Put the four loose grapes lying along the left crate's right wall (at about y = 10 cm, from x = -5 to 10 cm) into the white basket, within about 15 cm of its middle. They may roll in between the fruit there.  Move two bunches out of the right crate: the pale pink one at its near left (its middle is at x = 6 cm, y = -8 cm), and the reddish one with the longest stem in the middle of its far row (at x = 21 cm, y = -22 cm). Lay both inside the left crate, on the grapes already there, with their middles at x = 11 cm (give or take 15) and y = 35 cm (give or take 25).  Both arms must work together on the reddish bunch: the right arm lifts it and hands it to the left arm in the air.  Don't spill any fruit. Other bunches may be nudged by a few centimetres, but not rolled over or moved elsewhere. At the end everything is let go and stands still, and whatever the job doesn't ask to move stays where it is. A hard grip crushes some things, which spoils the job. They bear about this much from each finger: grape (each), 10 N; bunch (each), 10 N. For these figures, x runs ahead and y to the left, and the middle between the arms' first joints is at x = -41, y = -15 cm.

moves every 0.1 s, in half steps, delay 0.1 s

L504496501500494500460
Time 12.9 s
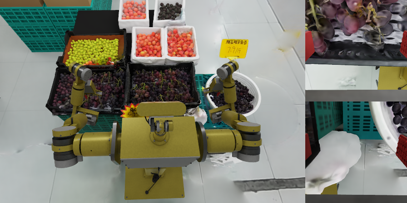C563 R612780404497600502600503503085e627752359 L400780396500600500600500502084e391751353

R506500502 L506494499498488499460
R506500502 L516488501499480497463
L523482501499470497482
L528478502498466496500
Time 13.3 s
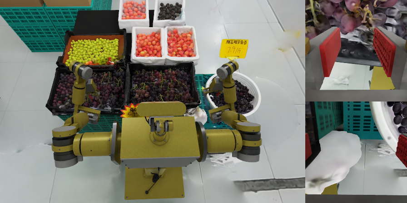C563 R612780404497600502600503503085e627752359 L403777396501600499598499518033e395750355

L529478503498466496500e522486517
L531478504498466496500e520486516
L527478504499466497500
L528478502499466497500
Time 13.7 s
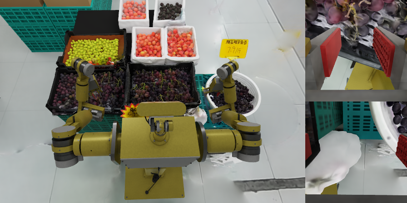C563 R613780404497600502600503502085e627752359 L410772397504600499590497544035e402747359

L529478503498466496500
L528478505499466494500
L527476504499466497500
L527478504498466496500
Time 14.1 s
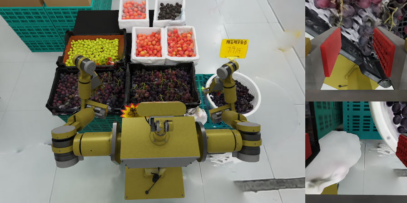C563 R613780404497600502600503502085e627752359 L418766398508600499574494567035e406743362

L527478504498468496500
L527476504499466497500
L527476504499466497500
L528478502498466496500
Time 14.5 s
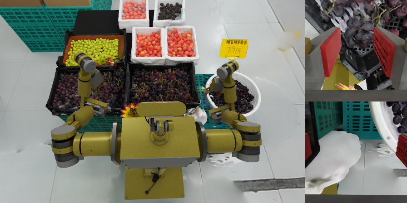C563 R613780404497600502600503502085e627752359 L424761399510599501553493584035e407739365

L527478504498466496500
L527478504498466496500
L527478504498466496500
L527478504499466497500
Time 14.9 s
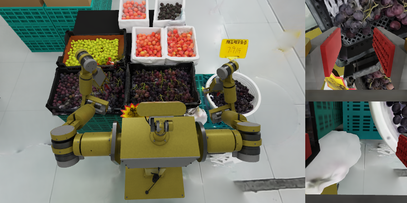C563 R613780404497600502600503502085e627752359 L430756400513599503528493596035e410736367

L528478502499466497500
L527480504498468496500
L527480504498470496500
L518486502498478499500e495488507
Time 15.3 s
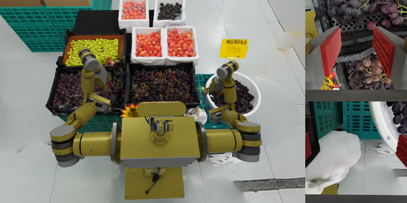C563 R613780404497600502600503502085e627752359 L437750401515599506503494600035e413732369

L511492502500486500500
L503498499500494500500
hold
L496504499
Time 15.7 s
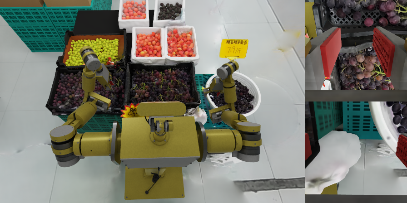C563 R613780404497600502600503502085e627752359 L439749401514599507497494600035e413732370

L496504499
L497504498
L498502499
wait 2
L505518503498496499500e496512495
L518568512493488500500e489540480
L525628520488482504500e481570460
L523672516489482509500e477586445
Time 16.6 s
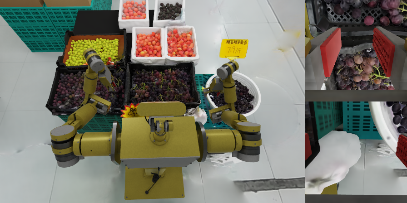C563 R613780404497600502600503502085e627752359 L443763405514599504489498599035e411739365

L517690504490484510500e476588435
L505670493494488513500e479572439
L498612489496494509500e487544459
L500544490e495518482
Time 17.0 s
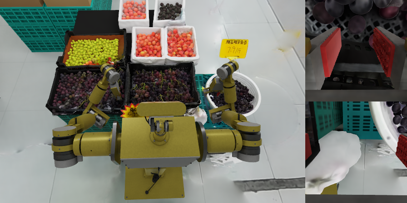C563 R613780404497600502600503502085e627752359 L445796405507600500480501598035e408752355

L499508497
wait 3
L500502500
L500504500
L500504500
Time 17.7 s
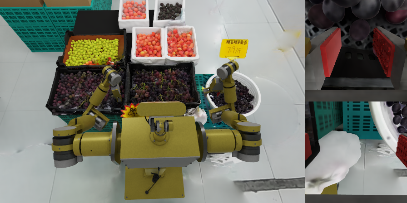C563 R613780404497600502600503502085e627752359 L445797405507600500480501598035e407754354

L500504500
L500506500e515506493
L499506502e517508492
L503506499
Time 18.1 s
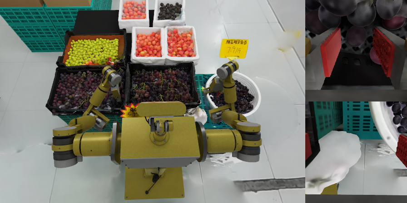C563 R613780404497600502600503502085e627752359 L444798405505600501480500598035e408755353

L500504500
L500504500
L500506500
L500506500
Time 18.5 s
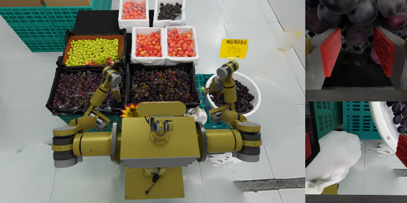C563 R613780404497600502600503502085e627752359 L444799405506600501480501598035e408755353

L500504500
L500506500
L500506500
L500504500
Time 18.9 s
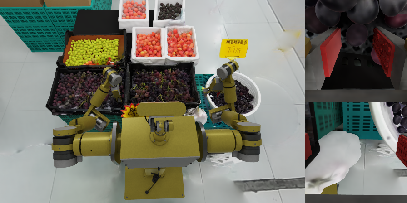C563 R613780404497600502600503502085e627752359 L444800406506600501480501598035e408756352

L500504500
L500504500
L500506500
L499506502
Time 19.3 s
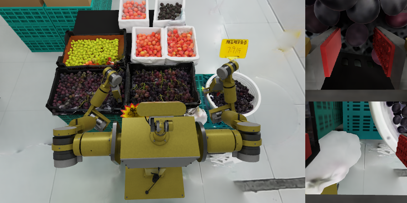C563 R613780404497600502600503502085e627752359 L445801406506600501480501598035e408756352

L497504501
L498504499
L500504500
L500504500
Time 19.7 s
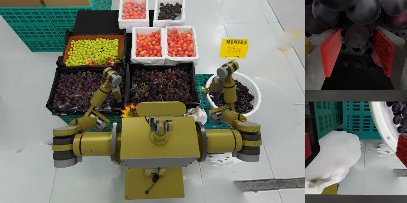C563 R613780404497600502600503502085e627752359 L445802406506600501480501598035e408756352

L500506500
L500506500
L500506500
L500506500
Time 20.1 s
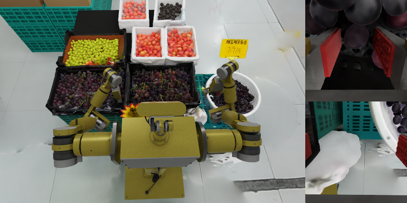C563 R613780404497600502600503502085e627752359 L445803406507600501480501598035e408756351

L500504500
hold
hold
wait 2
L500502500500502500485
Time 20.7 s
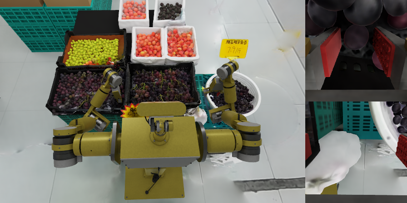C563 R613780404497600502600503502085e627752359 L445803406506600501480501598035e408757351

L500500500500502500485
L500500500500500500490
hold
hold
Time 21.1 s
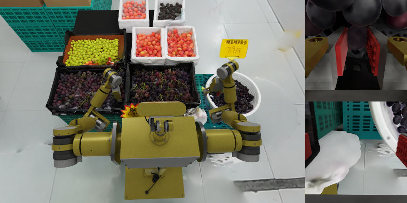C563 R613780404497600502600503502085e627752359 L445803406506600501480501598019e408756351

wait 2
R494492501499500504500 L497488501
R489484502500500507500 L497474501
R475470507500500514500 L497446501
R464458510499500523500e505474521 L497424501
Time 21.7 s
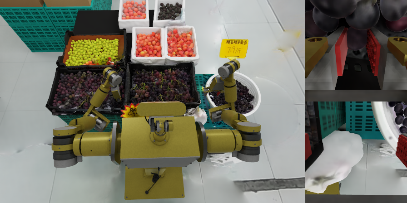C563 R610777405491600502600509502085e626750361 L443798405505600500481501598019e409754354

R458446512500500529500e509468523 L502406504
R461442514500500529500 L505398506501500496500
R457442514500500529460 L528402509503502485500
R455444513500500529460 L545410512505502479500
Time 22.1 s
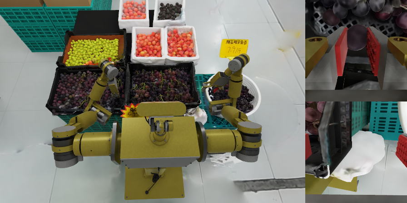C563 R601765407470595501595530502077e625744366 L445778406510600500481502598019e413746361

R455442513500500529464e510474517 L564420513505502472500
R454440514500500532484e523474513 L577426514505502465500
R460442512498498530500 L580430514505502465500e513478513
R455438513498500530505 L585428514505504465500e506478512
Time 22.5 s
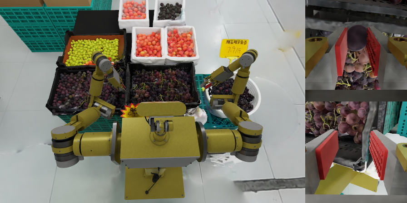C563 R591753409449586499586551503038e625739369 L461762408534594503483503599019e419740364

R452438513500500532500 L579430515505504465500
R453440512500498532500e520488502 L577430514503502463500
R455438513498500530500e529492500 L581430512504504462500
R459440513500500529500 L581432512505504465500e504496501
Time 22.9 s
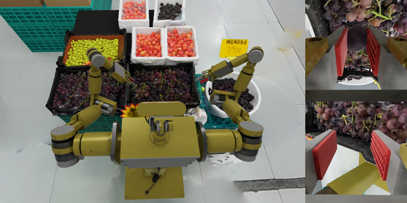C563 R581740412430571499571570502038e624735371 L478747412558581505487504599019e422737365

R456442511498500530500 L580432514505502465500e497498501
R454440510498500530500 L577432514505502465500
R455440513500500532500e490500500 L577432512503504463500
R455438513500498532500e487502501 L583430511503504463500e501508496
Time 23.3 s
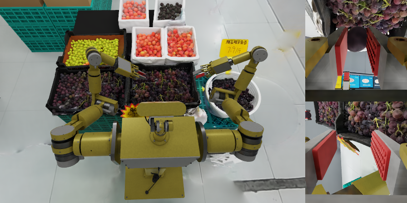C563 R570726415415552498552585502038e622735372 L496731415579561506490503599019e425737365

R458442512498500530500 L580432514505502465500e489510498
R453440512498500530500 L577436512504504466500
R454440510498498530500 L579432513502504465500
R456440511498498530500 L580432511503504463500e508512491
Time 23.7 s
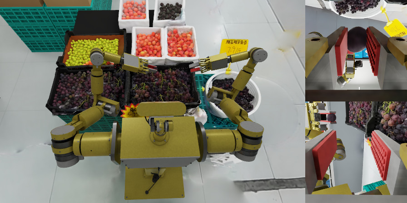C563 R561713418405531497531595501038e616735372 L514716418592538506493502600019e427739363

R455440513498500530500 L581432509503504463500e501514491
R453438512498500530500 L576438513504502466500
R460446509498498528500 L570440511504502469500
R464454507500498524500 L563446507503504471500e509502497
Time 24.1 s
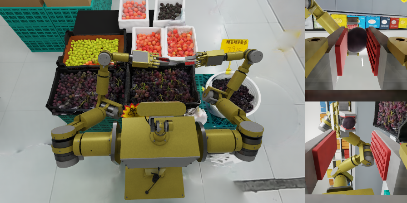C563 R551700420400509497509600500038e609736371 L531701420599512504496499600019e431740361

R475468505500500517500e491514492 L544462506502502480500e488502504
R483480503499500512500e506514492 L528482502500502490500
R494496501 L512492501
L503496499e492502502
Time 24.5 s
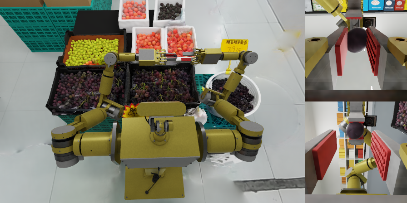C563 R547695421400499497499600500038e607738370 L538696422600501503497500600019e432740361

Le489504502
hold
hold
hold
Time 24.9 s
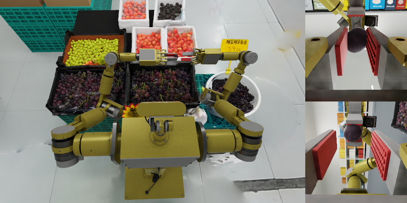C563 R547695421400499497499600500038e605738370 L539695421600500502498499600019e432740361

R473500501e484502499
R426498498e451504493
R417494494e445504491
R458496493e473500496
R491500496
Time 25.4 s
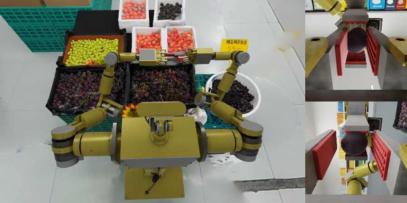C563 R535694420400499496499600500038e599739369 L539695421600500502498499600019e432740361

hold
hold
hold
R500500500500500500488
R500500500500500500488
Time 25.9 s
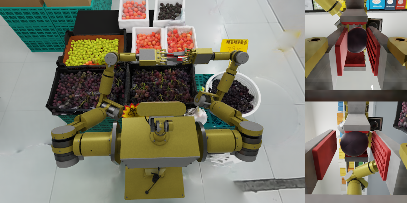C563 R535694420400499496499600500036e599739369 L539695421600500502498499600019e432740361

R500500500500500500491
hold
hold
hold
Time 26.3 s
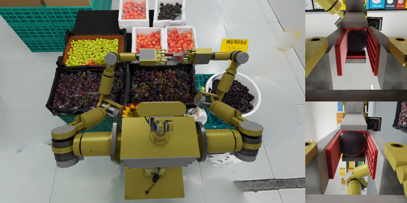C563 R535694420400500496500600500024e599739369 L539694421600500502498499600019e432740361

L500500500500500500532
L500500500500500500532
L500500500500500500523
L500500500500500500506
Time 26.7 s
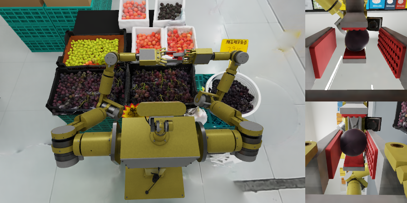C563 R535694420400500496500600500024e599739369 L539694421600500502498499600051e432740361

hold
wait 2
R500500500500500500496
hold
hold
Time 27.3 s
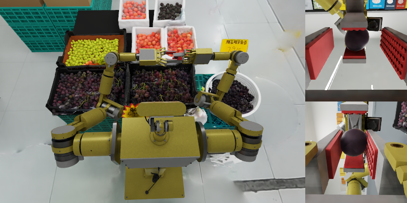C563 R535694420400500496500600500021e599739369 L539694421600500502498499600051e432740361

hold
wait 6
R505506503499500497500e509498504
R516524511498500489500e530494509
R536548522497502476500e559490514
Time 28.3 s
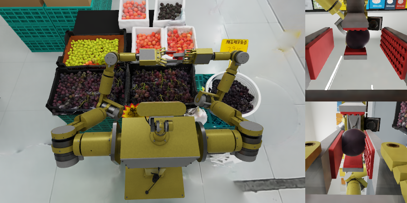C563 R536696422400503497503600499021e603738370 L539694421600500502498499600051e432740361

R557568530497506466500e584484516
R582582537494508462500e603478512
R610596541490510454500e622468509
R637600541487514452500e630456502
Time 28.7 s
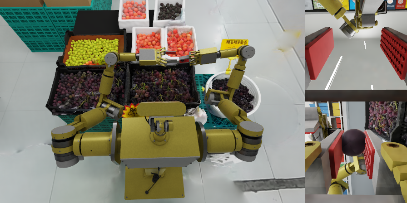C563 R553714429405531501531595494021e623733372 L539694421600500502498499600051e432740361

R663600534483518450500e635448491
R680592524480520452500e630442480
R688582513478522454500e621438472
R689564501479524459500e607440464
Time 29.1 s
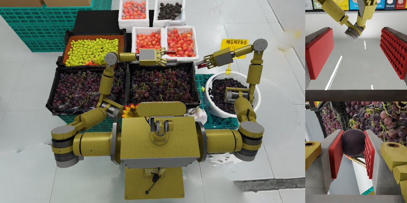C563 R590734434423563506560576474021e649722369 L539694421600500502498499600051e432740361

R678550489481524468500e590444460
R655536483484522474500e575452462
R615522482488516479500e552462470
R568510486492510487500e530476482
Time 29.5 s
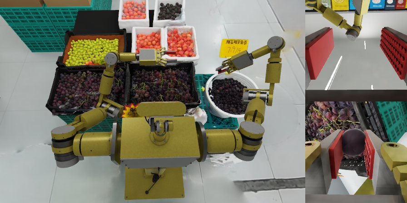C563 R623743431439579507569558456021e665713362 L539694421600500502498499600051e432740361

R525504495498504496500e510492492
R506502499
hold
hold
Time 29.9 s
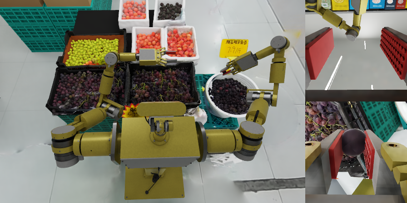C563 R626744430440580507569556454021e668711360 L539694421600500502498499600051e432740361

hold
R508518510498506499500e500504500
R532572534496518492500e502520494
R570640553492532483500e503538485
R608692555491540474500e505552475
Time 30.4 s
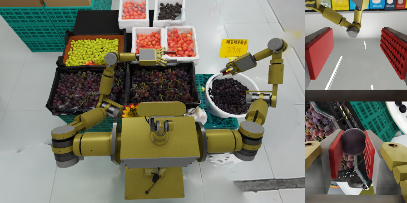C563 R633759438447584514565550443021e668715358 L539694421600500502498499600051e432740361

R643726535490540464500e507558468
R661724506491534457500e508558464
R654696484495524458500e506552463
R630648473496514463500e505542467
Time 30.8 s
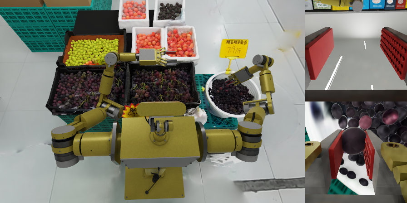C563 R666805443479596520560529425021e669726352 L539694421600500502498499600051e432740361

R580586475496508478500e502522482
R531534487497502493500e500508493
R505506496
hold
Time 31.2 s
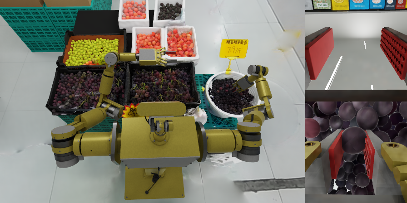C563 R677816439489598518560521423021e670730349 L539694421600500502498499600051e432740361

hold
hold
R500500500500500500514 L500500500500500500486
R500500500500500500514 L500502500500500500486
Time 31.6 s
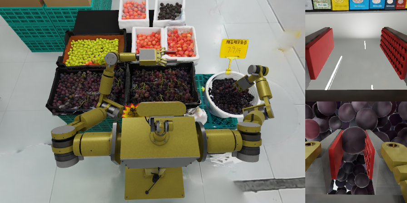C563 R677816439489598518560521423023e670730349 L539694421600500502498499600047e432740361

R500500500500500500511 L500500500500500500490
hold
hold
hold
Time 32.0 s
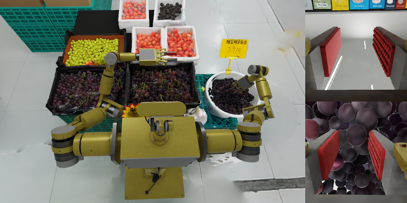C563 R677816439489598518560521423033e670730349 L539695421600500502498499600035e431740362

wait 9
L497514498502500504500e496502499
L484550489505502518500e478500507
L464596482506506538500e457492517
L433636481508508556500e440484524
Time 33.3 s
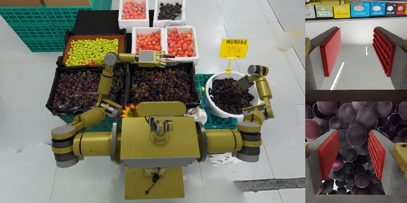C563 R677816439489598518560521423033e670730349 L535706418599515500501497600035e426739363

L394666485509506569500e423478527
L349678494506504577500e411474527
L307672501502500582500e406468523
L278648505499494582500e408464517
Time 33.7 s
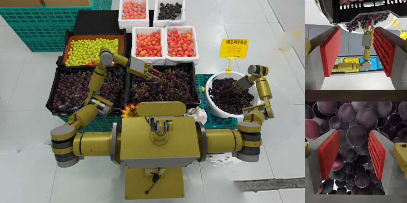C563 R677816439489598518560521423033e670730349 L504744416575566498507495600035e409734368

L260618503499492579500e412462512
L263584500499488572500e418462507
L295548495498486559500e433466502
L340524492496490545500e451472500
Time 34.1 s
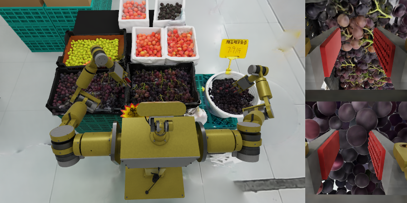C563 R677816439489598518560521423033e670730349 L454763415530596501500499600035e394727370

L403508496498494528500e473480501
L464502500500498510500e488494499
L494502501
hold
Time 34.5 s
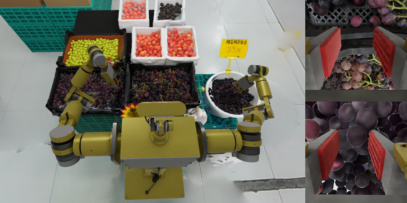C563 R677816439489598518560521423033e670730349 L442764415518598500498500600035e388726370

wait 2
L508540503498498499500e500522490
L524628507e500568468
L531694497e499598448
L525660485e498580453
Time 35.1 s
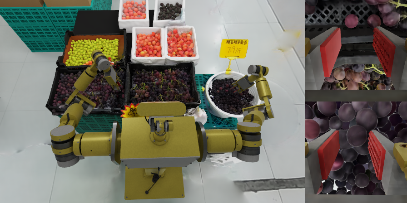C563 R677816439489598518560521423033e670730349 L447787417519598502497499600035e388733366

L507574483e500536476
L500514493
hold
hold
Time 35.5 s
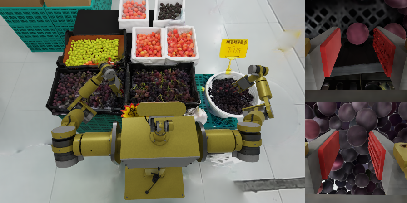C563 R677816439489598518560521423033e670730349 L448797415518598500497501600035e388741361

hold
L500502500
L502504501502502501500
L500506500
L500506500
L503504499
L503504499
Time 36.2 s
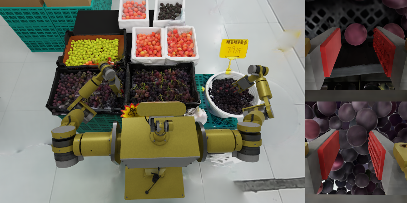C563 R677816439489598518560521423033e670730349 L448798415518598501497500600035e388741361

L500506500
L500506500
L500504500
L500504500
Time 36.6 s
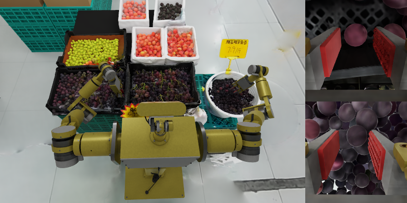C563 R677816439489598518560521423033e670730349 L448799415518598501497500600035e389742361

L502506501e508510496
L502506501e511510495
L503504499
L501504498
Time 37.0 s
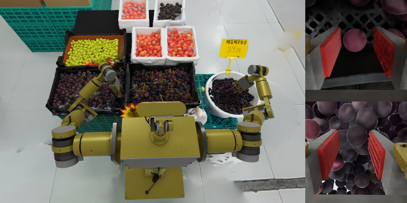C563 R677816439489598518560521423033e670730349 L447800415517599501497500600035e389743360

L500504500
L500506500
L502506501
L502506501
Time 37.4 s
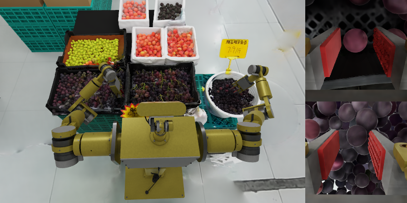C563 R677816439489598518560521423033e670730349 L447801416517598501497500600035e389743360

L500504500
L501504498
L503504499
L502504501
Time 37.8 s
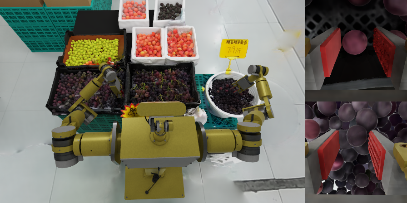C563 R677816439489598518560521423033e670730349 L447802416517598501497500600035e389743360

L500504500
L500506500
L500506500
L500504500
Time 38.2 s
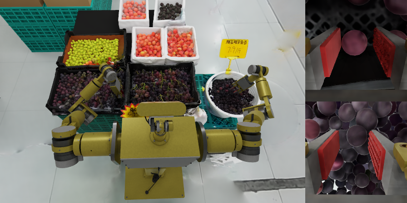C563 R677816439489598518560521423033e670730349 L448803416517598501497500600035e389744360

L500504500
L503506499
L501504498
hold
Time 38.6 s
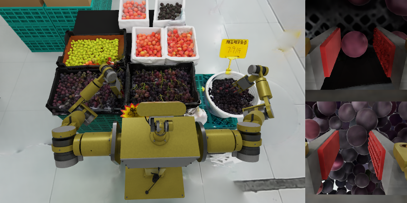C563 R677816439489598518560521423033e670730349 L448804416517598501497500600035e389744359

hold
hold
L500500500500500500486
L499500502502500501486
L500500500500500500490
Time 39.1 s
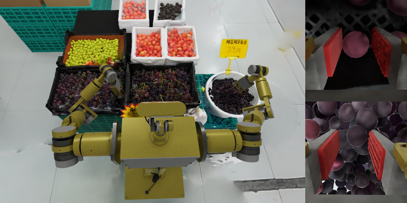C563 R677816439489598518560521423033e670730349 L448804416517599501497499600022e390744359

hold
hold
hold
R491492499502500501500 L499490502
R482484498502498504500 L497482501
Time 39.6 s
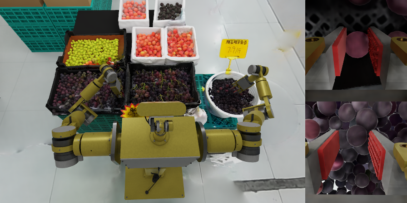C563 R676816439488597519560522423033e670730348 L447803415517599501497500600022e389743360

R465470495505494511500 L493462500
R451456493507490515500 L490442500
R438442491508488517500 L489424502
R426428491510488521500 L489412502
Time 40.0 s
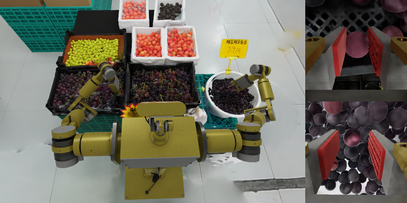C563 R665806438476595522562532428033e672731345 L446792415517599500498500600022e389739362

R426428491510486521508 L501412506502500494500
R431434491509488518508 L514418505502500489500
R428432492511488520506 L533422505502500482500
R427434489510486521500 L550430505501500477500
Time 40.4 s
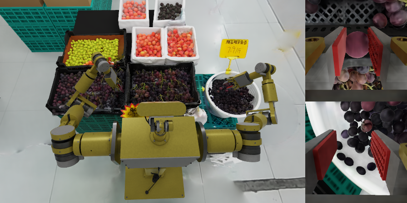C563 R649791436459588526562547437038e674732341 L448774415524597501497500600022e390733366

R426430491510486521500 L561434506501500474500e533498508
R422426490511486522500 L570436507500500471500e538504504
R420426489511486522500 L574438505502500470500
R421426492511486522500 L573438504502500470500
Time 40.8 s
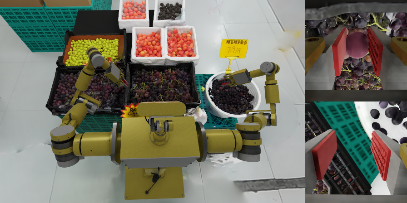C563 R632775433443577527559562448038e673733340 L463761417545590502497499600022e396733368

R419424491510486524500 L571438503500500471500
R417422489510486524500 L571436505502500470500
R422426490510486521500 L571438505502500470500
R420426489510486521500 L571438503500500471500e539508500
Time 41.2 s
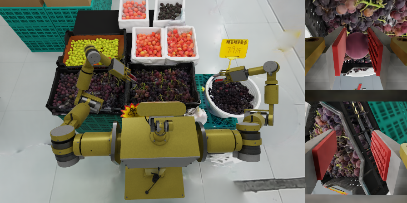C563 R614759431427564525552575460038e671735342 L479747418564577503497498600022e402733368

R419424491511486522500 L570438504500500471500e538508497
R417422489513486523500 L574436505500500468500
R420424489511486522500 L573438504500500468500
R417422489510484524500 L574438502502500470500
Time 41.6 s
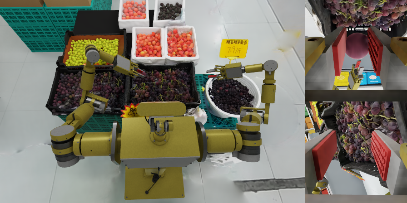C563 R597742428415548521542586471038e666738346 L495733419580560504496499600022e409735368

R419424491510486524500 L571438503500500471500
R420424489511486522500 L571438503500502471500e509506497
R417422487511484522500 L571438503502502470500e503506495
R419424488509486523500 L569440501500500471500
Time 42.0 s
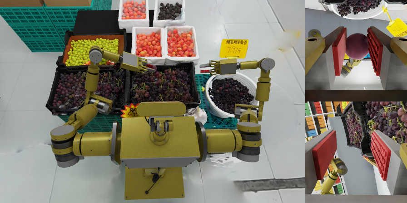C563 R579725426406531514528594483038e658740351 L511718420592540503497498600022e415737366

R417422487510486524500 L570440504499500470500
R419424488511484522500 L571440503500500471500e513508495
R419422488511484522500 L571438503500500471500e505506496
R421424487511486522500 L569442501500502471500
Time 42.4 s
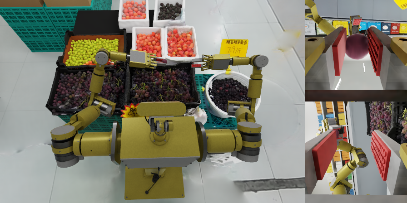C563 R561708423401513505513599493038e649741358 L526705421598518504496499600022e420739365

R432434490508488520500 L560450500500502476500
R441444491506488516500 L552456499500500478500e508502498
R461464493505492511500 L533470501500500486500e481498506
R476476496503496507500 L520488499500502493500
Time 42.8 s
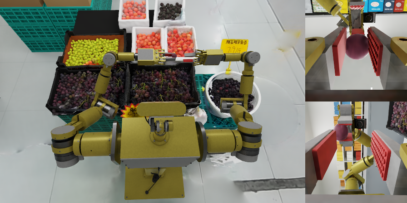C563 R549696421400501498501600499038e640741363 L538695421600502503497500600022e423739364

R489488498 L509498501
R497496498 Le491498503
Le489500502
hold
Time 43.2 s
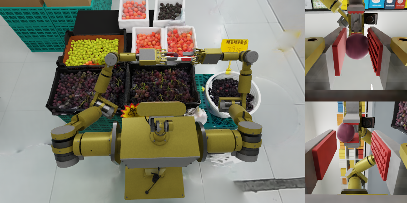C563 R548695421400500497500600499038e638741364 L539694420600500502498499600022e422739365

hold
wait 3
R474496502e487500505
R426486498e464500514
R418480492e460500516
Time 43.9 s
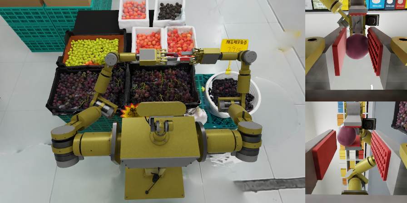C563 R541694422400500498500600499038e636741365 L539694421600500502498499600022e421739365

R458488493e479498510
R491498499
hold
hold
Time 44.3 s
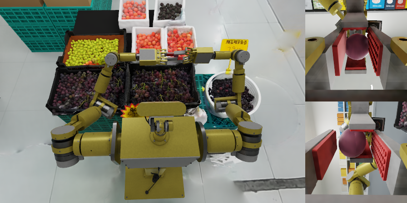C563 R535692420400499497500600499038e632741366 L539694421600500502498499600022e421739365

hold
R500500500503500499489
R500500500502500501489
R500500500500500500491
hold
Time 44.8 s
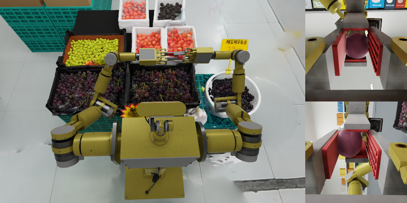C563 R535692421400500497500600500028e632741366 L539693421600500503497499600022e421739365

hold
hold
L500500500500500500530
L500500500500500500530
L500500500500500500522
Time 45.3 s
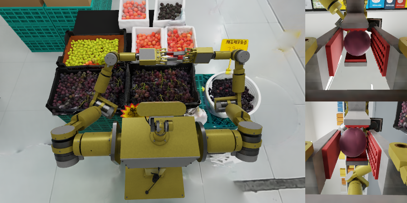C563 R535692421400500497500600500028e632741366 L539693421600500503497499600047e421739365

L500500500500498500505
hold
hold
hold
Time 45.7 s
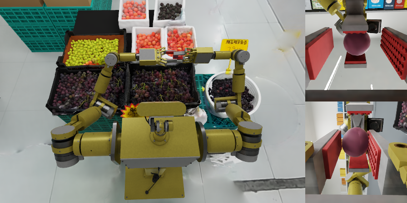C563 R535692421400500497500600500028e632741366 L539694421600500503497499600052e421739365

R500500500500500500495
R500500500500500500495
hold
hold
hold
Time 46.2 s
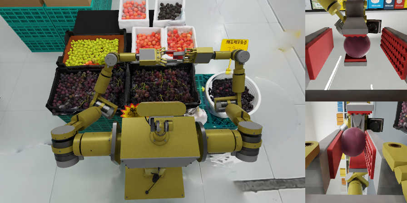C563 R535692421400500497500600500022e634740367 L539694421600500503497499600052e421739365

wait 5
R504510501499500497500e509494501
R519536508499500484500e532480503
R542572517495502468500e564460503
R575600525493506457500e592442497
R612620531489510449500e608426487
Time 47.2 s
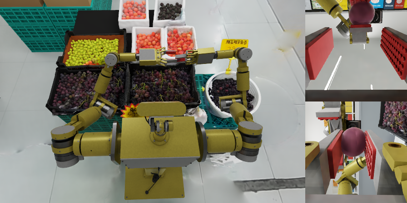C563 R544706424402520498520598497022e645732366 L539694421600500503497499600052e421739365

R650626533485514444500e613412476
R689620528484520443500e616402461
R716604515480524445500e609398447
R726586500478528451500e596400437
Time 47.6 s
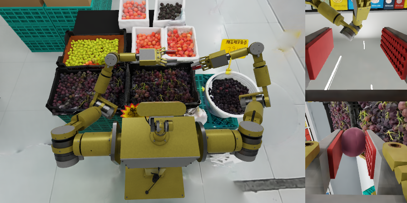C563 R582733428419559504557580479022e667714359 L539694421600500503497499600052e421739365

R719562485479528456500e580408433
R692542474481526465500e561422440
R645522473484522477500e541444451
R590512479490514486500e524466468
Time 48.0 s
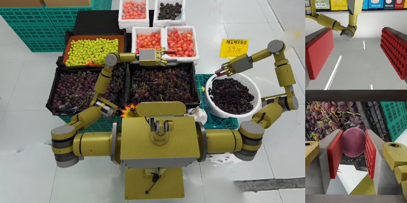C563 R622743424439579507569558457022e681698348 L539694421600500503497499600052e421739365

R532502493498506496500e509488487
R506500499
hold
hold
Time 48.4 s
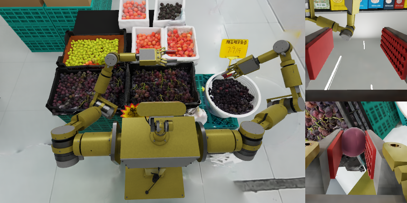C563 R626743423440580508569556455022e684696345 L539694421600500503497499600052e421739365

hold
R512522508499504497500e500504500
R542580527498514489500e503516495
R583652538494524477500e506528487
R621702529494528467500e509536480
R651728509497526459500e512540472
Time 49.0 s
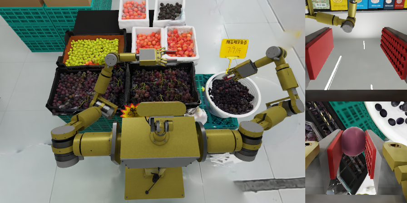C563 R642772431455588515569545443022e685700342 L539694421600500503497499600052e421739365

R663724481496520456500e514536469
R651692460497510459500e511530474
R619644458498502467500e509524477
R573584465498500479500e506514485
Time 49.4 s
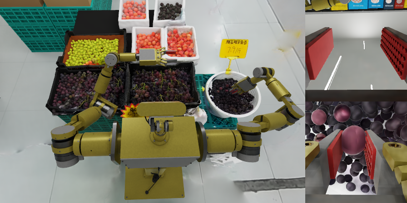C563 R673812426484597518573524436022e687706338 L539694421600500503497499600052e421739365

R525532481498500492500e502504494
R503506495
hold
hold
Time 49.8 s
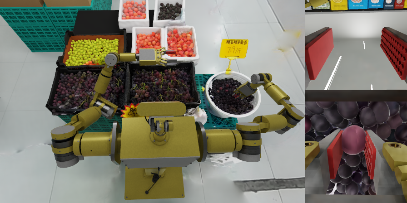C563 R677816424488598518574520436022e687708336 L539694421600500503497499600052e421739365

hold
R500502500500500500512 L500498500500500500485
R500500500500500500512 L500498500500500500485
R500500500500500500510 L500500500500500500490
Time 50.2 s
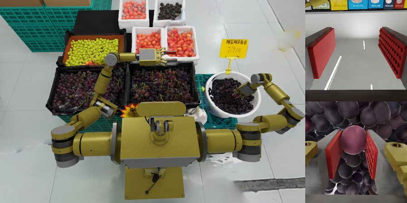C563 R676816425488598518574521436030e687708336 L539694421600500503497499600033e421739365

hold
hold
hold
hold
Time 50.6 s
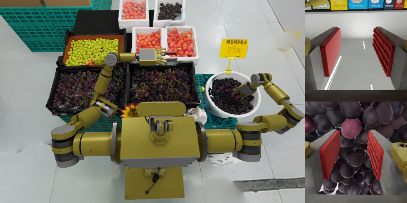C563 R676815425488598518574521436031e687708336 L539694421600500503497499600035e421739365

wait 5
L499506497501502503500e499498502
L498528489500504510500e496496502
L493556478501508520500e492494504
L484584470501510530500e488490506
L471602468502510540500e486488510
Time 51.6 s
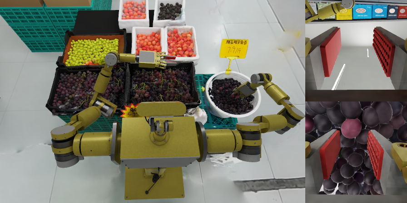C563 R676815425488598518574521436031e687708336 L537706416599515498502499600035e420738366

L453622466502512547500e483486510
L432630465501512552500e482484512
L407636470499510558500e479482512
L383634476499508562500e479480512
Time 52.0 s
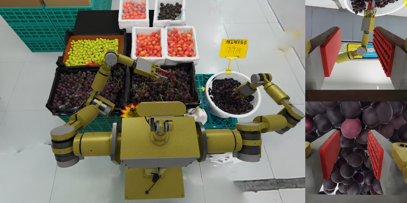C563 R676815425488598518574521436031e687708336 L522735409585552489511501599035e416735368

L361624480497506564500e479478512
L346604484496504563500e479480512
L332586487496500563500e478478511
L328562486495498560500e479480510
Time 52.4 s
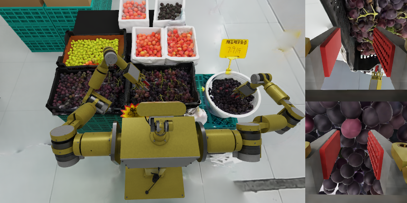C563 R676815425488598518574521436031e687708336 L488759405549586485511510599035e411731370

L335540489495496557500e482480509
L345522488495494553500e484482509
L364508487497494544500e484486506
L389498489496494534500e485490504
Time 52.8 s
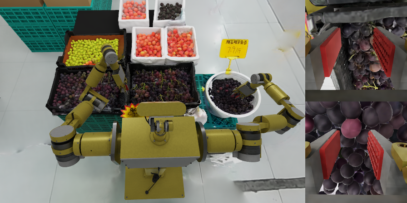C563 R676815425488598518574521436031e687708336 L454765402513598483502517599035e408727372

L422494493497496525500e492492504
L457496495500498514500e496494502
L486498500e497498501
hold
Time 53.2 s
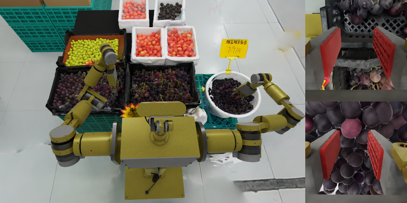C563 R676815425488598518574521436031e687708336 L443764401501598482498518598035e406726372

hold
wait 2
L501542498500498500500e491526489
L501630488e472580459
L497692466e460614431
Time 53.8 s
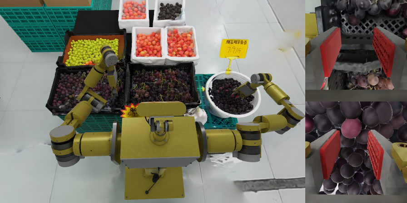C563 R676815425488598518574521436031e687708336 L443776401501599484497516599035e404732369

L496658461e467590439
L495572472e487540469
L497514493
hold
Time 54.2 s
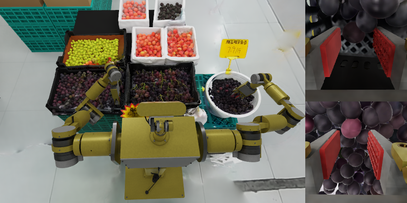C563 R676815425488598518574521436031e687708336 L443797396501598482496518598035e399745361

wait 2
L498502499
L498504499
L501504498
L501504498e516510494
L501506498e517512492
L501506498
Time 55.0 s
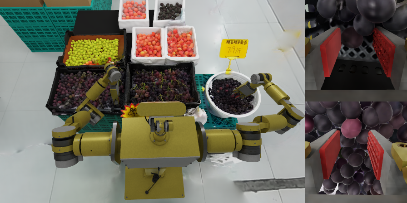C563 R676815425488598518574521436031e687708336 L441798396500598483496517598035e400746360

L501506498
L500504500
L498504499
L498506499e515510493
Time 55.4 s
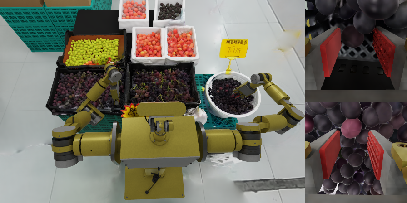C563 R676815425488598518574521436031e687708336 L442798396500598483496517598035e401747359

L501506498e519512494
L504504498498502499500
L501504498
L500504500
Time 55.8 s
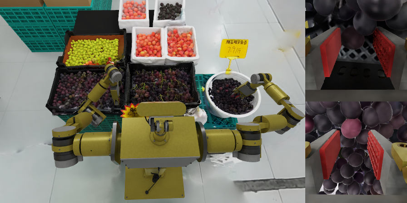C563 R676815425488598518574521436031e687708336 L441800395500598482497518598035e402749358

L498504499
L498504499
L501506498e513510492
L501506498e515510493
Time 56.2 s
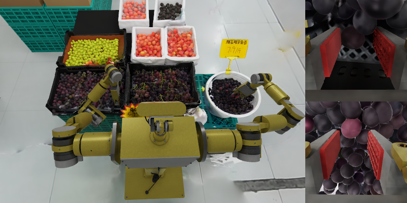C563 R676815425488598518574521436031e687708336 L441800395500598482497518598035e403749358

L502504497
L500504500
L500506500
L498504499
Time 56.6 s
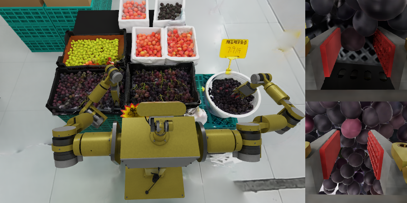C563 R676815425488598518574521436031e687708336 L442801395500598482497518598035e404750357

L498504499
L501504498
L501504498
L500504500
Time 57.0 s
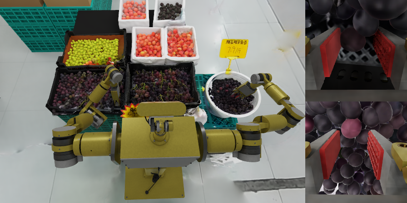C563 R676815425488598518574521436031e687708336 L442802395500598482497518598035e404751357

L498506499
L499506497
hold
hold
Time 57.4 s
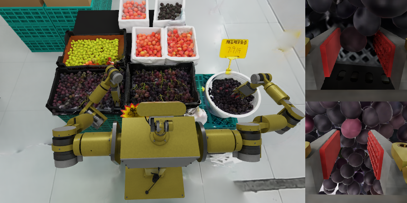C563 R676815425488598518574521436031e687708336 L442803395501598482497518598035e404751356

hold
hold
L500500500500500500486
L500500500500500500486
L499500502500500500490
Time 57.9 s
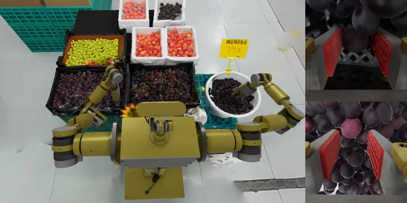C563 R676815425488598518574521436031e687708336 L442803394501598482497518598023e404751356

hold
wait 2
R491492499501498503500 L501490503
R481484499501496506500 L501478503
R464466500502494511500 L502456508
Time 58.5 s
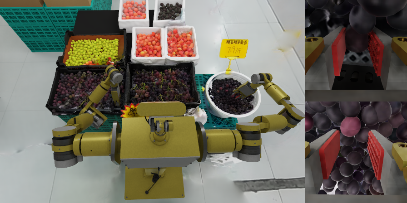C563 R675814424486597518575522437032e688706335 L441801395500598482497518598023e404749358

R447450500506492516500 L501438513
R434434501508492520500 L502422518
R423426498507490522500 L504408519
R425428500507488522508 L518412520503500492500
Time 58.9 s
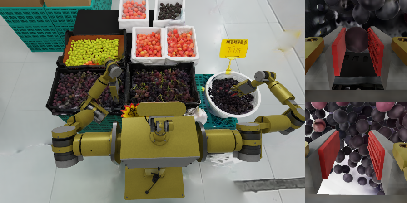C563 R660801424470593520574536443032e690702332 L442785398500598482497518598023e407743363

R425430500507488522508 L530416520503498485500
R427428501509490523506 L545424519503498478500
R427428501509490523500 L560432519504498473500e499464519
R423428498507488522500 L570436519504496469500e496470517
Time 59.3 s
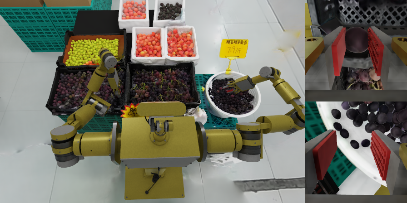C563 R644786423453585522571552452038e691699330 L453769401516597484500517599023e411735368

R422428500507488522500 L572438518505498467500
R420424501509488523500 L572438515504498466500
R422426500509488523500 L570440514503496468500
R421426499507488525500 L572438518504496466500
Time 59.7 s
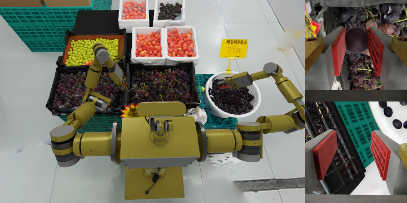C563 R627769423437575522565566462038e691698329 L467756405539591487500514599023e412731370

R420424501507488525500 L572438518504498466500e503494502
R421426502509490523500 L570440514503498468500e500496500
R420426501509490523500 L569440516504496469500
R419426498507488525500e486538520 L571438517504496466500
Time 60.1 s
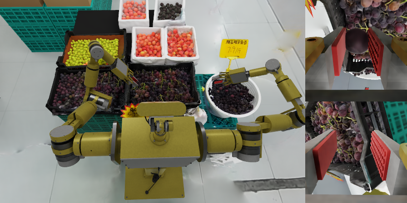C563 R609753423423561520555579471038e690702332 L483743409561579491501510599023e415730370

R421426499507488525500e483542525 L570440514504498466500
R421422502509488523500 L569442513504498469500e501510496
R419424498509488523500 L572440515504496466500e495512494
R421424499507488525500 L570440514504496466500
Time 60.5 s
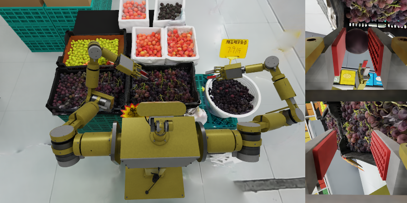C563 R592737422412545515542589481038e686709337 L500728412580560495501506600023e418732369

R419424498507488525500 L570440514503498468500
R418424499509488523500 L570440514503498468500e505514493
R418424499509488523500e459544545 L570440514504496466500e496518492
R419422498507488525500e454548546 L567446515504496469500
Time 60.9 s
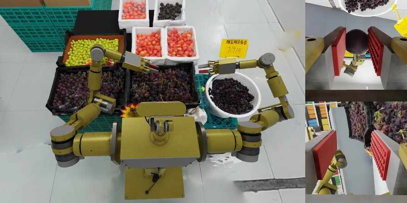C563 R575721422404528509527596489038e680715345 L515714416593538499499504600023e421735367

R417422497507486525500 L569442516503498468500
R417422497507488525500 L571440513503498468500e514514490
R420424496507488525500 L569442513503498468500e504514491
R432436497508488520500 L560454512504498473500
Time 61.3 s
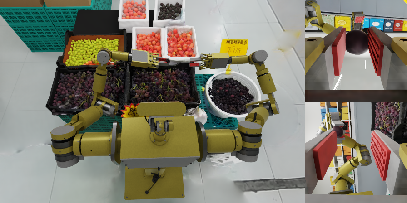C563 R558704421400510501510599496038e670722354 L530701419599514502498500600023e425738364

R439442497506490519500 L551458511501498477500
R458460498504494512500e459524525 L535470505501500484500e494502501
R474476499503496507500e467522516 L522484503500500490500e473500508
R487486498 L510498500
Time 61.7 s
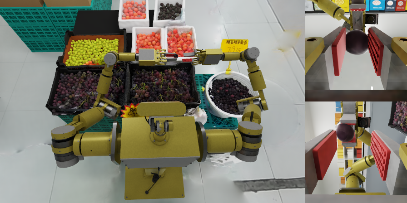C563 R548695421400500496500600500038e662725360 L538694421600500503497500600023e427740363

R497496501
hold
hold
R474496502e491502506
R424488501500502500500e474500521
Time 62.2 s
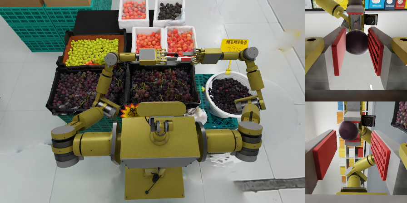C563 R546694422400500496500600500038e659726362 L539694421600500503497500600023e425740363

R416486496e470500523
R457492492e484500513
R491498496
hold
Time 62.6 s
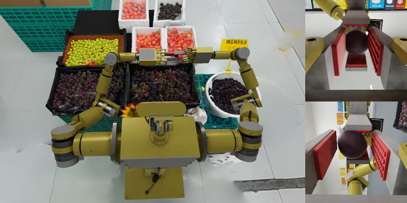C563 R535693421400500496500600500038e655726365 L539694421600500503497500600023e425740363

hold
hold
R500500500500500500489
R500498500500500500489
R500500500500500500492
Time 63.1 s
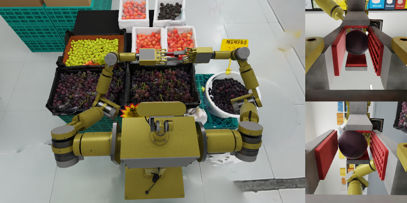C563 R535693421400500496500600500025e655726365 L539694421600500503497500600023e425740364

hold
hold
hold
L500500500500500500529
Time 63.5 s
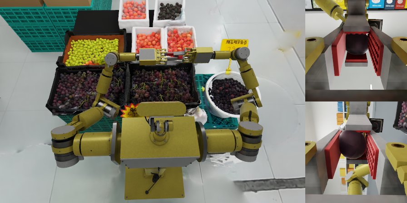C563 R535693421400500497500600500025e655726365 L539694421600500503497500600023e425740364

L500500500500500500529
L500500500500500500521
L500500500500500500505
hold
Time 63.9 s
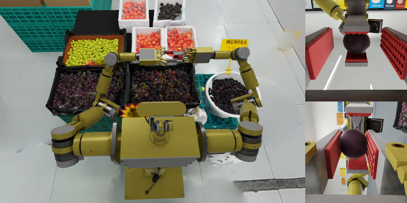C563 R535693421400500497500600500025e655726365 L539694421600500503497500600051e425740364

hold
hold
R500500500500500500496
hold
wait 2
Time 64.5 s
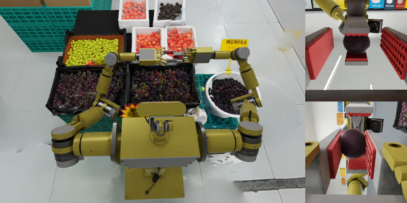C563 R535693421400500497500600500021e656725365 L539694421600500503497500600051e425740364

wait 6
R514530507501502488500e513486499
R562608526503504456500e543448493
R649684549504510420500e575402483
R744704558499520402500e591378463
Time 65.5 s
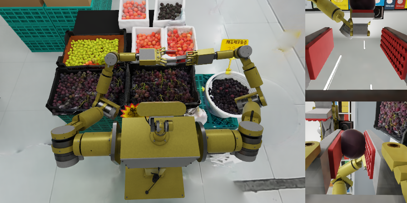C563 R550715426405532500532595501021e663716362 L539694421600500503497500600051e425740364

R812676540492526402500e587378443
R693584519495518448500e548432462
R667544501494516462500e535450463
R668544489490516462500e530452467
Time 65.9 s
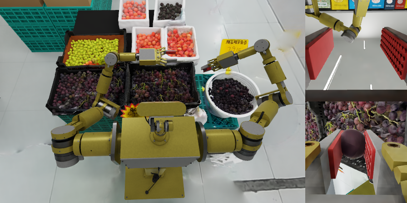C563 R599742430434575508574566490021e676698355 L539694421600500503497500600051e425740364

R589514498495510482500e515474481
R516502499
hold
hold
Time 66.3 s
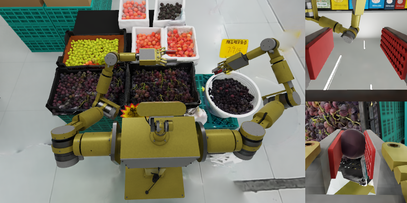C563 R611743430441580509578560485021e679695352 L539694421600500503497500600051e425740364

hold
R510520510499504497500e500504500
R541576533498514489500e500516500
R580646550496524478500e500532500
R618698547495526468500e498544499
R649726530496524461500e499550494
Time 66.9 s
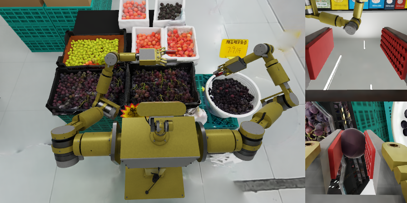C563 R627771440456588517584547472021e679700352 L539694421600500503497500600051e425740364

R659718505496518456500e500550493
R646692481497510459500e498546492
R618646477498504467500e500538490
R572586479496500481500e498524496
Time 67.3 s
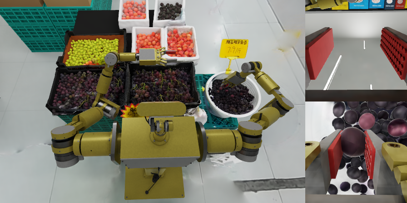C563 R658812440485597519591521464021e679708350 L539694421600500503497500600051e425740364

R523534487497500493500e498510499
R504506498
hold
hold
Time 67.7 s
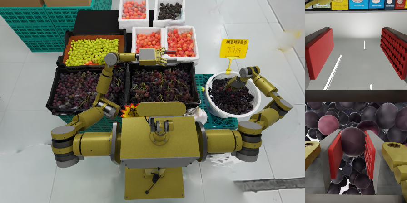C563 R662816439489598518591518463021e679711350 L539694421600500503497500600051e425740364

hold
R498500499500500500513 L500500500500500500481
R500500500500500500513 L500500500500500500481
R500500500500500500511 L500500500500500500487
hold
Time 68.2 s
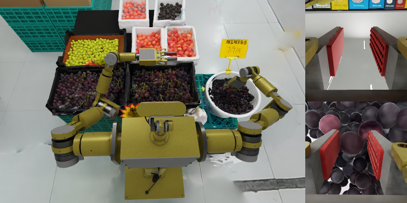C563 R662815439488598518591518463032e679711350 L539694421600500503497500600029e425740364

hold
hold
hold
hold
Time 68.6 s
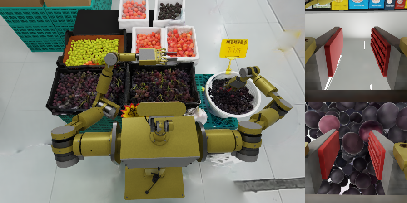C563 R662816439488598518591518463032e679711350 L539694421600500503497500600031e424739364

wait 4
L495516497503500507500e493500503
L481558489506502523500e473496508
L453612487511504544500e448488515
L416656491513504562500e428480521
L372684499511502576500e412470522
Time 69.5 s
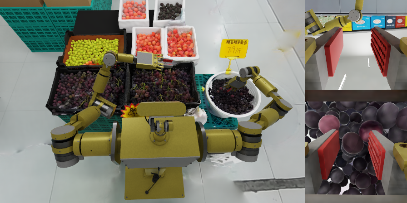C563 R662816439488598518591518463032e679711350 L529717418595531501502493600031e414737366

L318694511510498587500e402462520
L277674517508492588500e401458514
L245644522506486587500e398454508
L240606518504482583500e408452503
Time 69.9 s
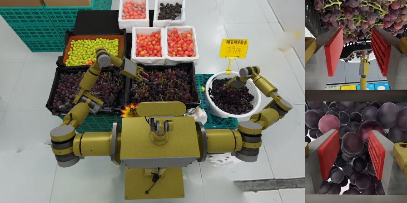C563 R662816439488598518591518463032e679711350 L482755421555583507503489599031e395729369

L263564510501482569500e423456498
L319530502500486549500e443468495
L389512499500490529500e466480496
L461502500500496510500e487492498
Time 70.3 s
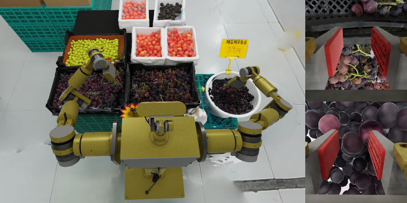C563 R662816439488598518591518463032e679711350 L442765422518598512496489599031e382722369

L494500501
hold
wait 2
L509538508e502520494
L528622519e509560480
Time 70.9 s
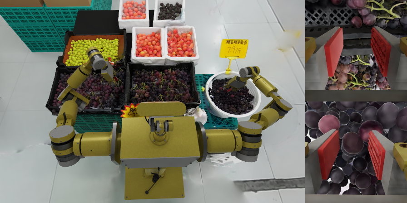C563 R662816439488598518591518463032e679711350 L442767423518597513495487599031e382725368

L537686513e515588464
L526656498e513574467
L511568495e506532485
L503514495
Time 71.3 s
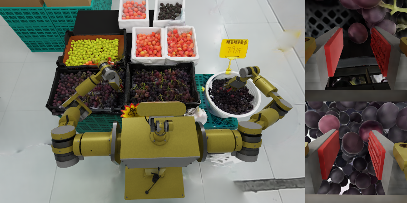C563 R662816439488598518591518463032e679711350 L447795425517598513495488599031e383735363

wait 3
L500502500
L500504500
L500504500
L500504500
L502506501
L502504501e511514495
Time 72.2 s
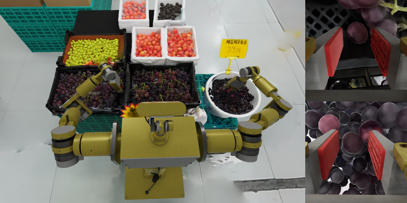C563 R662816439488598518591518463032e679711350 L447796426517598513495488599031e384736363

L501504498e511516495
L503506499
L501506498
L500506500
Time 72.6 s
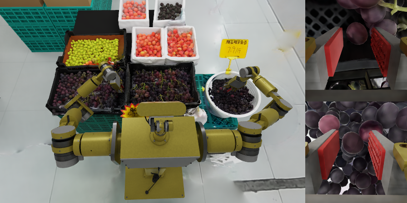C563 R662816439488598518591518463032e679711350 L448797426517598513495487599031e385738363

L500500500
L500500500
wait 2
L498496499
L497492498
L501494496504500501500
L502500494507500500500
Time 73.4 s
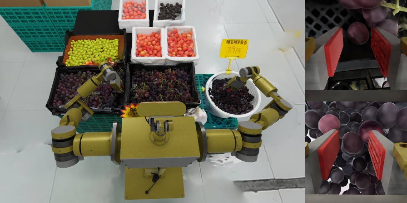C563 R662816439488598518591518463032e679711350 L449796425517598514496487599031e385738362

L501504491
L500504493504498501500e507522486
Le511522488
L499504497
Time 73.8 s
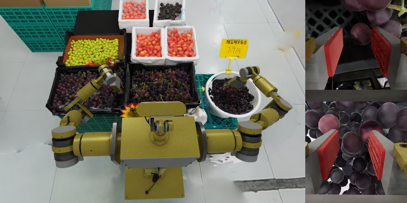C563 R662816439488598518591518463032e679711350 L448797423516597517495483599031e385741360

L502502497503500499500
L501502496506500499500
L501504496
L499504497503500499500e513522487
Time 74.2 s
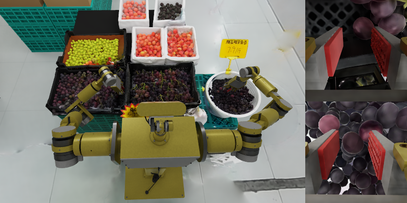C563 R662816439488598518591518463032e679711350 L449797423517596520495481598031e385744358

L499502497e517524485
L502502497502500501500
L503504499
L502504501
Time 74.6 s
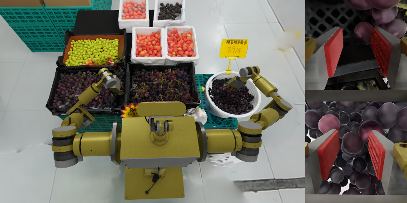C563 R662816439488598518591518463032e679711350 L448797423516596521495479598031e387747356

L500504500
L500506500e513514492
L502506501e516516491
L504504501
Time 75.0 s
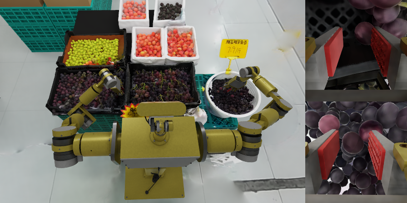C563 R662816439488598518591518463032e679711350 L449798423516596521495479598031e388748356

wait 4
L499500502
L498502503
L498502503
L498500503501498498500
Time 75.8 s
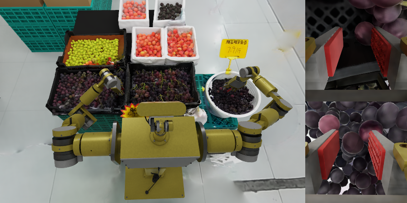C563 R662816439488598518591518463032e679711350 L448799423516596521495479598031e389749355

hold
L499502502
L499502504e511506498
L499504504e511508498
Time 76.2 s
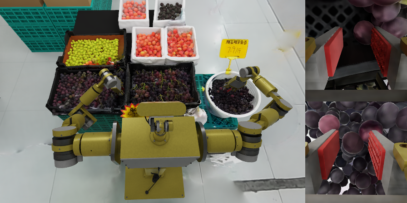C563 R662816439488598518591518463032e679711350 L448799424517596522495478598031e389749355

L501504503
hold
L501502503
L501504503
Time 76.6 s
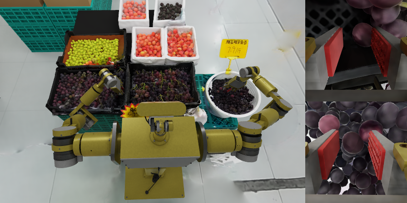C563 R662816439488598518591518463032e679711350 L448800424517596522494479598031e390750355

L501504503
L500500500
L500500500
hold
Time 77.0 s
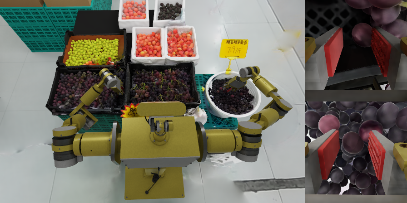C563 R662816439488598518591518463032e679711350 L448800425517596522494479598031e390750354

hold
L499500497
hold
L499500497
L501500496
L501500496
L501500496
L501500496
L499500494
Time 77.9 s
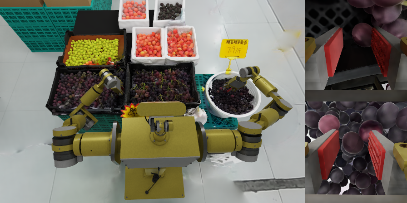C563 R662816439488598518591518463032e679711350 L448800424517596522495478597031e390750354

L500500493
L502500494
L501500496e509510494
L499500494e510510492
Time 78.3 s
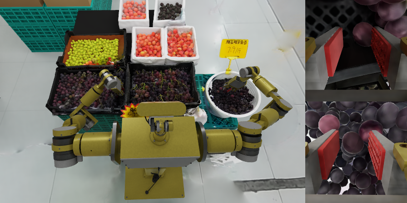C563 R662816439488598518591518463032e679711350 L448800423517596522494478597031e390751354

L502500494
L502500494
L499500494
L499500494
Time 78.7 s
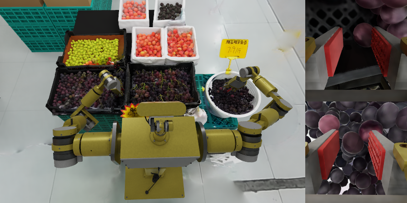C563 R662816439488598518591518463032e679711350 L448800422517596522494478597031e391752353

L501500496
L501500496
L499500494
L499500494
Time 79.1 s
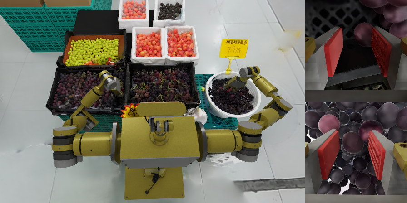C563 R662816439488598518591518463032e679711350 L449800421517596522495478597031e391753352

hold
Le508506496
Le508506496
hold
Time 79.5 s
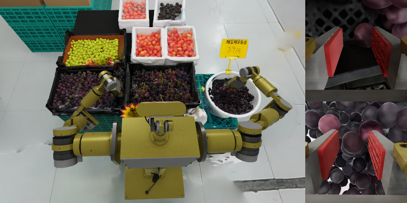C563 R662816439488598518591518463032e679711350 L448800421517596522494478597031e391753352

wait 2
L502498501
L501498503
L499496502
L499496502497500501500
L499496502
L501496503
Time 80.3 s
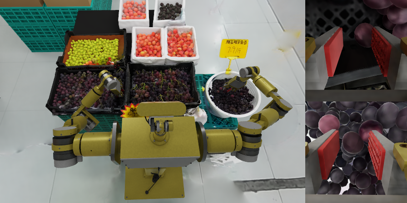C563 R662816439488598518591518463032e679711350 L448800421517596521494480598031e392752353

L501498506496502499500
L501500506
L498498506497500501500
L499498504494500501500
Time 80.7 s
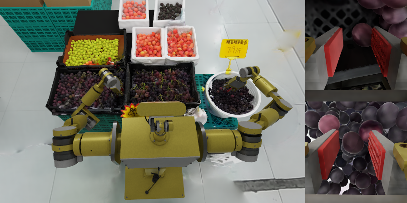C563 R662816439488598518591518463032e679711350 L448800421517597518495483598031e392751354

L501498506
hold
hold
L501502503
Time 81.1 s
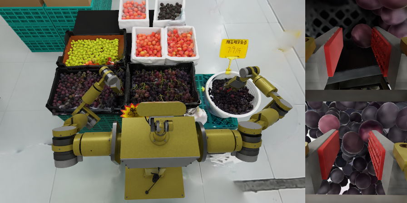C563 R662816439488598518591518463032e679711350 L448799422516597516495484599031e393750356

L501504503
L502504501
L501504503
L501504503
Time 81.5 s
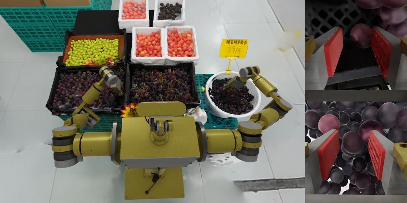C563 R662816439488598518591518463032e679711350 L448800423517597516495484599031e393750356

hold
L500504500
L502504501
L502504501
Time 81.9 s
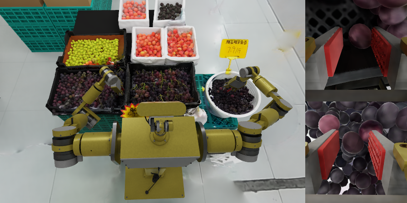C563 R662816439488598518591518463032e679711350 L448800423517597516495484599031e393750355

L500504500
L500506500
L502506501
hold
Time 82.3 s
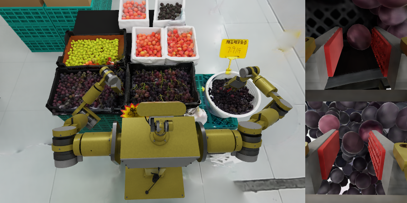C563 R662816439488598518591518463032e679711350 L448801423517597517495484599031e393750355

L500504500
L502504501
L502506501
L500504500
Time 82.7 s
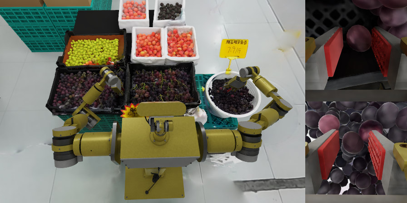C563 R662816439488598518591518463032e679711350 L449802424517597517495484599031e393750355

L500504500
L502504501
hold
hold
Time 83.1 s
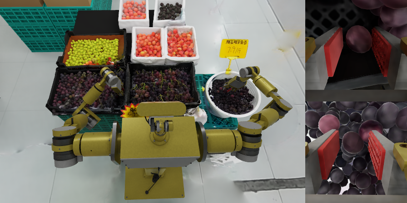C563 R662816439488598518591518463032e679711350 L449803424517597516495484599031e393751355

hold
hold
L500500500498500499490
L500500500498500499490
L500500500500500500493
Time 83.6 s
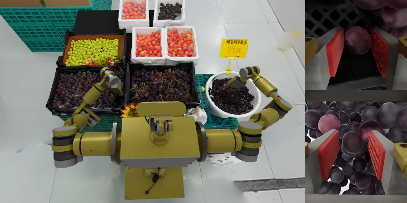C563 R662816439488598518591518463032e679711350 L449803423517597516495485599020e394751355

hold
hold
hold
R491492499501500503500 L498490499
R483484496501498506500 L495480497
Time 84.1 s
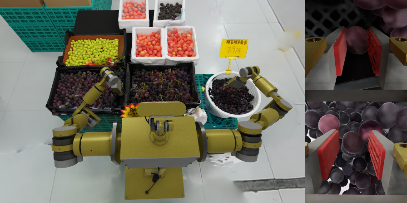C563 R661815439488598518591518464033e679710349 L448803423517597515495485599021e394750355

R467464495502496511500 L492456494
R453448494502494518500 L490438490
R440434493502492521500e512490482 L490420490
R431424491503492524500 L489410488
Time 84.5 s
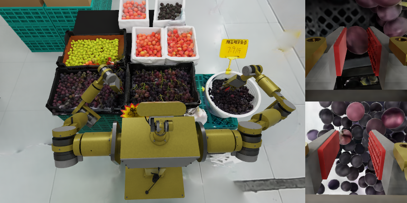C563 R650805437475595519590530468033e681708347 L447791421517597515496486599021e394747358

R429424490502492526508 L506408492501502491500
R437428493504494522508 L522414496500502486500
R434428491504494522506 L543422498499502480500
R430424489503492524500 L562426501499502473500
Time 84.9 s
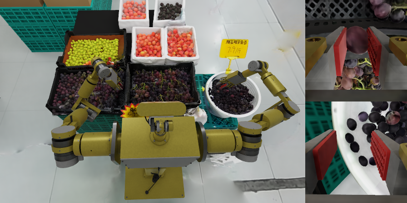C563 R635789434457588518584547473038e683705344 L451772419526595514495486599021e396741363

R426420491504492527500 L571430503499502470500
R428420492504492527500 L575434503500502468500
R426418491504492527500 L575434503498502467500e542498507
R425418490504492527500e496516499 L575432503498504467500e543496505
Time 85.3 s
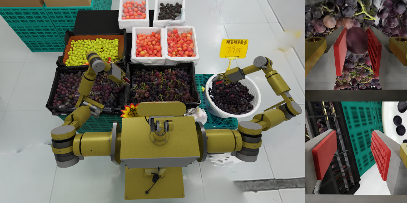C563 R619771432439577517574564479038e684705343 L467758419548587513493489599021e402739365

R425418490504492527500e493522503 L578432503498504467500
R424418491504492527500 L577434502497502469500
R425420490504492527500 L575434500499502470500
R425420490504492527500 L574434502500502468500
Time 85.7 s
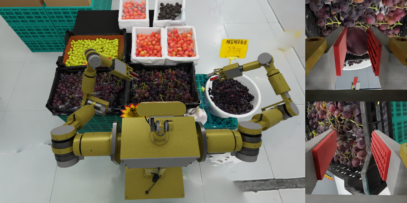C563 R602754430423563514561578485038e683708344 L484743420568573511494491599021e409738366

R423418488504490527500 L577432502498504467500e510500500
R423418488504490527500e479534517 L577432502498504467500e504498501
R425420490504492527500e476540517 L571436503497502469500
R421418487505492528500 L574434502497502469500
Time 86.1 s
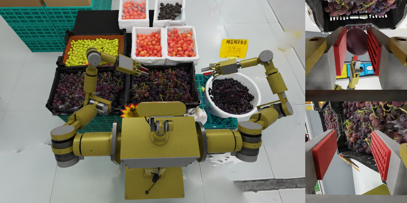C563 R586736427411545510545589491038e679712347 L500728421584554508494494600021e413738366

R423418488504490527500 L575434500498504467500e512506496
R426420488502490526500 L573436499498504467500e502506497
R423416488504492527500 L572438501497502469500
R424418487504492527500e460538526 L575436500497502469500
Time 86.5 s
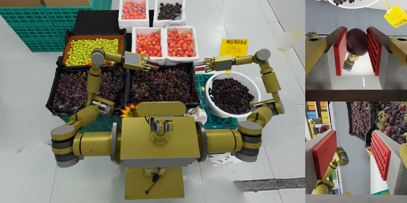C563 R569718425404527505526596495038e673718352 L517714421595531506495497600021e418739365

R424420487504490527500e452542530 L575434500499504470500e514502497
R424420487504490527500 L575434500499504470500e502500501
R435428489503492524500 L563446500499502473500
R444440490502494521500 L553456500499502477500
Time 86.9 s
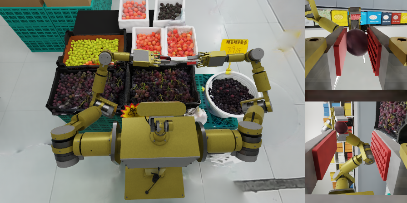C563 R554701422400507499507600498038e665724357 L532700422600509504496498600021e422739364

R461460493501496513500 L537468499499502484500e495496504
R476474493502496508500 L523480499498502489500e473494511
R489488498e484514506 L509500497
R497496501e489510502
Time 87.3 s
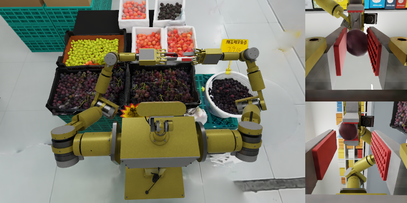C563 R548695421400500496500600500038e661727360 L539694421600499502498500600021e423739364

hold
hold
hold
R474498499e491502506
R425492500e473500522
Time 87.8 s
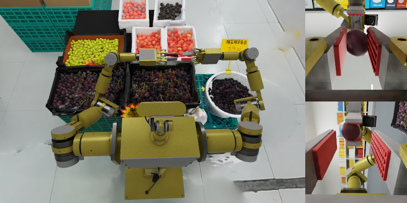C563 R546694421400500497500600500038e658727362 L539694421600499502498500600021e423739364

R417488494e469500525
R457492492e484500513
R491498496
hold
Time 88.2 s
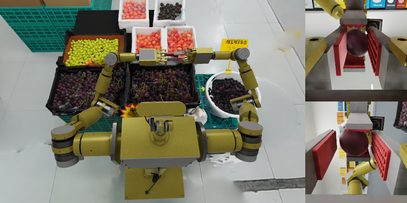C563 R535693420400499496499600500038e655728364 L539694421600499502498500600021e423739364

hold
hold
R500500500500500500489
R500500500500500500489
R500500500500500500491
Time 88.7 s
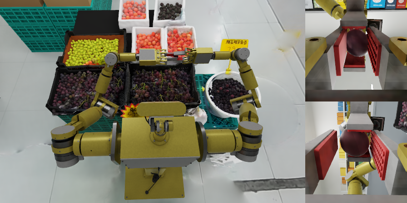C563 R535693420400500496500600500026e655728364 L539694421600499502498500600021e423739364

hold
hold
hold
L500500500500500500531
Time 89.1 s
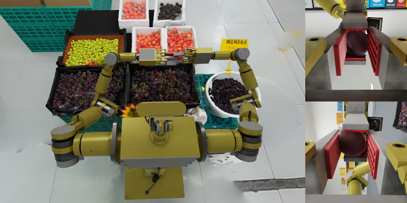C563 R535693420400500496500600500026e655727364 L539694421600499502498500600021e423739364

L500500500500500500531
L500500500500500500523
L500498500500500500505
hold
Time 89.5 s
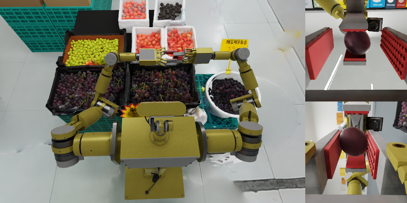C563 R535693420400500496500600500026e655727364 L539694421600499502498500600051e423739364

hold
hold
R500500500500500500496
hold
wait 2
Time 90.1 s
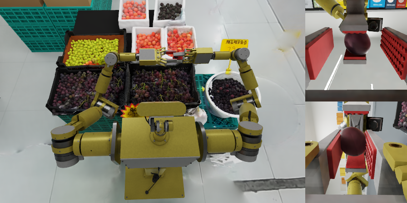C563 R535693420400500496500600500022e656727364 L539694421600499502498500600051e423739364

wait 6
R518530505501502488500e515488496
R575606515508506457500e550460483
R662680526510510422500e587424465
R754704529504516403500e602400446
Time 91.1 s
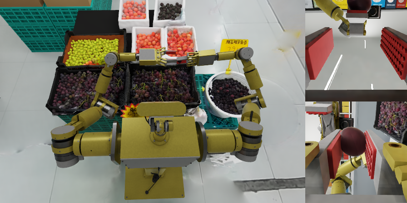C563 R552715423405531500531595504022e664719360 L539694421600499502498500600051e423739364

R809674513496520403500e597398433
R687584503497514447500e554442457
R659546490494514459500e539454461
R659546480491512460500e535456463
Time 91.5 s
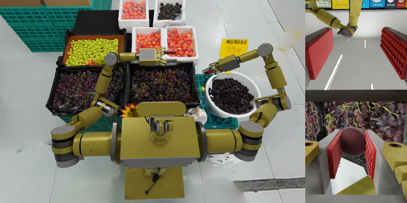C563 R600741423434574507574567495022e678705351 L539694421600499502498500600051e423739364

R579516491498508482500e517478478
R514502497
hold
hold
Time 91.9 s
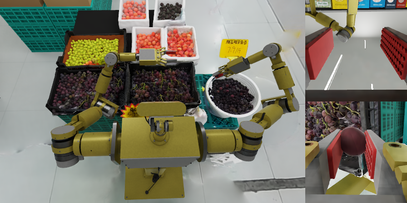C563 R611743422440580509579560491022e681701347 L539694421600499502498500600051e423739364

hold
R512522508499504497500e500504500
R542582527496514488500e503516492
R585652539494524477500e508528481
R625702530495526468500e513536470
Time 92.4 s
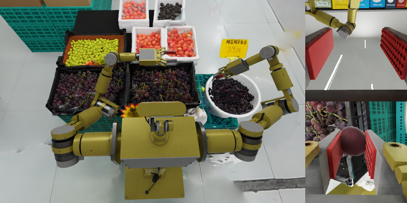C563 R620760429449585514583553483022e682704345 L539694421600499502498500600051e423739364

R651724509497524459500e515538464
R661718482497516454500e515536464
R647690463497506459500e512530465
R616642458498500467500e509520472
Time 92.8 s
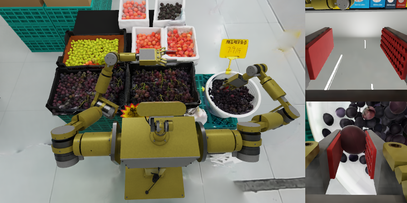C563 R653805428480596518592525471022e685711339 L539694421600499502498500600051e423739364

R568584464498498482500e508512481
R524530483497500493500e502504494
R503506495
hold
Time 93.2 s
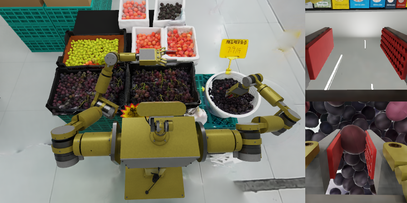C563 R662816424488598517594516471022e686713336 L539694421600499502498500600051e423739364

hold
hold
R499500502500500500512 L500502500500500500467
R500500500500500500512 L500502500500500500467
R500500500500500500510 L500500500500500500478
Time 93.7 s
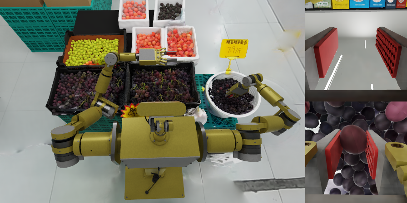C563 R662816424488598517594516471031e686713336 L539694421600499502498500600022e423739364

hold
L499500502500500500506
hold
hold
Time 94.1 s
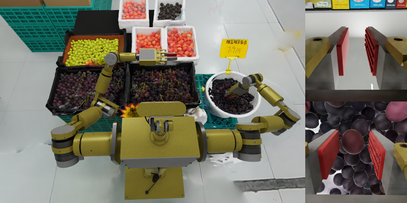C563 R662816424488598517594516471032e686713336 L539694421600499502498500600018e423739364

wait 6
L503504499503500502500e499498502
L508516498507502507500e499494504
L513530495514504512500e501490506
L520544492520506516500e502486508
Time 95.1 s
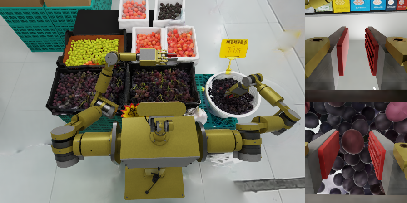C563 R662816424488598517594516471033e686713336 L540698420600504501500494600018e423737365

L523560491529508522500e501482513
L521572490533510525500e501478513
L517584490538514529500e501472516
L510592492542518531500e503468517
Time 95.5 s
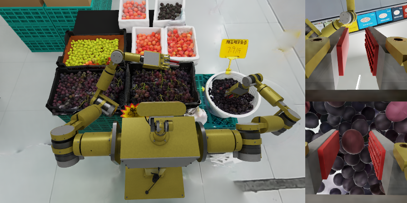C563 R662816424488598517594516471033e686713336 L544713418597523496511469594018e423733368

L502602497544520535500e504464519
L491606499546524536500e504460519
L479606502547528537500e505458518
L465606508546530539500e505456518
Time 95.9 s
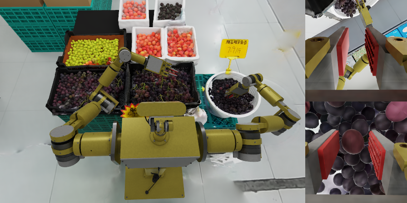C563 R662816424488598517594516471033e686713336 L542737418586551492539445574018e424725372

L450602512543532539500e506456516
L436596519542536541500e507454515
L425588524539538542500e508452513
L416576527535536541500e506454512
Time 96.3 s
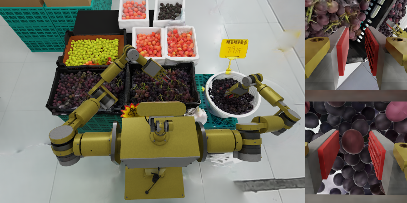C563 R662816424488598517594516471033e686713336 L528759422563577493573444539018e425715375

L408566531531536540500e505458511
L405554532526534537500e506460509
L405542532522532535500e503464507
L409530530517530531500e504466505
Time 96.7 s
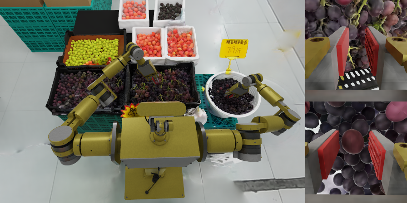C563 R662816424488598517594516471033e686713336 L508771428537593497593463506018e426707377

L414520526514526529500e507468505
L428512523510522524500e506474502
L440506520508518520500e506476502
L459502513504512515500e504484501
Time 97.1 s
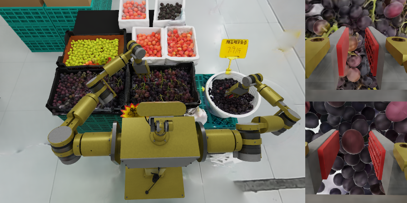C563 R662816424488598517594516471033e686713336 L492774433519598500597482486018e427702378

L475502507502506508500e504490501
L492500502e497498501
hold
hold
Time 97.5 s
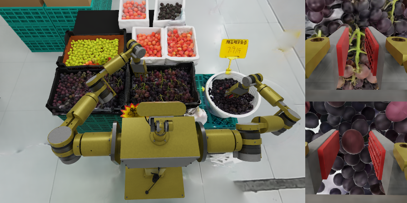C563 R662816424488598517594516471033e686713336 L488775434515599500598486484018e427701378

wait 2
L506520499e501512498
L516556494e506532495
L517564490e506538495
L507532493e502520497
L501508498
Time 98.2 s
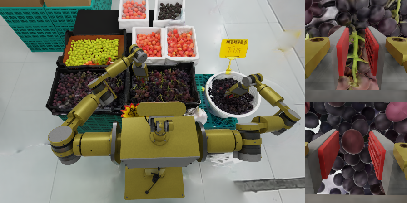C563 R662816424488598517594516471033e686713336 L491784433514599500598486483018e428705377

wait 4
L500502500
L500504500
L500506500
L501506498e506520495
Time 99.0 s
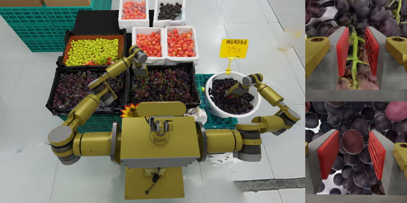C563 R662816424488598517594516471033e686713336 L491784434515599501598486484018e428706377

L501506498e506522495
L505506496
L500504500
L500504500
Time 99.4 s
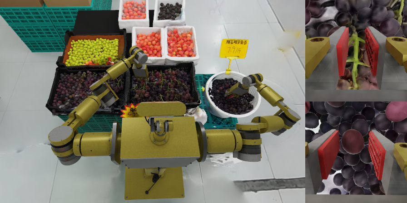C563 R662816424488598517594516471033e686713336 L491785433514599501598486484018e429708376

L503504499
L502504501
L500506500
L500506500
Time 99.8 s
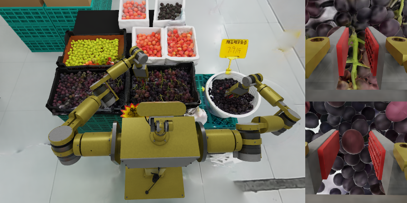C563 R662816424488598517594516471033e686713336 L491786434514599501598486484018e430708376

L501506498
hold
L500504500
L502504501
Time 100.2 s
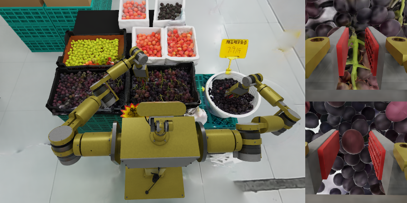C563 R662816424488598517594516471033e686713336 L491787434515599501598486484018e430709376

L500506500502500501500e502512497
L501506498e502514497
L504506498
L500500500
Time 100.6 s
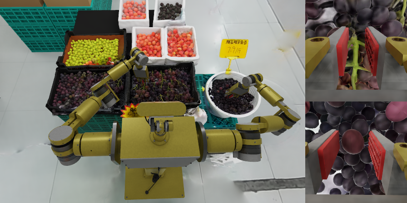C563 R662816424488598517594516471033e686713336 L491788434514599502598487483018e430710376

L500500500
hold
hold
hold
L500498500
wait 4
L500500500500500500488
L500500500500500500488
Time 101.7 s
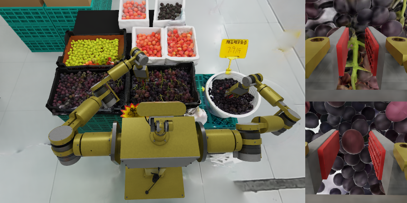C563 R662816424488598517594516471033e686713336 L491788434514599502598487484013e430710376

L500500500500500500494
hold
hold
hold
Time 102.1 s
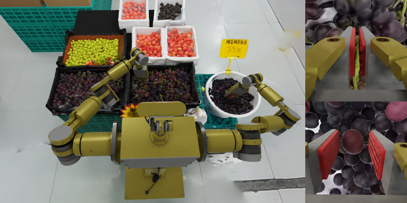C563 R662816424488598517594516471033e686713336 L491788434514599502598487484004e429711376

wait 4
R497494501 L499494497503500499500
R494488501501498498500 L499490494507500500500
R487478501 L497482486514500497500
R480468501501498498500 L498472479519500496500
R476462503503496499500 L495468475524500497500
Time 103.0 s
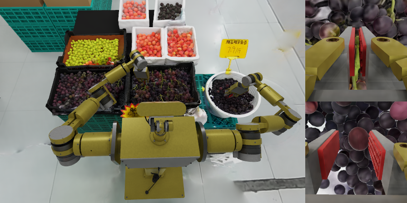C563 R659811424489598517595516472033e687711336 L493783430516598511597486482004e423718375

R474458502 L494468469527502496500
R473456501502498497496 L493468464529502496500e467568475
R473456504502496497500 L494470462529500496500e483572469
R472456502503496499500 L499470456529502496500
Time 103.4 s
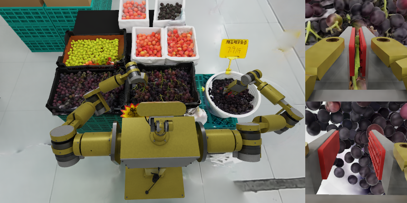C563 R654802424490598518596515475029e687709336 L491775424518593533597488479004e414730371

R471452504503496499500 L496470456529502496500
R469450503502496497500 L496460463527500496500e505550472
R466446503502496497500 L497450469521500498500e526544472
R460438502504494498500 L500436476511502498500
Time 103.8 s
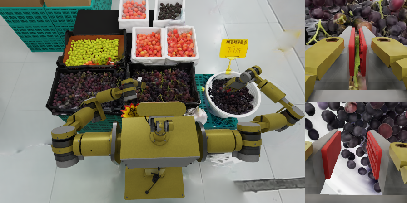C563 R647792424491598519597513478029e686706338 L489767416519584550597491477004e414738367

R456432504504494498500 L497428486504502498500
R451424505504494498500 L489412498e535468517
R445418506504494498500 L482404502e535458519
R445412506505492496500 L479400502
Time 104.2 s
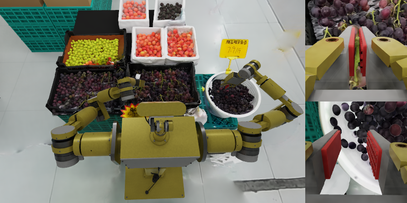C563 R638776424493597521598511482029e684704343 L486750414520583551597491477004e420733369

R442412506507492497500 L473402504
R445416506504494498500 L473406504
R447420507504494498500 L475410505
R458442505504494498500 L483434503e484436523
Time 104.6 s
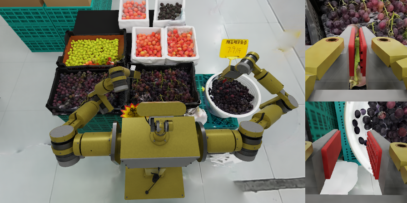C563 R626758425494597524599509487029e679700351 L480730415520583551597491477004e423721374

R473460504 L489456502e475448519
R487484501e495484507 L491480503
R497496501e503488499 L499494502
R503498499
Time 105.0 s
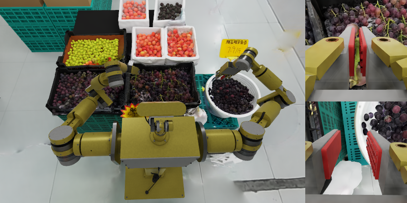C563 R622753425494597525599509489029e676697355 L480724415521583552597490476004e421714376

hold
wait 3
L491504506500498500500e493504500
L466514518497494498500e477518499
L433526534493490493500e454534493
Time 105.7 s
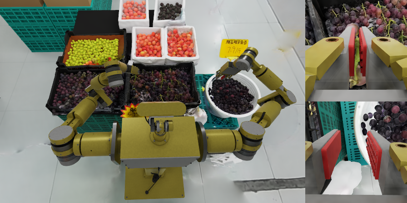C563 R622753425494597525599509489029e677697355 L477725417521583551597489478004e417716376

L398538549490484490500e431548487
L362550556488478492500e414554480
L335558554490476490500e402560467
L309562546491472492500e392564455
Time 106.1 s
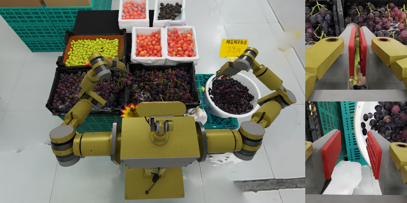C563 R622753425494597525599509489029e677697355 L449734428520586548598481492004e401726371

L280562534496468495500e387560442
L270554517500468500500e391552433
L258546499501468503500e393542426
L269532480503470507500e404530424
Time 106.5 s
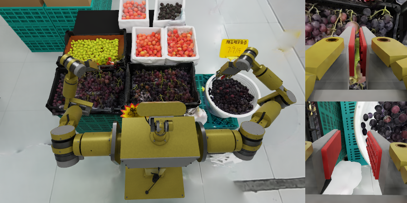C563 R622753425494597525599509489029e677697355 L400746433510586550597480515004e379737358

L284518465505472511500e414520427
L311506458504476512500e430512432
L342496455504480512500e442504443
L387492464503486509500e459502457
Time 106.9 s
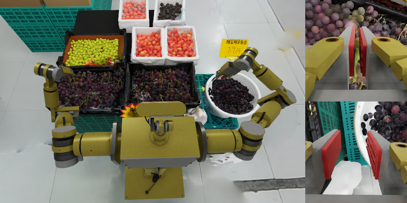C563 R622753425494597525599509489029e677697355 L359747425494584554594487531004e364741345

L433494478503490507500e476500474
L477498491e492500490
L497500498
hold
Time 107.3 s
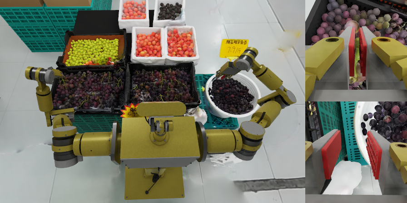C563 R622753425494597525599509489029e677697355 L351747422489583554593490535004e359741341

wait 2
L500506500
L500514500
L500522500
L499526502
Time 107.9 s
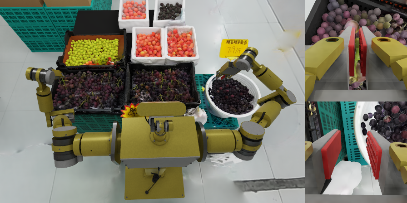C563 R622753425494597525599509489029e677697355 L350749422488583555593490535004e360743340

L497526501e518522495
L499528502e522524496
L502530501
L500530500
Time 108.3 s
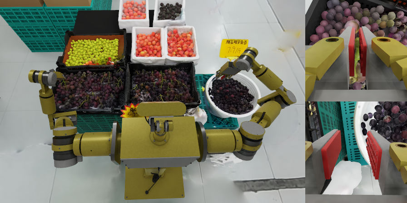C563 R622753425494597525599509489029e677697355 L350755422488583555593490535004e362746338

L500518500
L498518503496500499500
L494524508e515504510
L494524508494500498500e519506511
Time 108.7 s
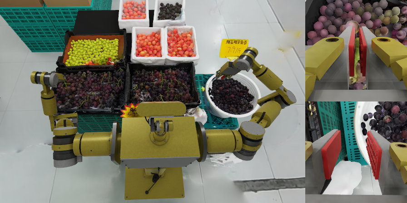C563 R622753425494597525599509489029e677697355 L349759423488584554593491535004e364748337

L494520513492500494500
L490516518490500493500
L490516518490500493500
L495510511493502495500
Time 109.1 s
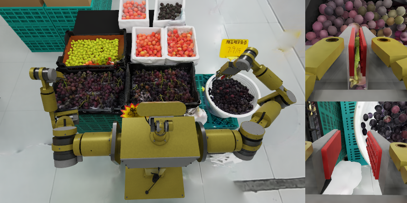C563 R622753425494597525599509489029e677697355 L347763427492587548592488537004e364746341

L493510510492500497500
L490512515489500495500
L490512518487500494500
L492508512492500494500e502480521
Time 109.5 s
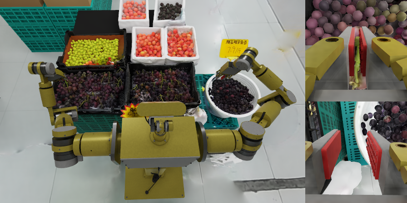C563 R622753425494597525599509489029e677697355 L346766430496591541592487537004e364741344

L495506511493500495500
L494512513492500494500
L492510512492500494500
L493506510492500497500
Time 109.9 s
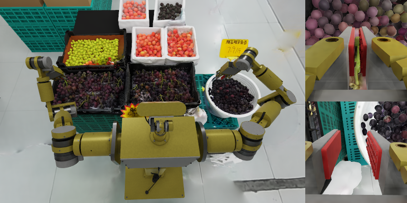C563 R622753425494597525599509489029e677697355 L345768432500593536592486537004e363737348

L496506509494500498500
L497506508495500497500
L498504506495500497500
L497504505495500497500
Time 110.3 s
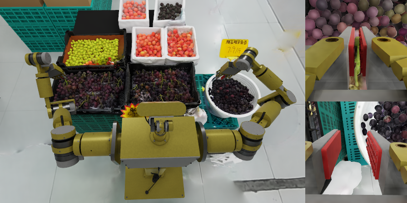C563 R622753425494597525599509489029e677697355 L344769434502595532591485538004e363733351

L495506507495502497500
L495506507
L497504505497500498500
L498504503495500497500
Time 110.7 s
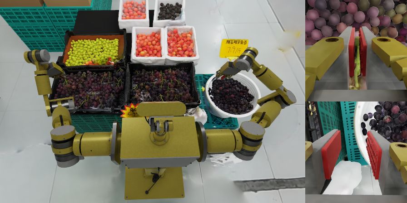C563 R622753425494597525599509489029e677697355 L343771435504596529591484538004e362729353

L498502503
L498504503496500499500
L498504503
L498502503
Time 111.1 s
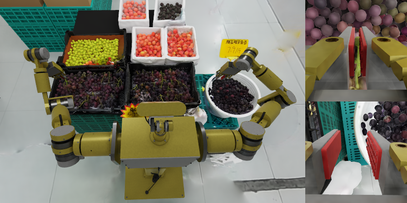C563 R622753425494597525599509489029e677697355 L343772436505597526591485539004e362727354

L501504503497500498500
hold
L499500502
L498504503498500499500
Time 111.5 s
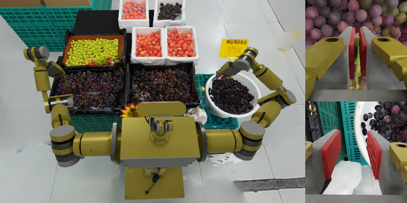C563 R622753425494597525599509489029e677697355 L343772436506597524591484539004e362725355

L498504503
L499502502497500498500
L499504502
L498502503498500499500
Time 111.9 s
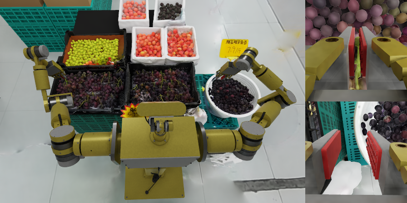C563 R622753425494597525599509489029e677697355 L342773437507597522590484539004e362723356

L498502503497500498500
hold
hold
hold
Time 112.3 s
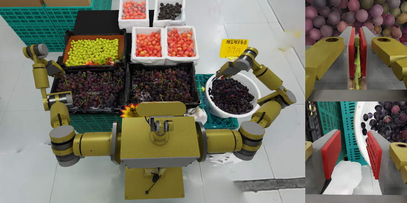C563 R622753425494597525599509489029e677697355 L342773437508597521590484540004e362721357

hold
L500500500500500500521
L500500500500500500521
L500500500500500500516
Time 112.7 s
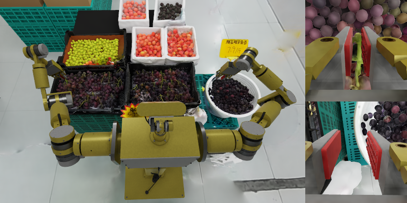C563 R622753425494597525599509489029e677697355 L342773437508597521590484540021e362721357

hold
hold
hold
hold
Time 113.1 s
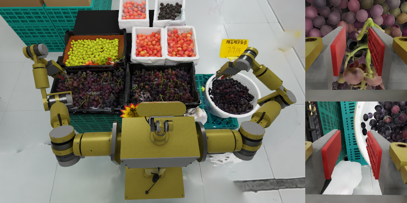C563 R622753425494597525599509489029e676697356 L342773437508597521590484540024e362721357

R487492501503498499500 L498486496
R474484502 L498470492
R456474504504500501500 L501450491
R445466506507500500500 L505436489501502498500
R429454507507498500500 L533426491501504491540
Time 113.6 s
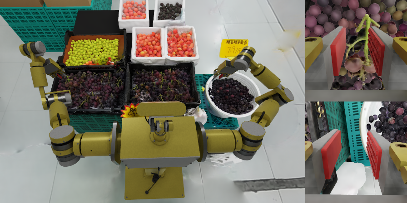C563 R614748426494596528599509488029e672695360 L343764435509597521591483539024e361717358

R418448509507498500500 L561426493501506484540
R410442511510498500500 L574424495501508481540
R408442510510498500500 L578424496502510480529
R407440509510498500500 L581422495502510480517
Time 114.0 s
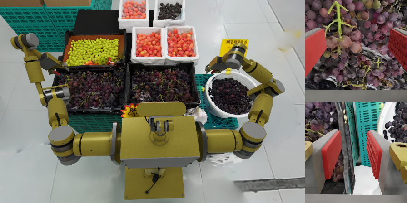C563 R596736428494594534599510490029e660691370 L356748432523595520590472534074e363709361

R407440509512498501500 L581422495502508480508
R407442509511498502500e413484545 L578424496504508481500e508464510
R407442509509498501500e403486543 L577424494502508482500e506464509
R421452506507498500500 L562440494500508486500
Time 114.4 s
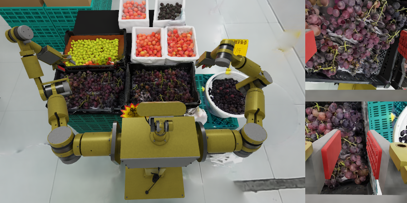C563 R577724430494591541599511491029e644686378 L373731431538590519586458528082e366703365

R442464504506498499500 L548452497501506488500
R470482501 L524476500500502493500
R490494500e487506505 L506494502
R500500500e493512503
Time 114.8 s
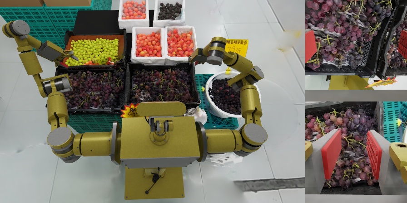C563 R570719430494590543599511491029e635683382 L379725430543588518584453526082e367698366

hold
hold
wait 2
L517508507e506510502
L563534529500502493500e523536509
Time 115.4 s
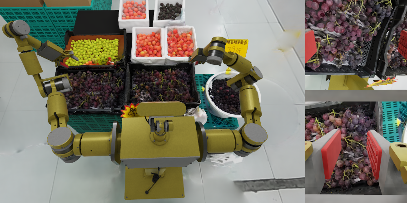C563 R570719430494590543599511491029e634684382 L381726431544588519584453526082e370702367

L624566549500504483500e546566514
L687590553498504474500e564598513
L743602538493504464500e583622503
L779598510488502450500e596634488
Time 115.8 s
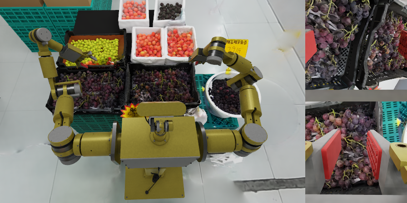C563 R570719430494590543599511491029e634684382 L419742442560578517574437526082e381718367

L799578475480500440500e605642468
L791546443472500435500e607634450
L764508426469498432500e605618436
L719474422466494436500e597602426
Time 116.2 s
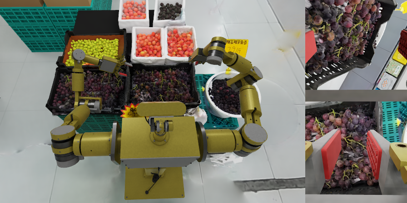C563 R570719430494590543599511491029e634684382 L481751434590543508536416540082e402744359

L664456431466494443500e583578428
L608458448472496456500e561552443
L560470469484498474500e537528464
L521492488494500491500e512510486
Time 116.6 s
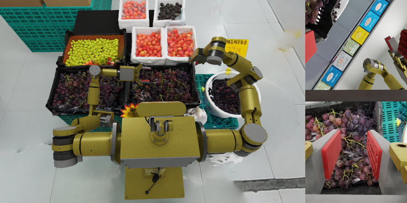C563 R570719430494590543599511491029e634684382 L506743423599513506507419558082e415758348

L504500498
hold
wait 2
R495506504e496506502
R484524513e485522507
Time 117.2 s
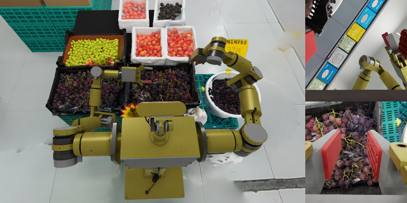C563 R570719431494590543599511491029e633686382 L507742423599512506506419558082e417758347

R470548523502502501500e470544511
R455570527e455564513
R442588528501500498500e440580513
R429604526e428592506
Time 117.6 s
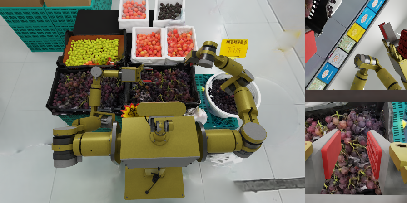C563 R561733437494589545599511490029e625698384 L507742423599512506506419558082e417758347

R421608516501500498500e425600497
R417612508503500499500e420606486
R415608497504498501500e422606476
R417598487504498501500e426596466
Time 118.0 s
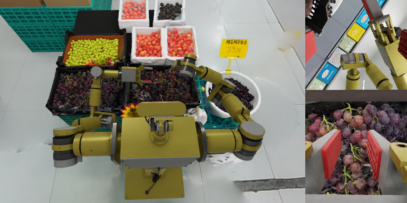C563 R544755440495588548599511490029e609718381 L507742423599512506506419558082e417758347

R420586479504498501500e430586461
R429570476503498502500e438574460
R441554476503500502500e448560462
R458538481503500502500e463540470
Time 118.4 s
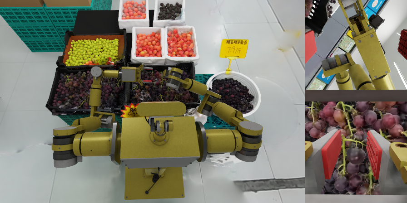C563 R529770437494586551599512491029e597733374 L507742423599512506506419558082e417758347

R473522486e479524481
R490508493e490508493
hold
hold
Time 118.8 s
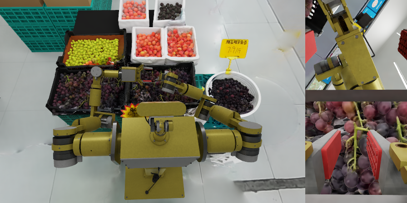C563 R526773435493585552599513492029e593738371 L507742423599512506506419558082e417758347

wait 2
R497516512e503502499
R496552538e509510497
R500578553e513514495
R508568542e512512494
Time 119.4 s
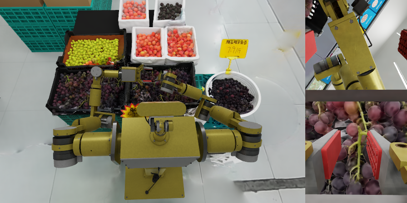C563 R524782442492585552599514492029e594739371 L507742423599512506506419558082e417758347

R506530516e505506496
R503506502
hold
hold
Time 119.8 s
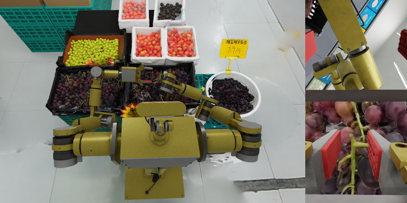C563 R526786444493585552599513492029e595740370 L507742423599512506506419558082e417758347

hold
R500500500500500500478
R500500500500500500478
R500500500500500500487
hold
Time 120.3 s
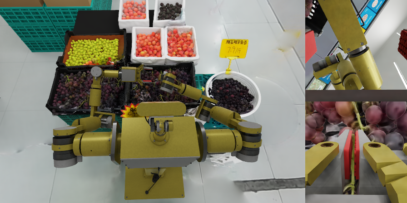C563 R526786444493585552599513492003e595740370 L507742423599512506506419558082e417758347

hold
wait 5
R499496504497500501500
R500492507493498500500
R500484514484498501500
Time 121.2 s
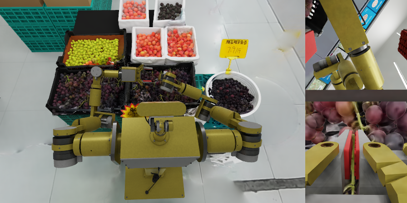C563 R526786445493587549599513492003e594737371 L507742423599512506506419558082e417758347

R498478520479498502500e476452520
R496472527476498503500e474432528
R495470525475498505500
R499460523476498503500
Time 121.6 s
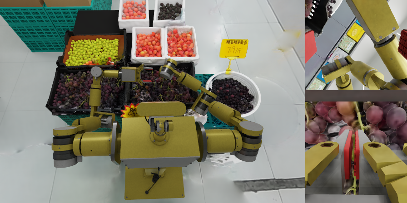C563 R525782449490594532599513492003e589724376 L507742423599512506506419558082e417758347

R500452522479498502500
R499440512487500501500e490402522
R497428501494500501500e502414518
R504420491496500499500
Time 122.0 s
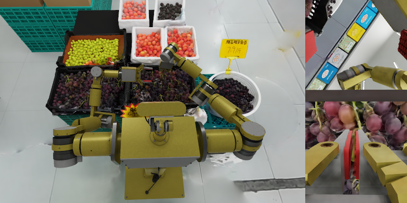C563 R524769451489597521599513492003e586706380 L507742423599512506506419558082e417758347

R502414482
R505418472497498501500
R509426462494498501500e525456510
R512432450494500501500e535460512
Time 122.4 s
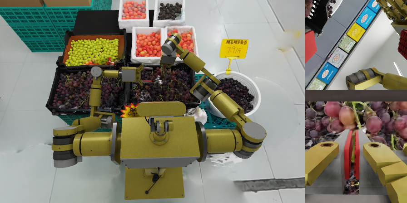C563 R526753444489598517599513492003e587696382 L507742423599512506506419558082e417758347

R521436444494500501500
R523440445493498500500
R520440443493498500500
R518442445493500503500e531468504
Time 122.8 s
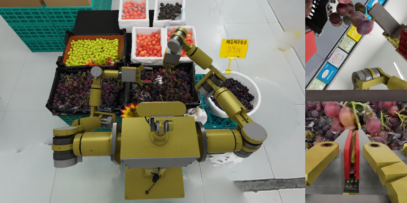C563 R531740431489599512599512492003e593690384 L507742423599512506506419558082e417758347

R517444446493498503500e531462504
R518458464
R509474477497500501500
R502488489
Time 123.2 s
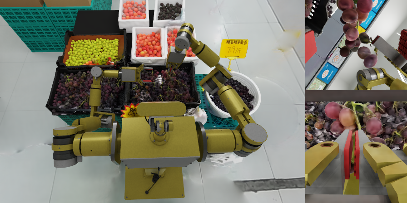C563 R534731422488599508599513492003e597686384 L507742423599512506506419558082e417758347

R500496500e506488499
Re507490500
hold
hold
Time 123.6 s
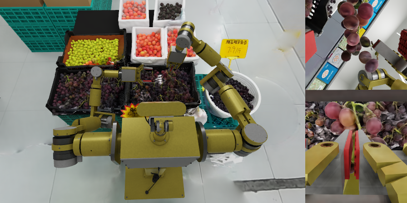C563 R534730422488599507599513492003e598684384 L507742423599512506506419558082e418759347

hold
L532508500496498502500e515504493
L600520499491492503500e542512481
L647518487492490502500e562516470
L618504484497492498500e551512475
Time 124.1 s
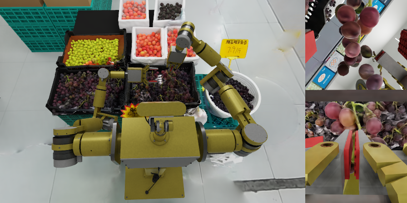C563 R534730422488599507599513492003e598684384 L525745423598514511504422562082e422760345

L550498491e522504489
L511500495
hold
hold
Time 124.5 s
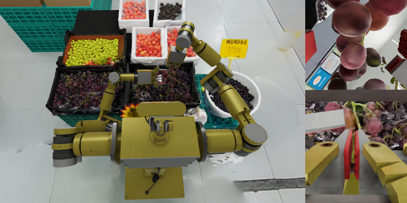C563 R534730422488599507599513492003e598684384 L532744421599512512502422562082e428761342

hold
L500500500500500500471
L500500500500500500471
L500500500500500500478
hold
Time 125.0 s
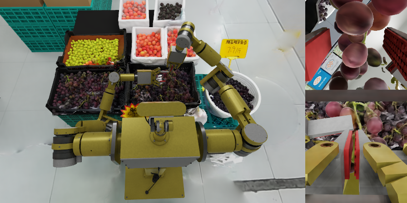C563 R534730422488599508599513492003e598684384 L532745421599513512503422562054e428761342

hold
hold
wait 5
R500500500500500500527
R501500498500500500527
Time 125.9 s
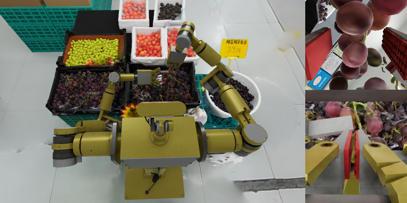C563 R534730422488599508599513492009e598684384 L532745421599513512503422562054e428761342

R498500499500500500521
R500500500500500500505
hold
hold
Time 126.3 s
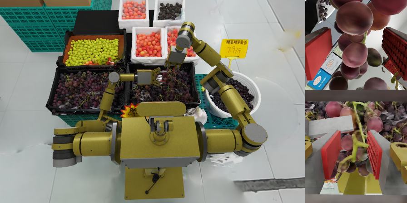C563 R534730422488599508599513492029e598683384 L532745421599513512503422562054e427761343

hold
R501488498
R502476497
R503484499 Le462500513
R502484501 Le450500517
R503476499e509464497 L498506499
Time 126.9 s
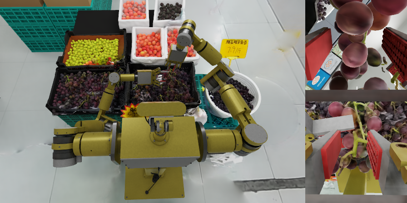C563 R534726422488599508599513492029e599681384 L531746422598513512503422563054e423761344

R501482498e512466496
R507486500504502501500 L490486500e445492520
R508482496506500502500 L478476500e428488528
R515468493511500505500 L455464496503504507500
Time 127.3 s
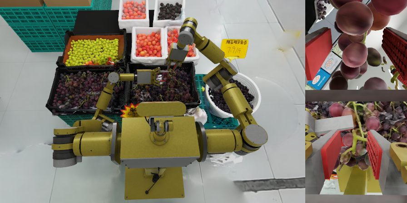C563 R535722421487599510599514492029e602677384 L530743422598513512502422563054e416759347

R521452490516500509500 L436444497508506510500
R525448488518500510500 L424440501513508513500
R523444487518500510500 L417440501518510517500
R523442487518498510500 L414440502518510517500
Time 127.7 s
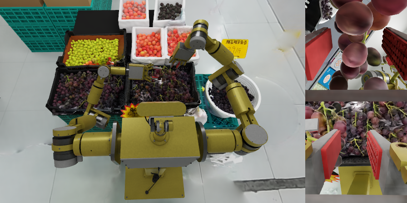C563 R539711419480596522598521494029e610677384 L514730420597522506515418555054e405751355

R525440488519500511500 L411440502518510517500
R525442488519500511500 L412442505518508517500
R526442486520500509500 L411436502516508519500
R523446487518500510500 L416442503516508519500
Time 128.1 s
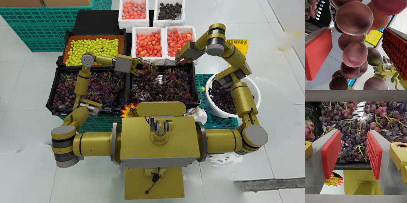C563 R545699416473590535596529498029e618675383 L496718420594534502530414542054e393737364

R522446489518500510500 L420442503518508517500
R517460492513500506500 L440456503511506512500
R511476495508500503500 L463472504505504506500
R507488497 L482486505
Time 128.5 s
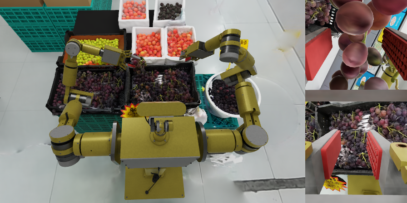C563 R548690414469584544594534501029e623673382 L482709420590543501540414532054e386725368

R503496499 L495494504
hold
hold
hold
L495504504e488498497
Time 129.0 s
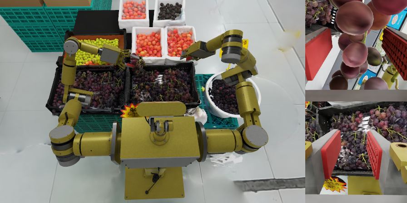C563 R548689414469584544594534502029e624672382 L482708421591542501540414532054e385724369

L482520512503498502500e485502494
L464542524505498506500e481506489
L447562531507500507500e475508487
L429578536509500508500e468512483
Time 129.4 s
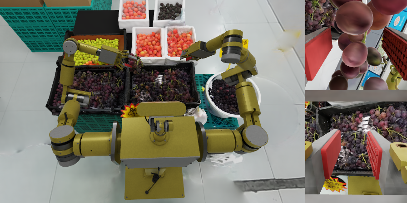C563 R548689414469584544594534502029e624672382 L475716425589545503543414527054e381725367

L416590534508500510500e464512478
L405600529509502511500e459512474
L394608524508502513500e457512471
L388612515508504513500e458512469
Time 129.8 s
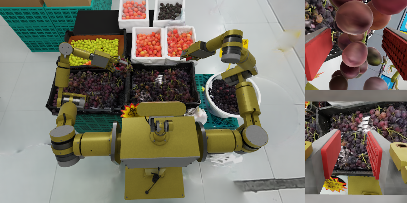C563 R548689414469584544594534502029e624672382 L455737431585553505551416519054e374728362

L383610505509506511500e457512468
L384608493508504513500e456512465
L385602484506504512500e459510464
L390592476506506509500e463504470
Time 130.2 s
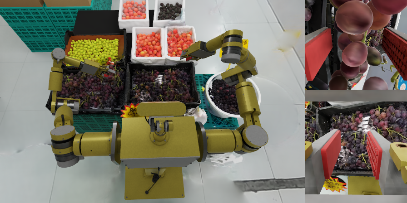C563 R548689414469584544594534502029e624672382 L430761430580559504559420509054e366731355

L402578474506508509500e466500472
L413568472504506508500e471498475
L430552474503504507500e476500479
L448536481e481498485
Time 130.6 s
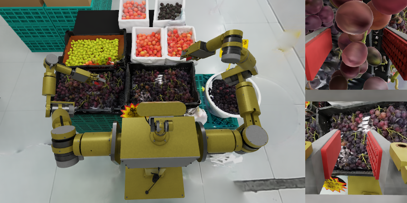C563 R548689414469584544594534502029e624672382 L412776424577564502564423503054e360732350

L469520488502502501500e490498490
L485508497e493498495
L496500502
L498498503
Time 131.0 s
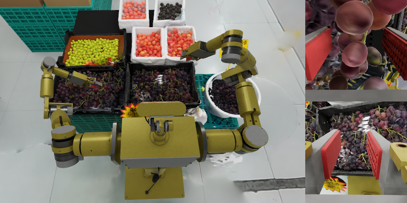C563 R548689414469584544594534502029e624672382 L408779422577564501564423501054e359732348

L496498502
hold
hold
hold
hold
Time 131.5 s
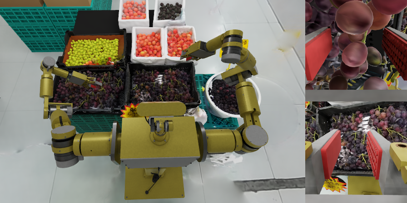C563 R548689414469584544594534502029e624672382 L408779422577564502564423501054e358732348

L500502500
L500504500
L500506500
L500506500
L500504500
L500502500
L500504500
L500506500
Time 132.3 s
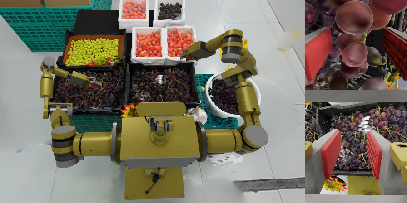C563 R548689414469584544594534502029e624672382 L408780422577564502564423501054e358732348

L500506500
L500506500
L500504500
L500504500
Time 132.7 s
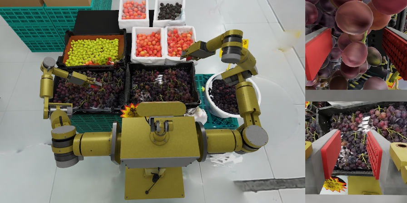C563 R548689414469584544594534502029e624672382 L407780422577564502564423501054e358732348

L500506500
L500506500
L500504500
L500504500
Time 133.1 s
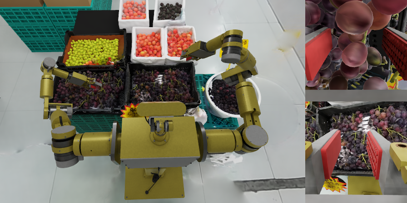C563 R548689414469584544594534502029e624672382 L407781422576564502564424502054e358732348

L500506500
L500506500
L500506500
L499506502
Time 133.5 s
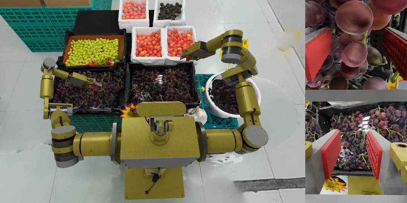C563 R548689414469584544594534502029e624672382 L407783422576565502565424502054e358732348

L500504500
L500504500
L500506500
L500504500
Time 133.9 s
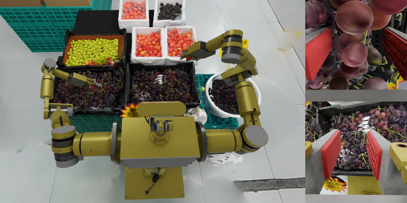C563 R548689414469584544594534502029e624672382 L407784422576565502565424502054e359732348

L500506500
L502506501
L500504500
L500504500
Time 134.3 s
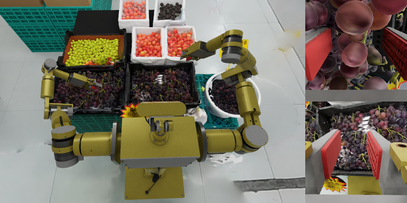C563 R548689414469584544594534502029e624672382 L407784422576565502565424502054e359732348

L500506500
L500506500
L500506500
L500504500
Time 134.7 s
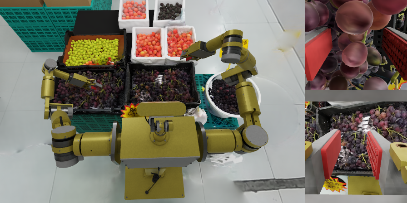C563 R548689414469584544594534502029e624672382 L407785423576564502564424502054e359733348

L500504500
L500506500
L500506500
L500500500
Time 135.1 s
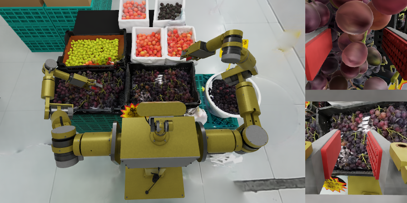C563 R548689414469584544594534502029e624672382 L407786423577564503564423501054e359733348

L500500500
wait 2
L500500500500500500514
L500500500500500500514
L500502500500500500511
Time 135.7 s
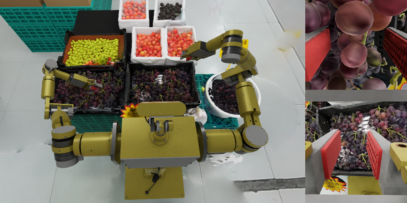C563 R548689414469584544594534502029e624672382 L407786423577564502564423501064e359733348

hold
hold
hold
hold
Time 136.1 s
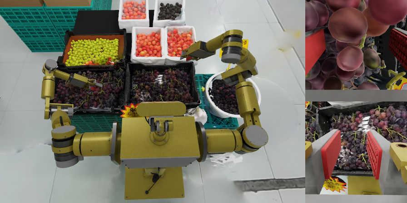C563 R548689414469584544594534502029e624672382 L407786423577564503564423501067e359732348

L491492499
L484484499
L471476500
L463466501
L463458501
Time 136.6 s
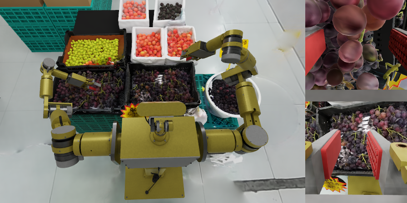C563 R548689414469584544594534502029e624672382 L403782422577564502564423502067e358729349

L463452501
L473428501
L482406502
L486398503
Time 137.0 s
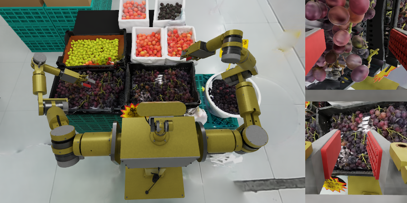C563 R548689414469584544594534502029e624672382 L397767422577564501564423502067e355721351

L489394502
L492418502
L493442503
L497470501
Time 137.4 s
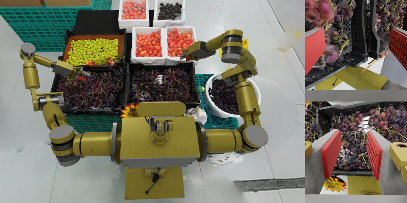C563 R548689414469584544594534502029e624672382 L395749422577564502564423501067e353713353

L499492502
hold
hold
hold
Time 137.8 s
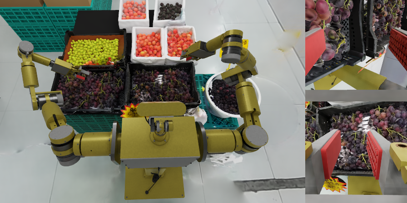C563 R548689414469584544594534502029e624672382 L395748422577564502564423501067e353711353

hold
hold
hold
hold
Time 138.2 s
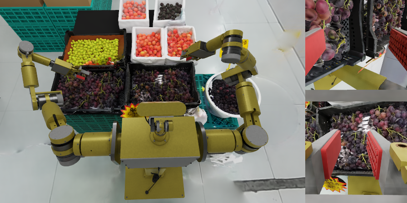C563 R548689414469584544594534502029e624672382 L395748422577564502564423501067e353711353

hold
hold
hold
hold
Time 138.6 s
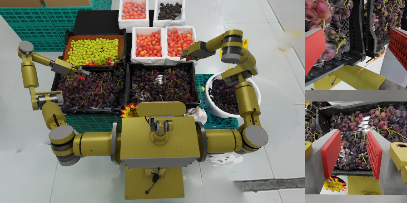C563 R548689414469584544594534502029e624672382 L395748422577564502564423501067e353711353

hold
hold
hold
hold
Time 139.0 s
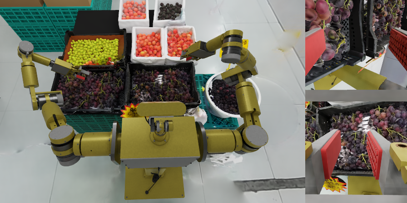C563 R548689414469584544594534502029e624672382 L395748422577564502564423501067e353711353

done
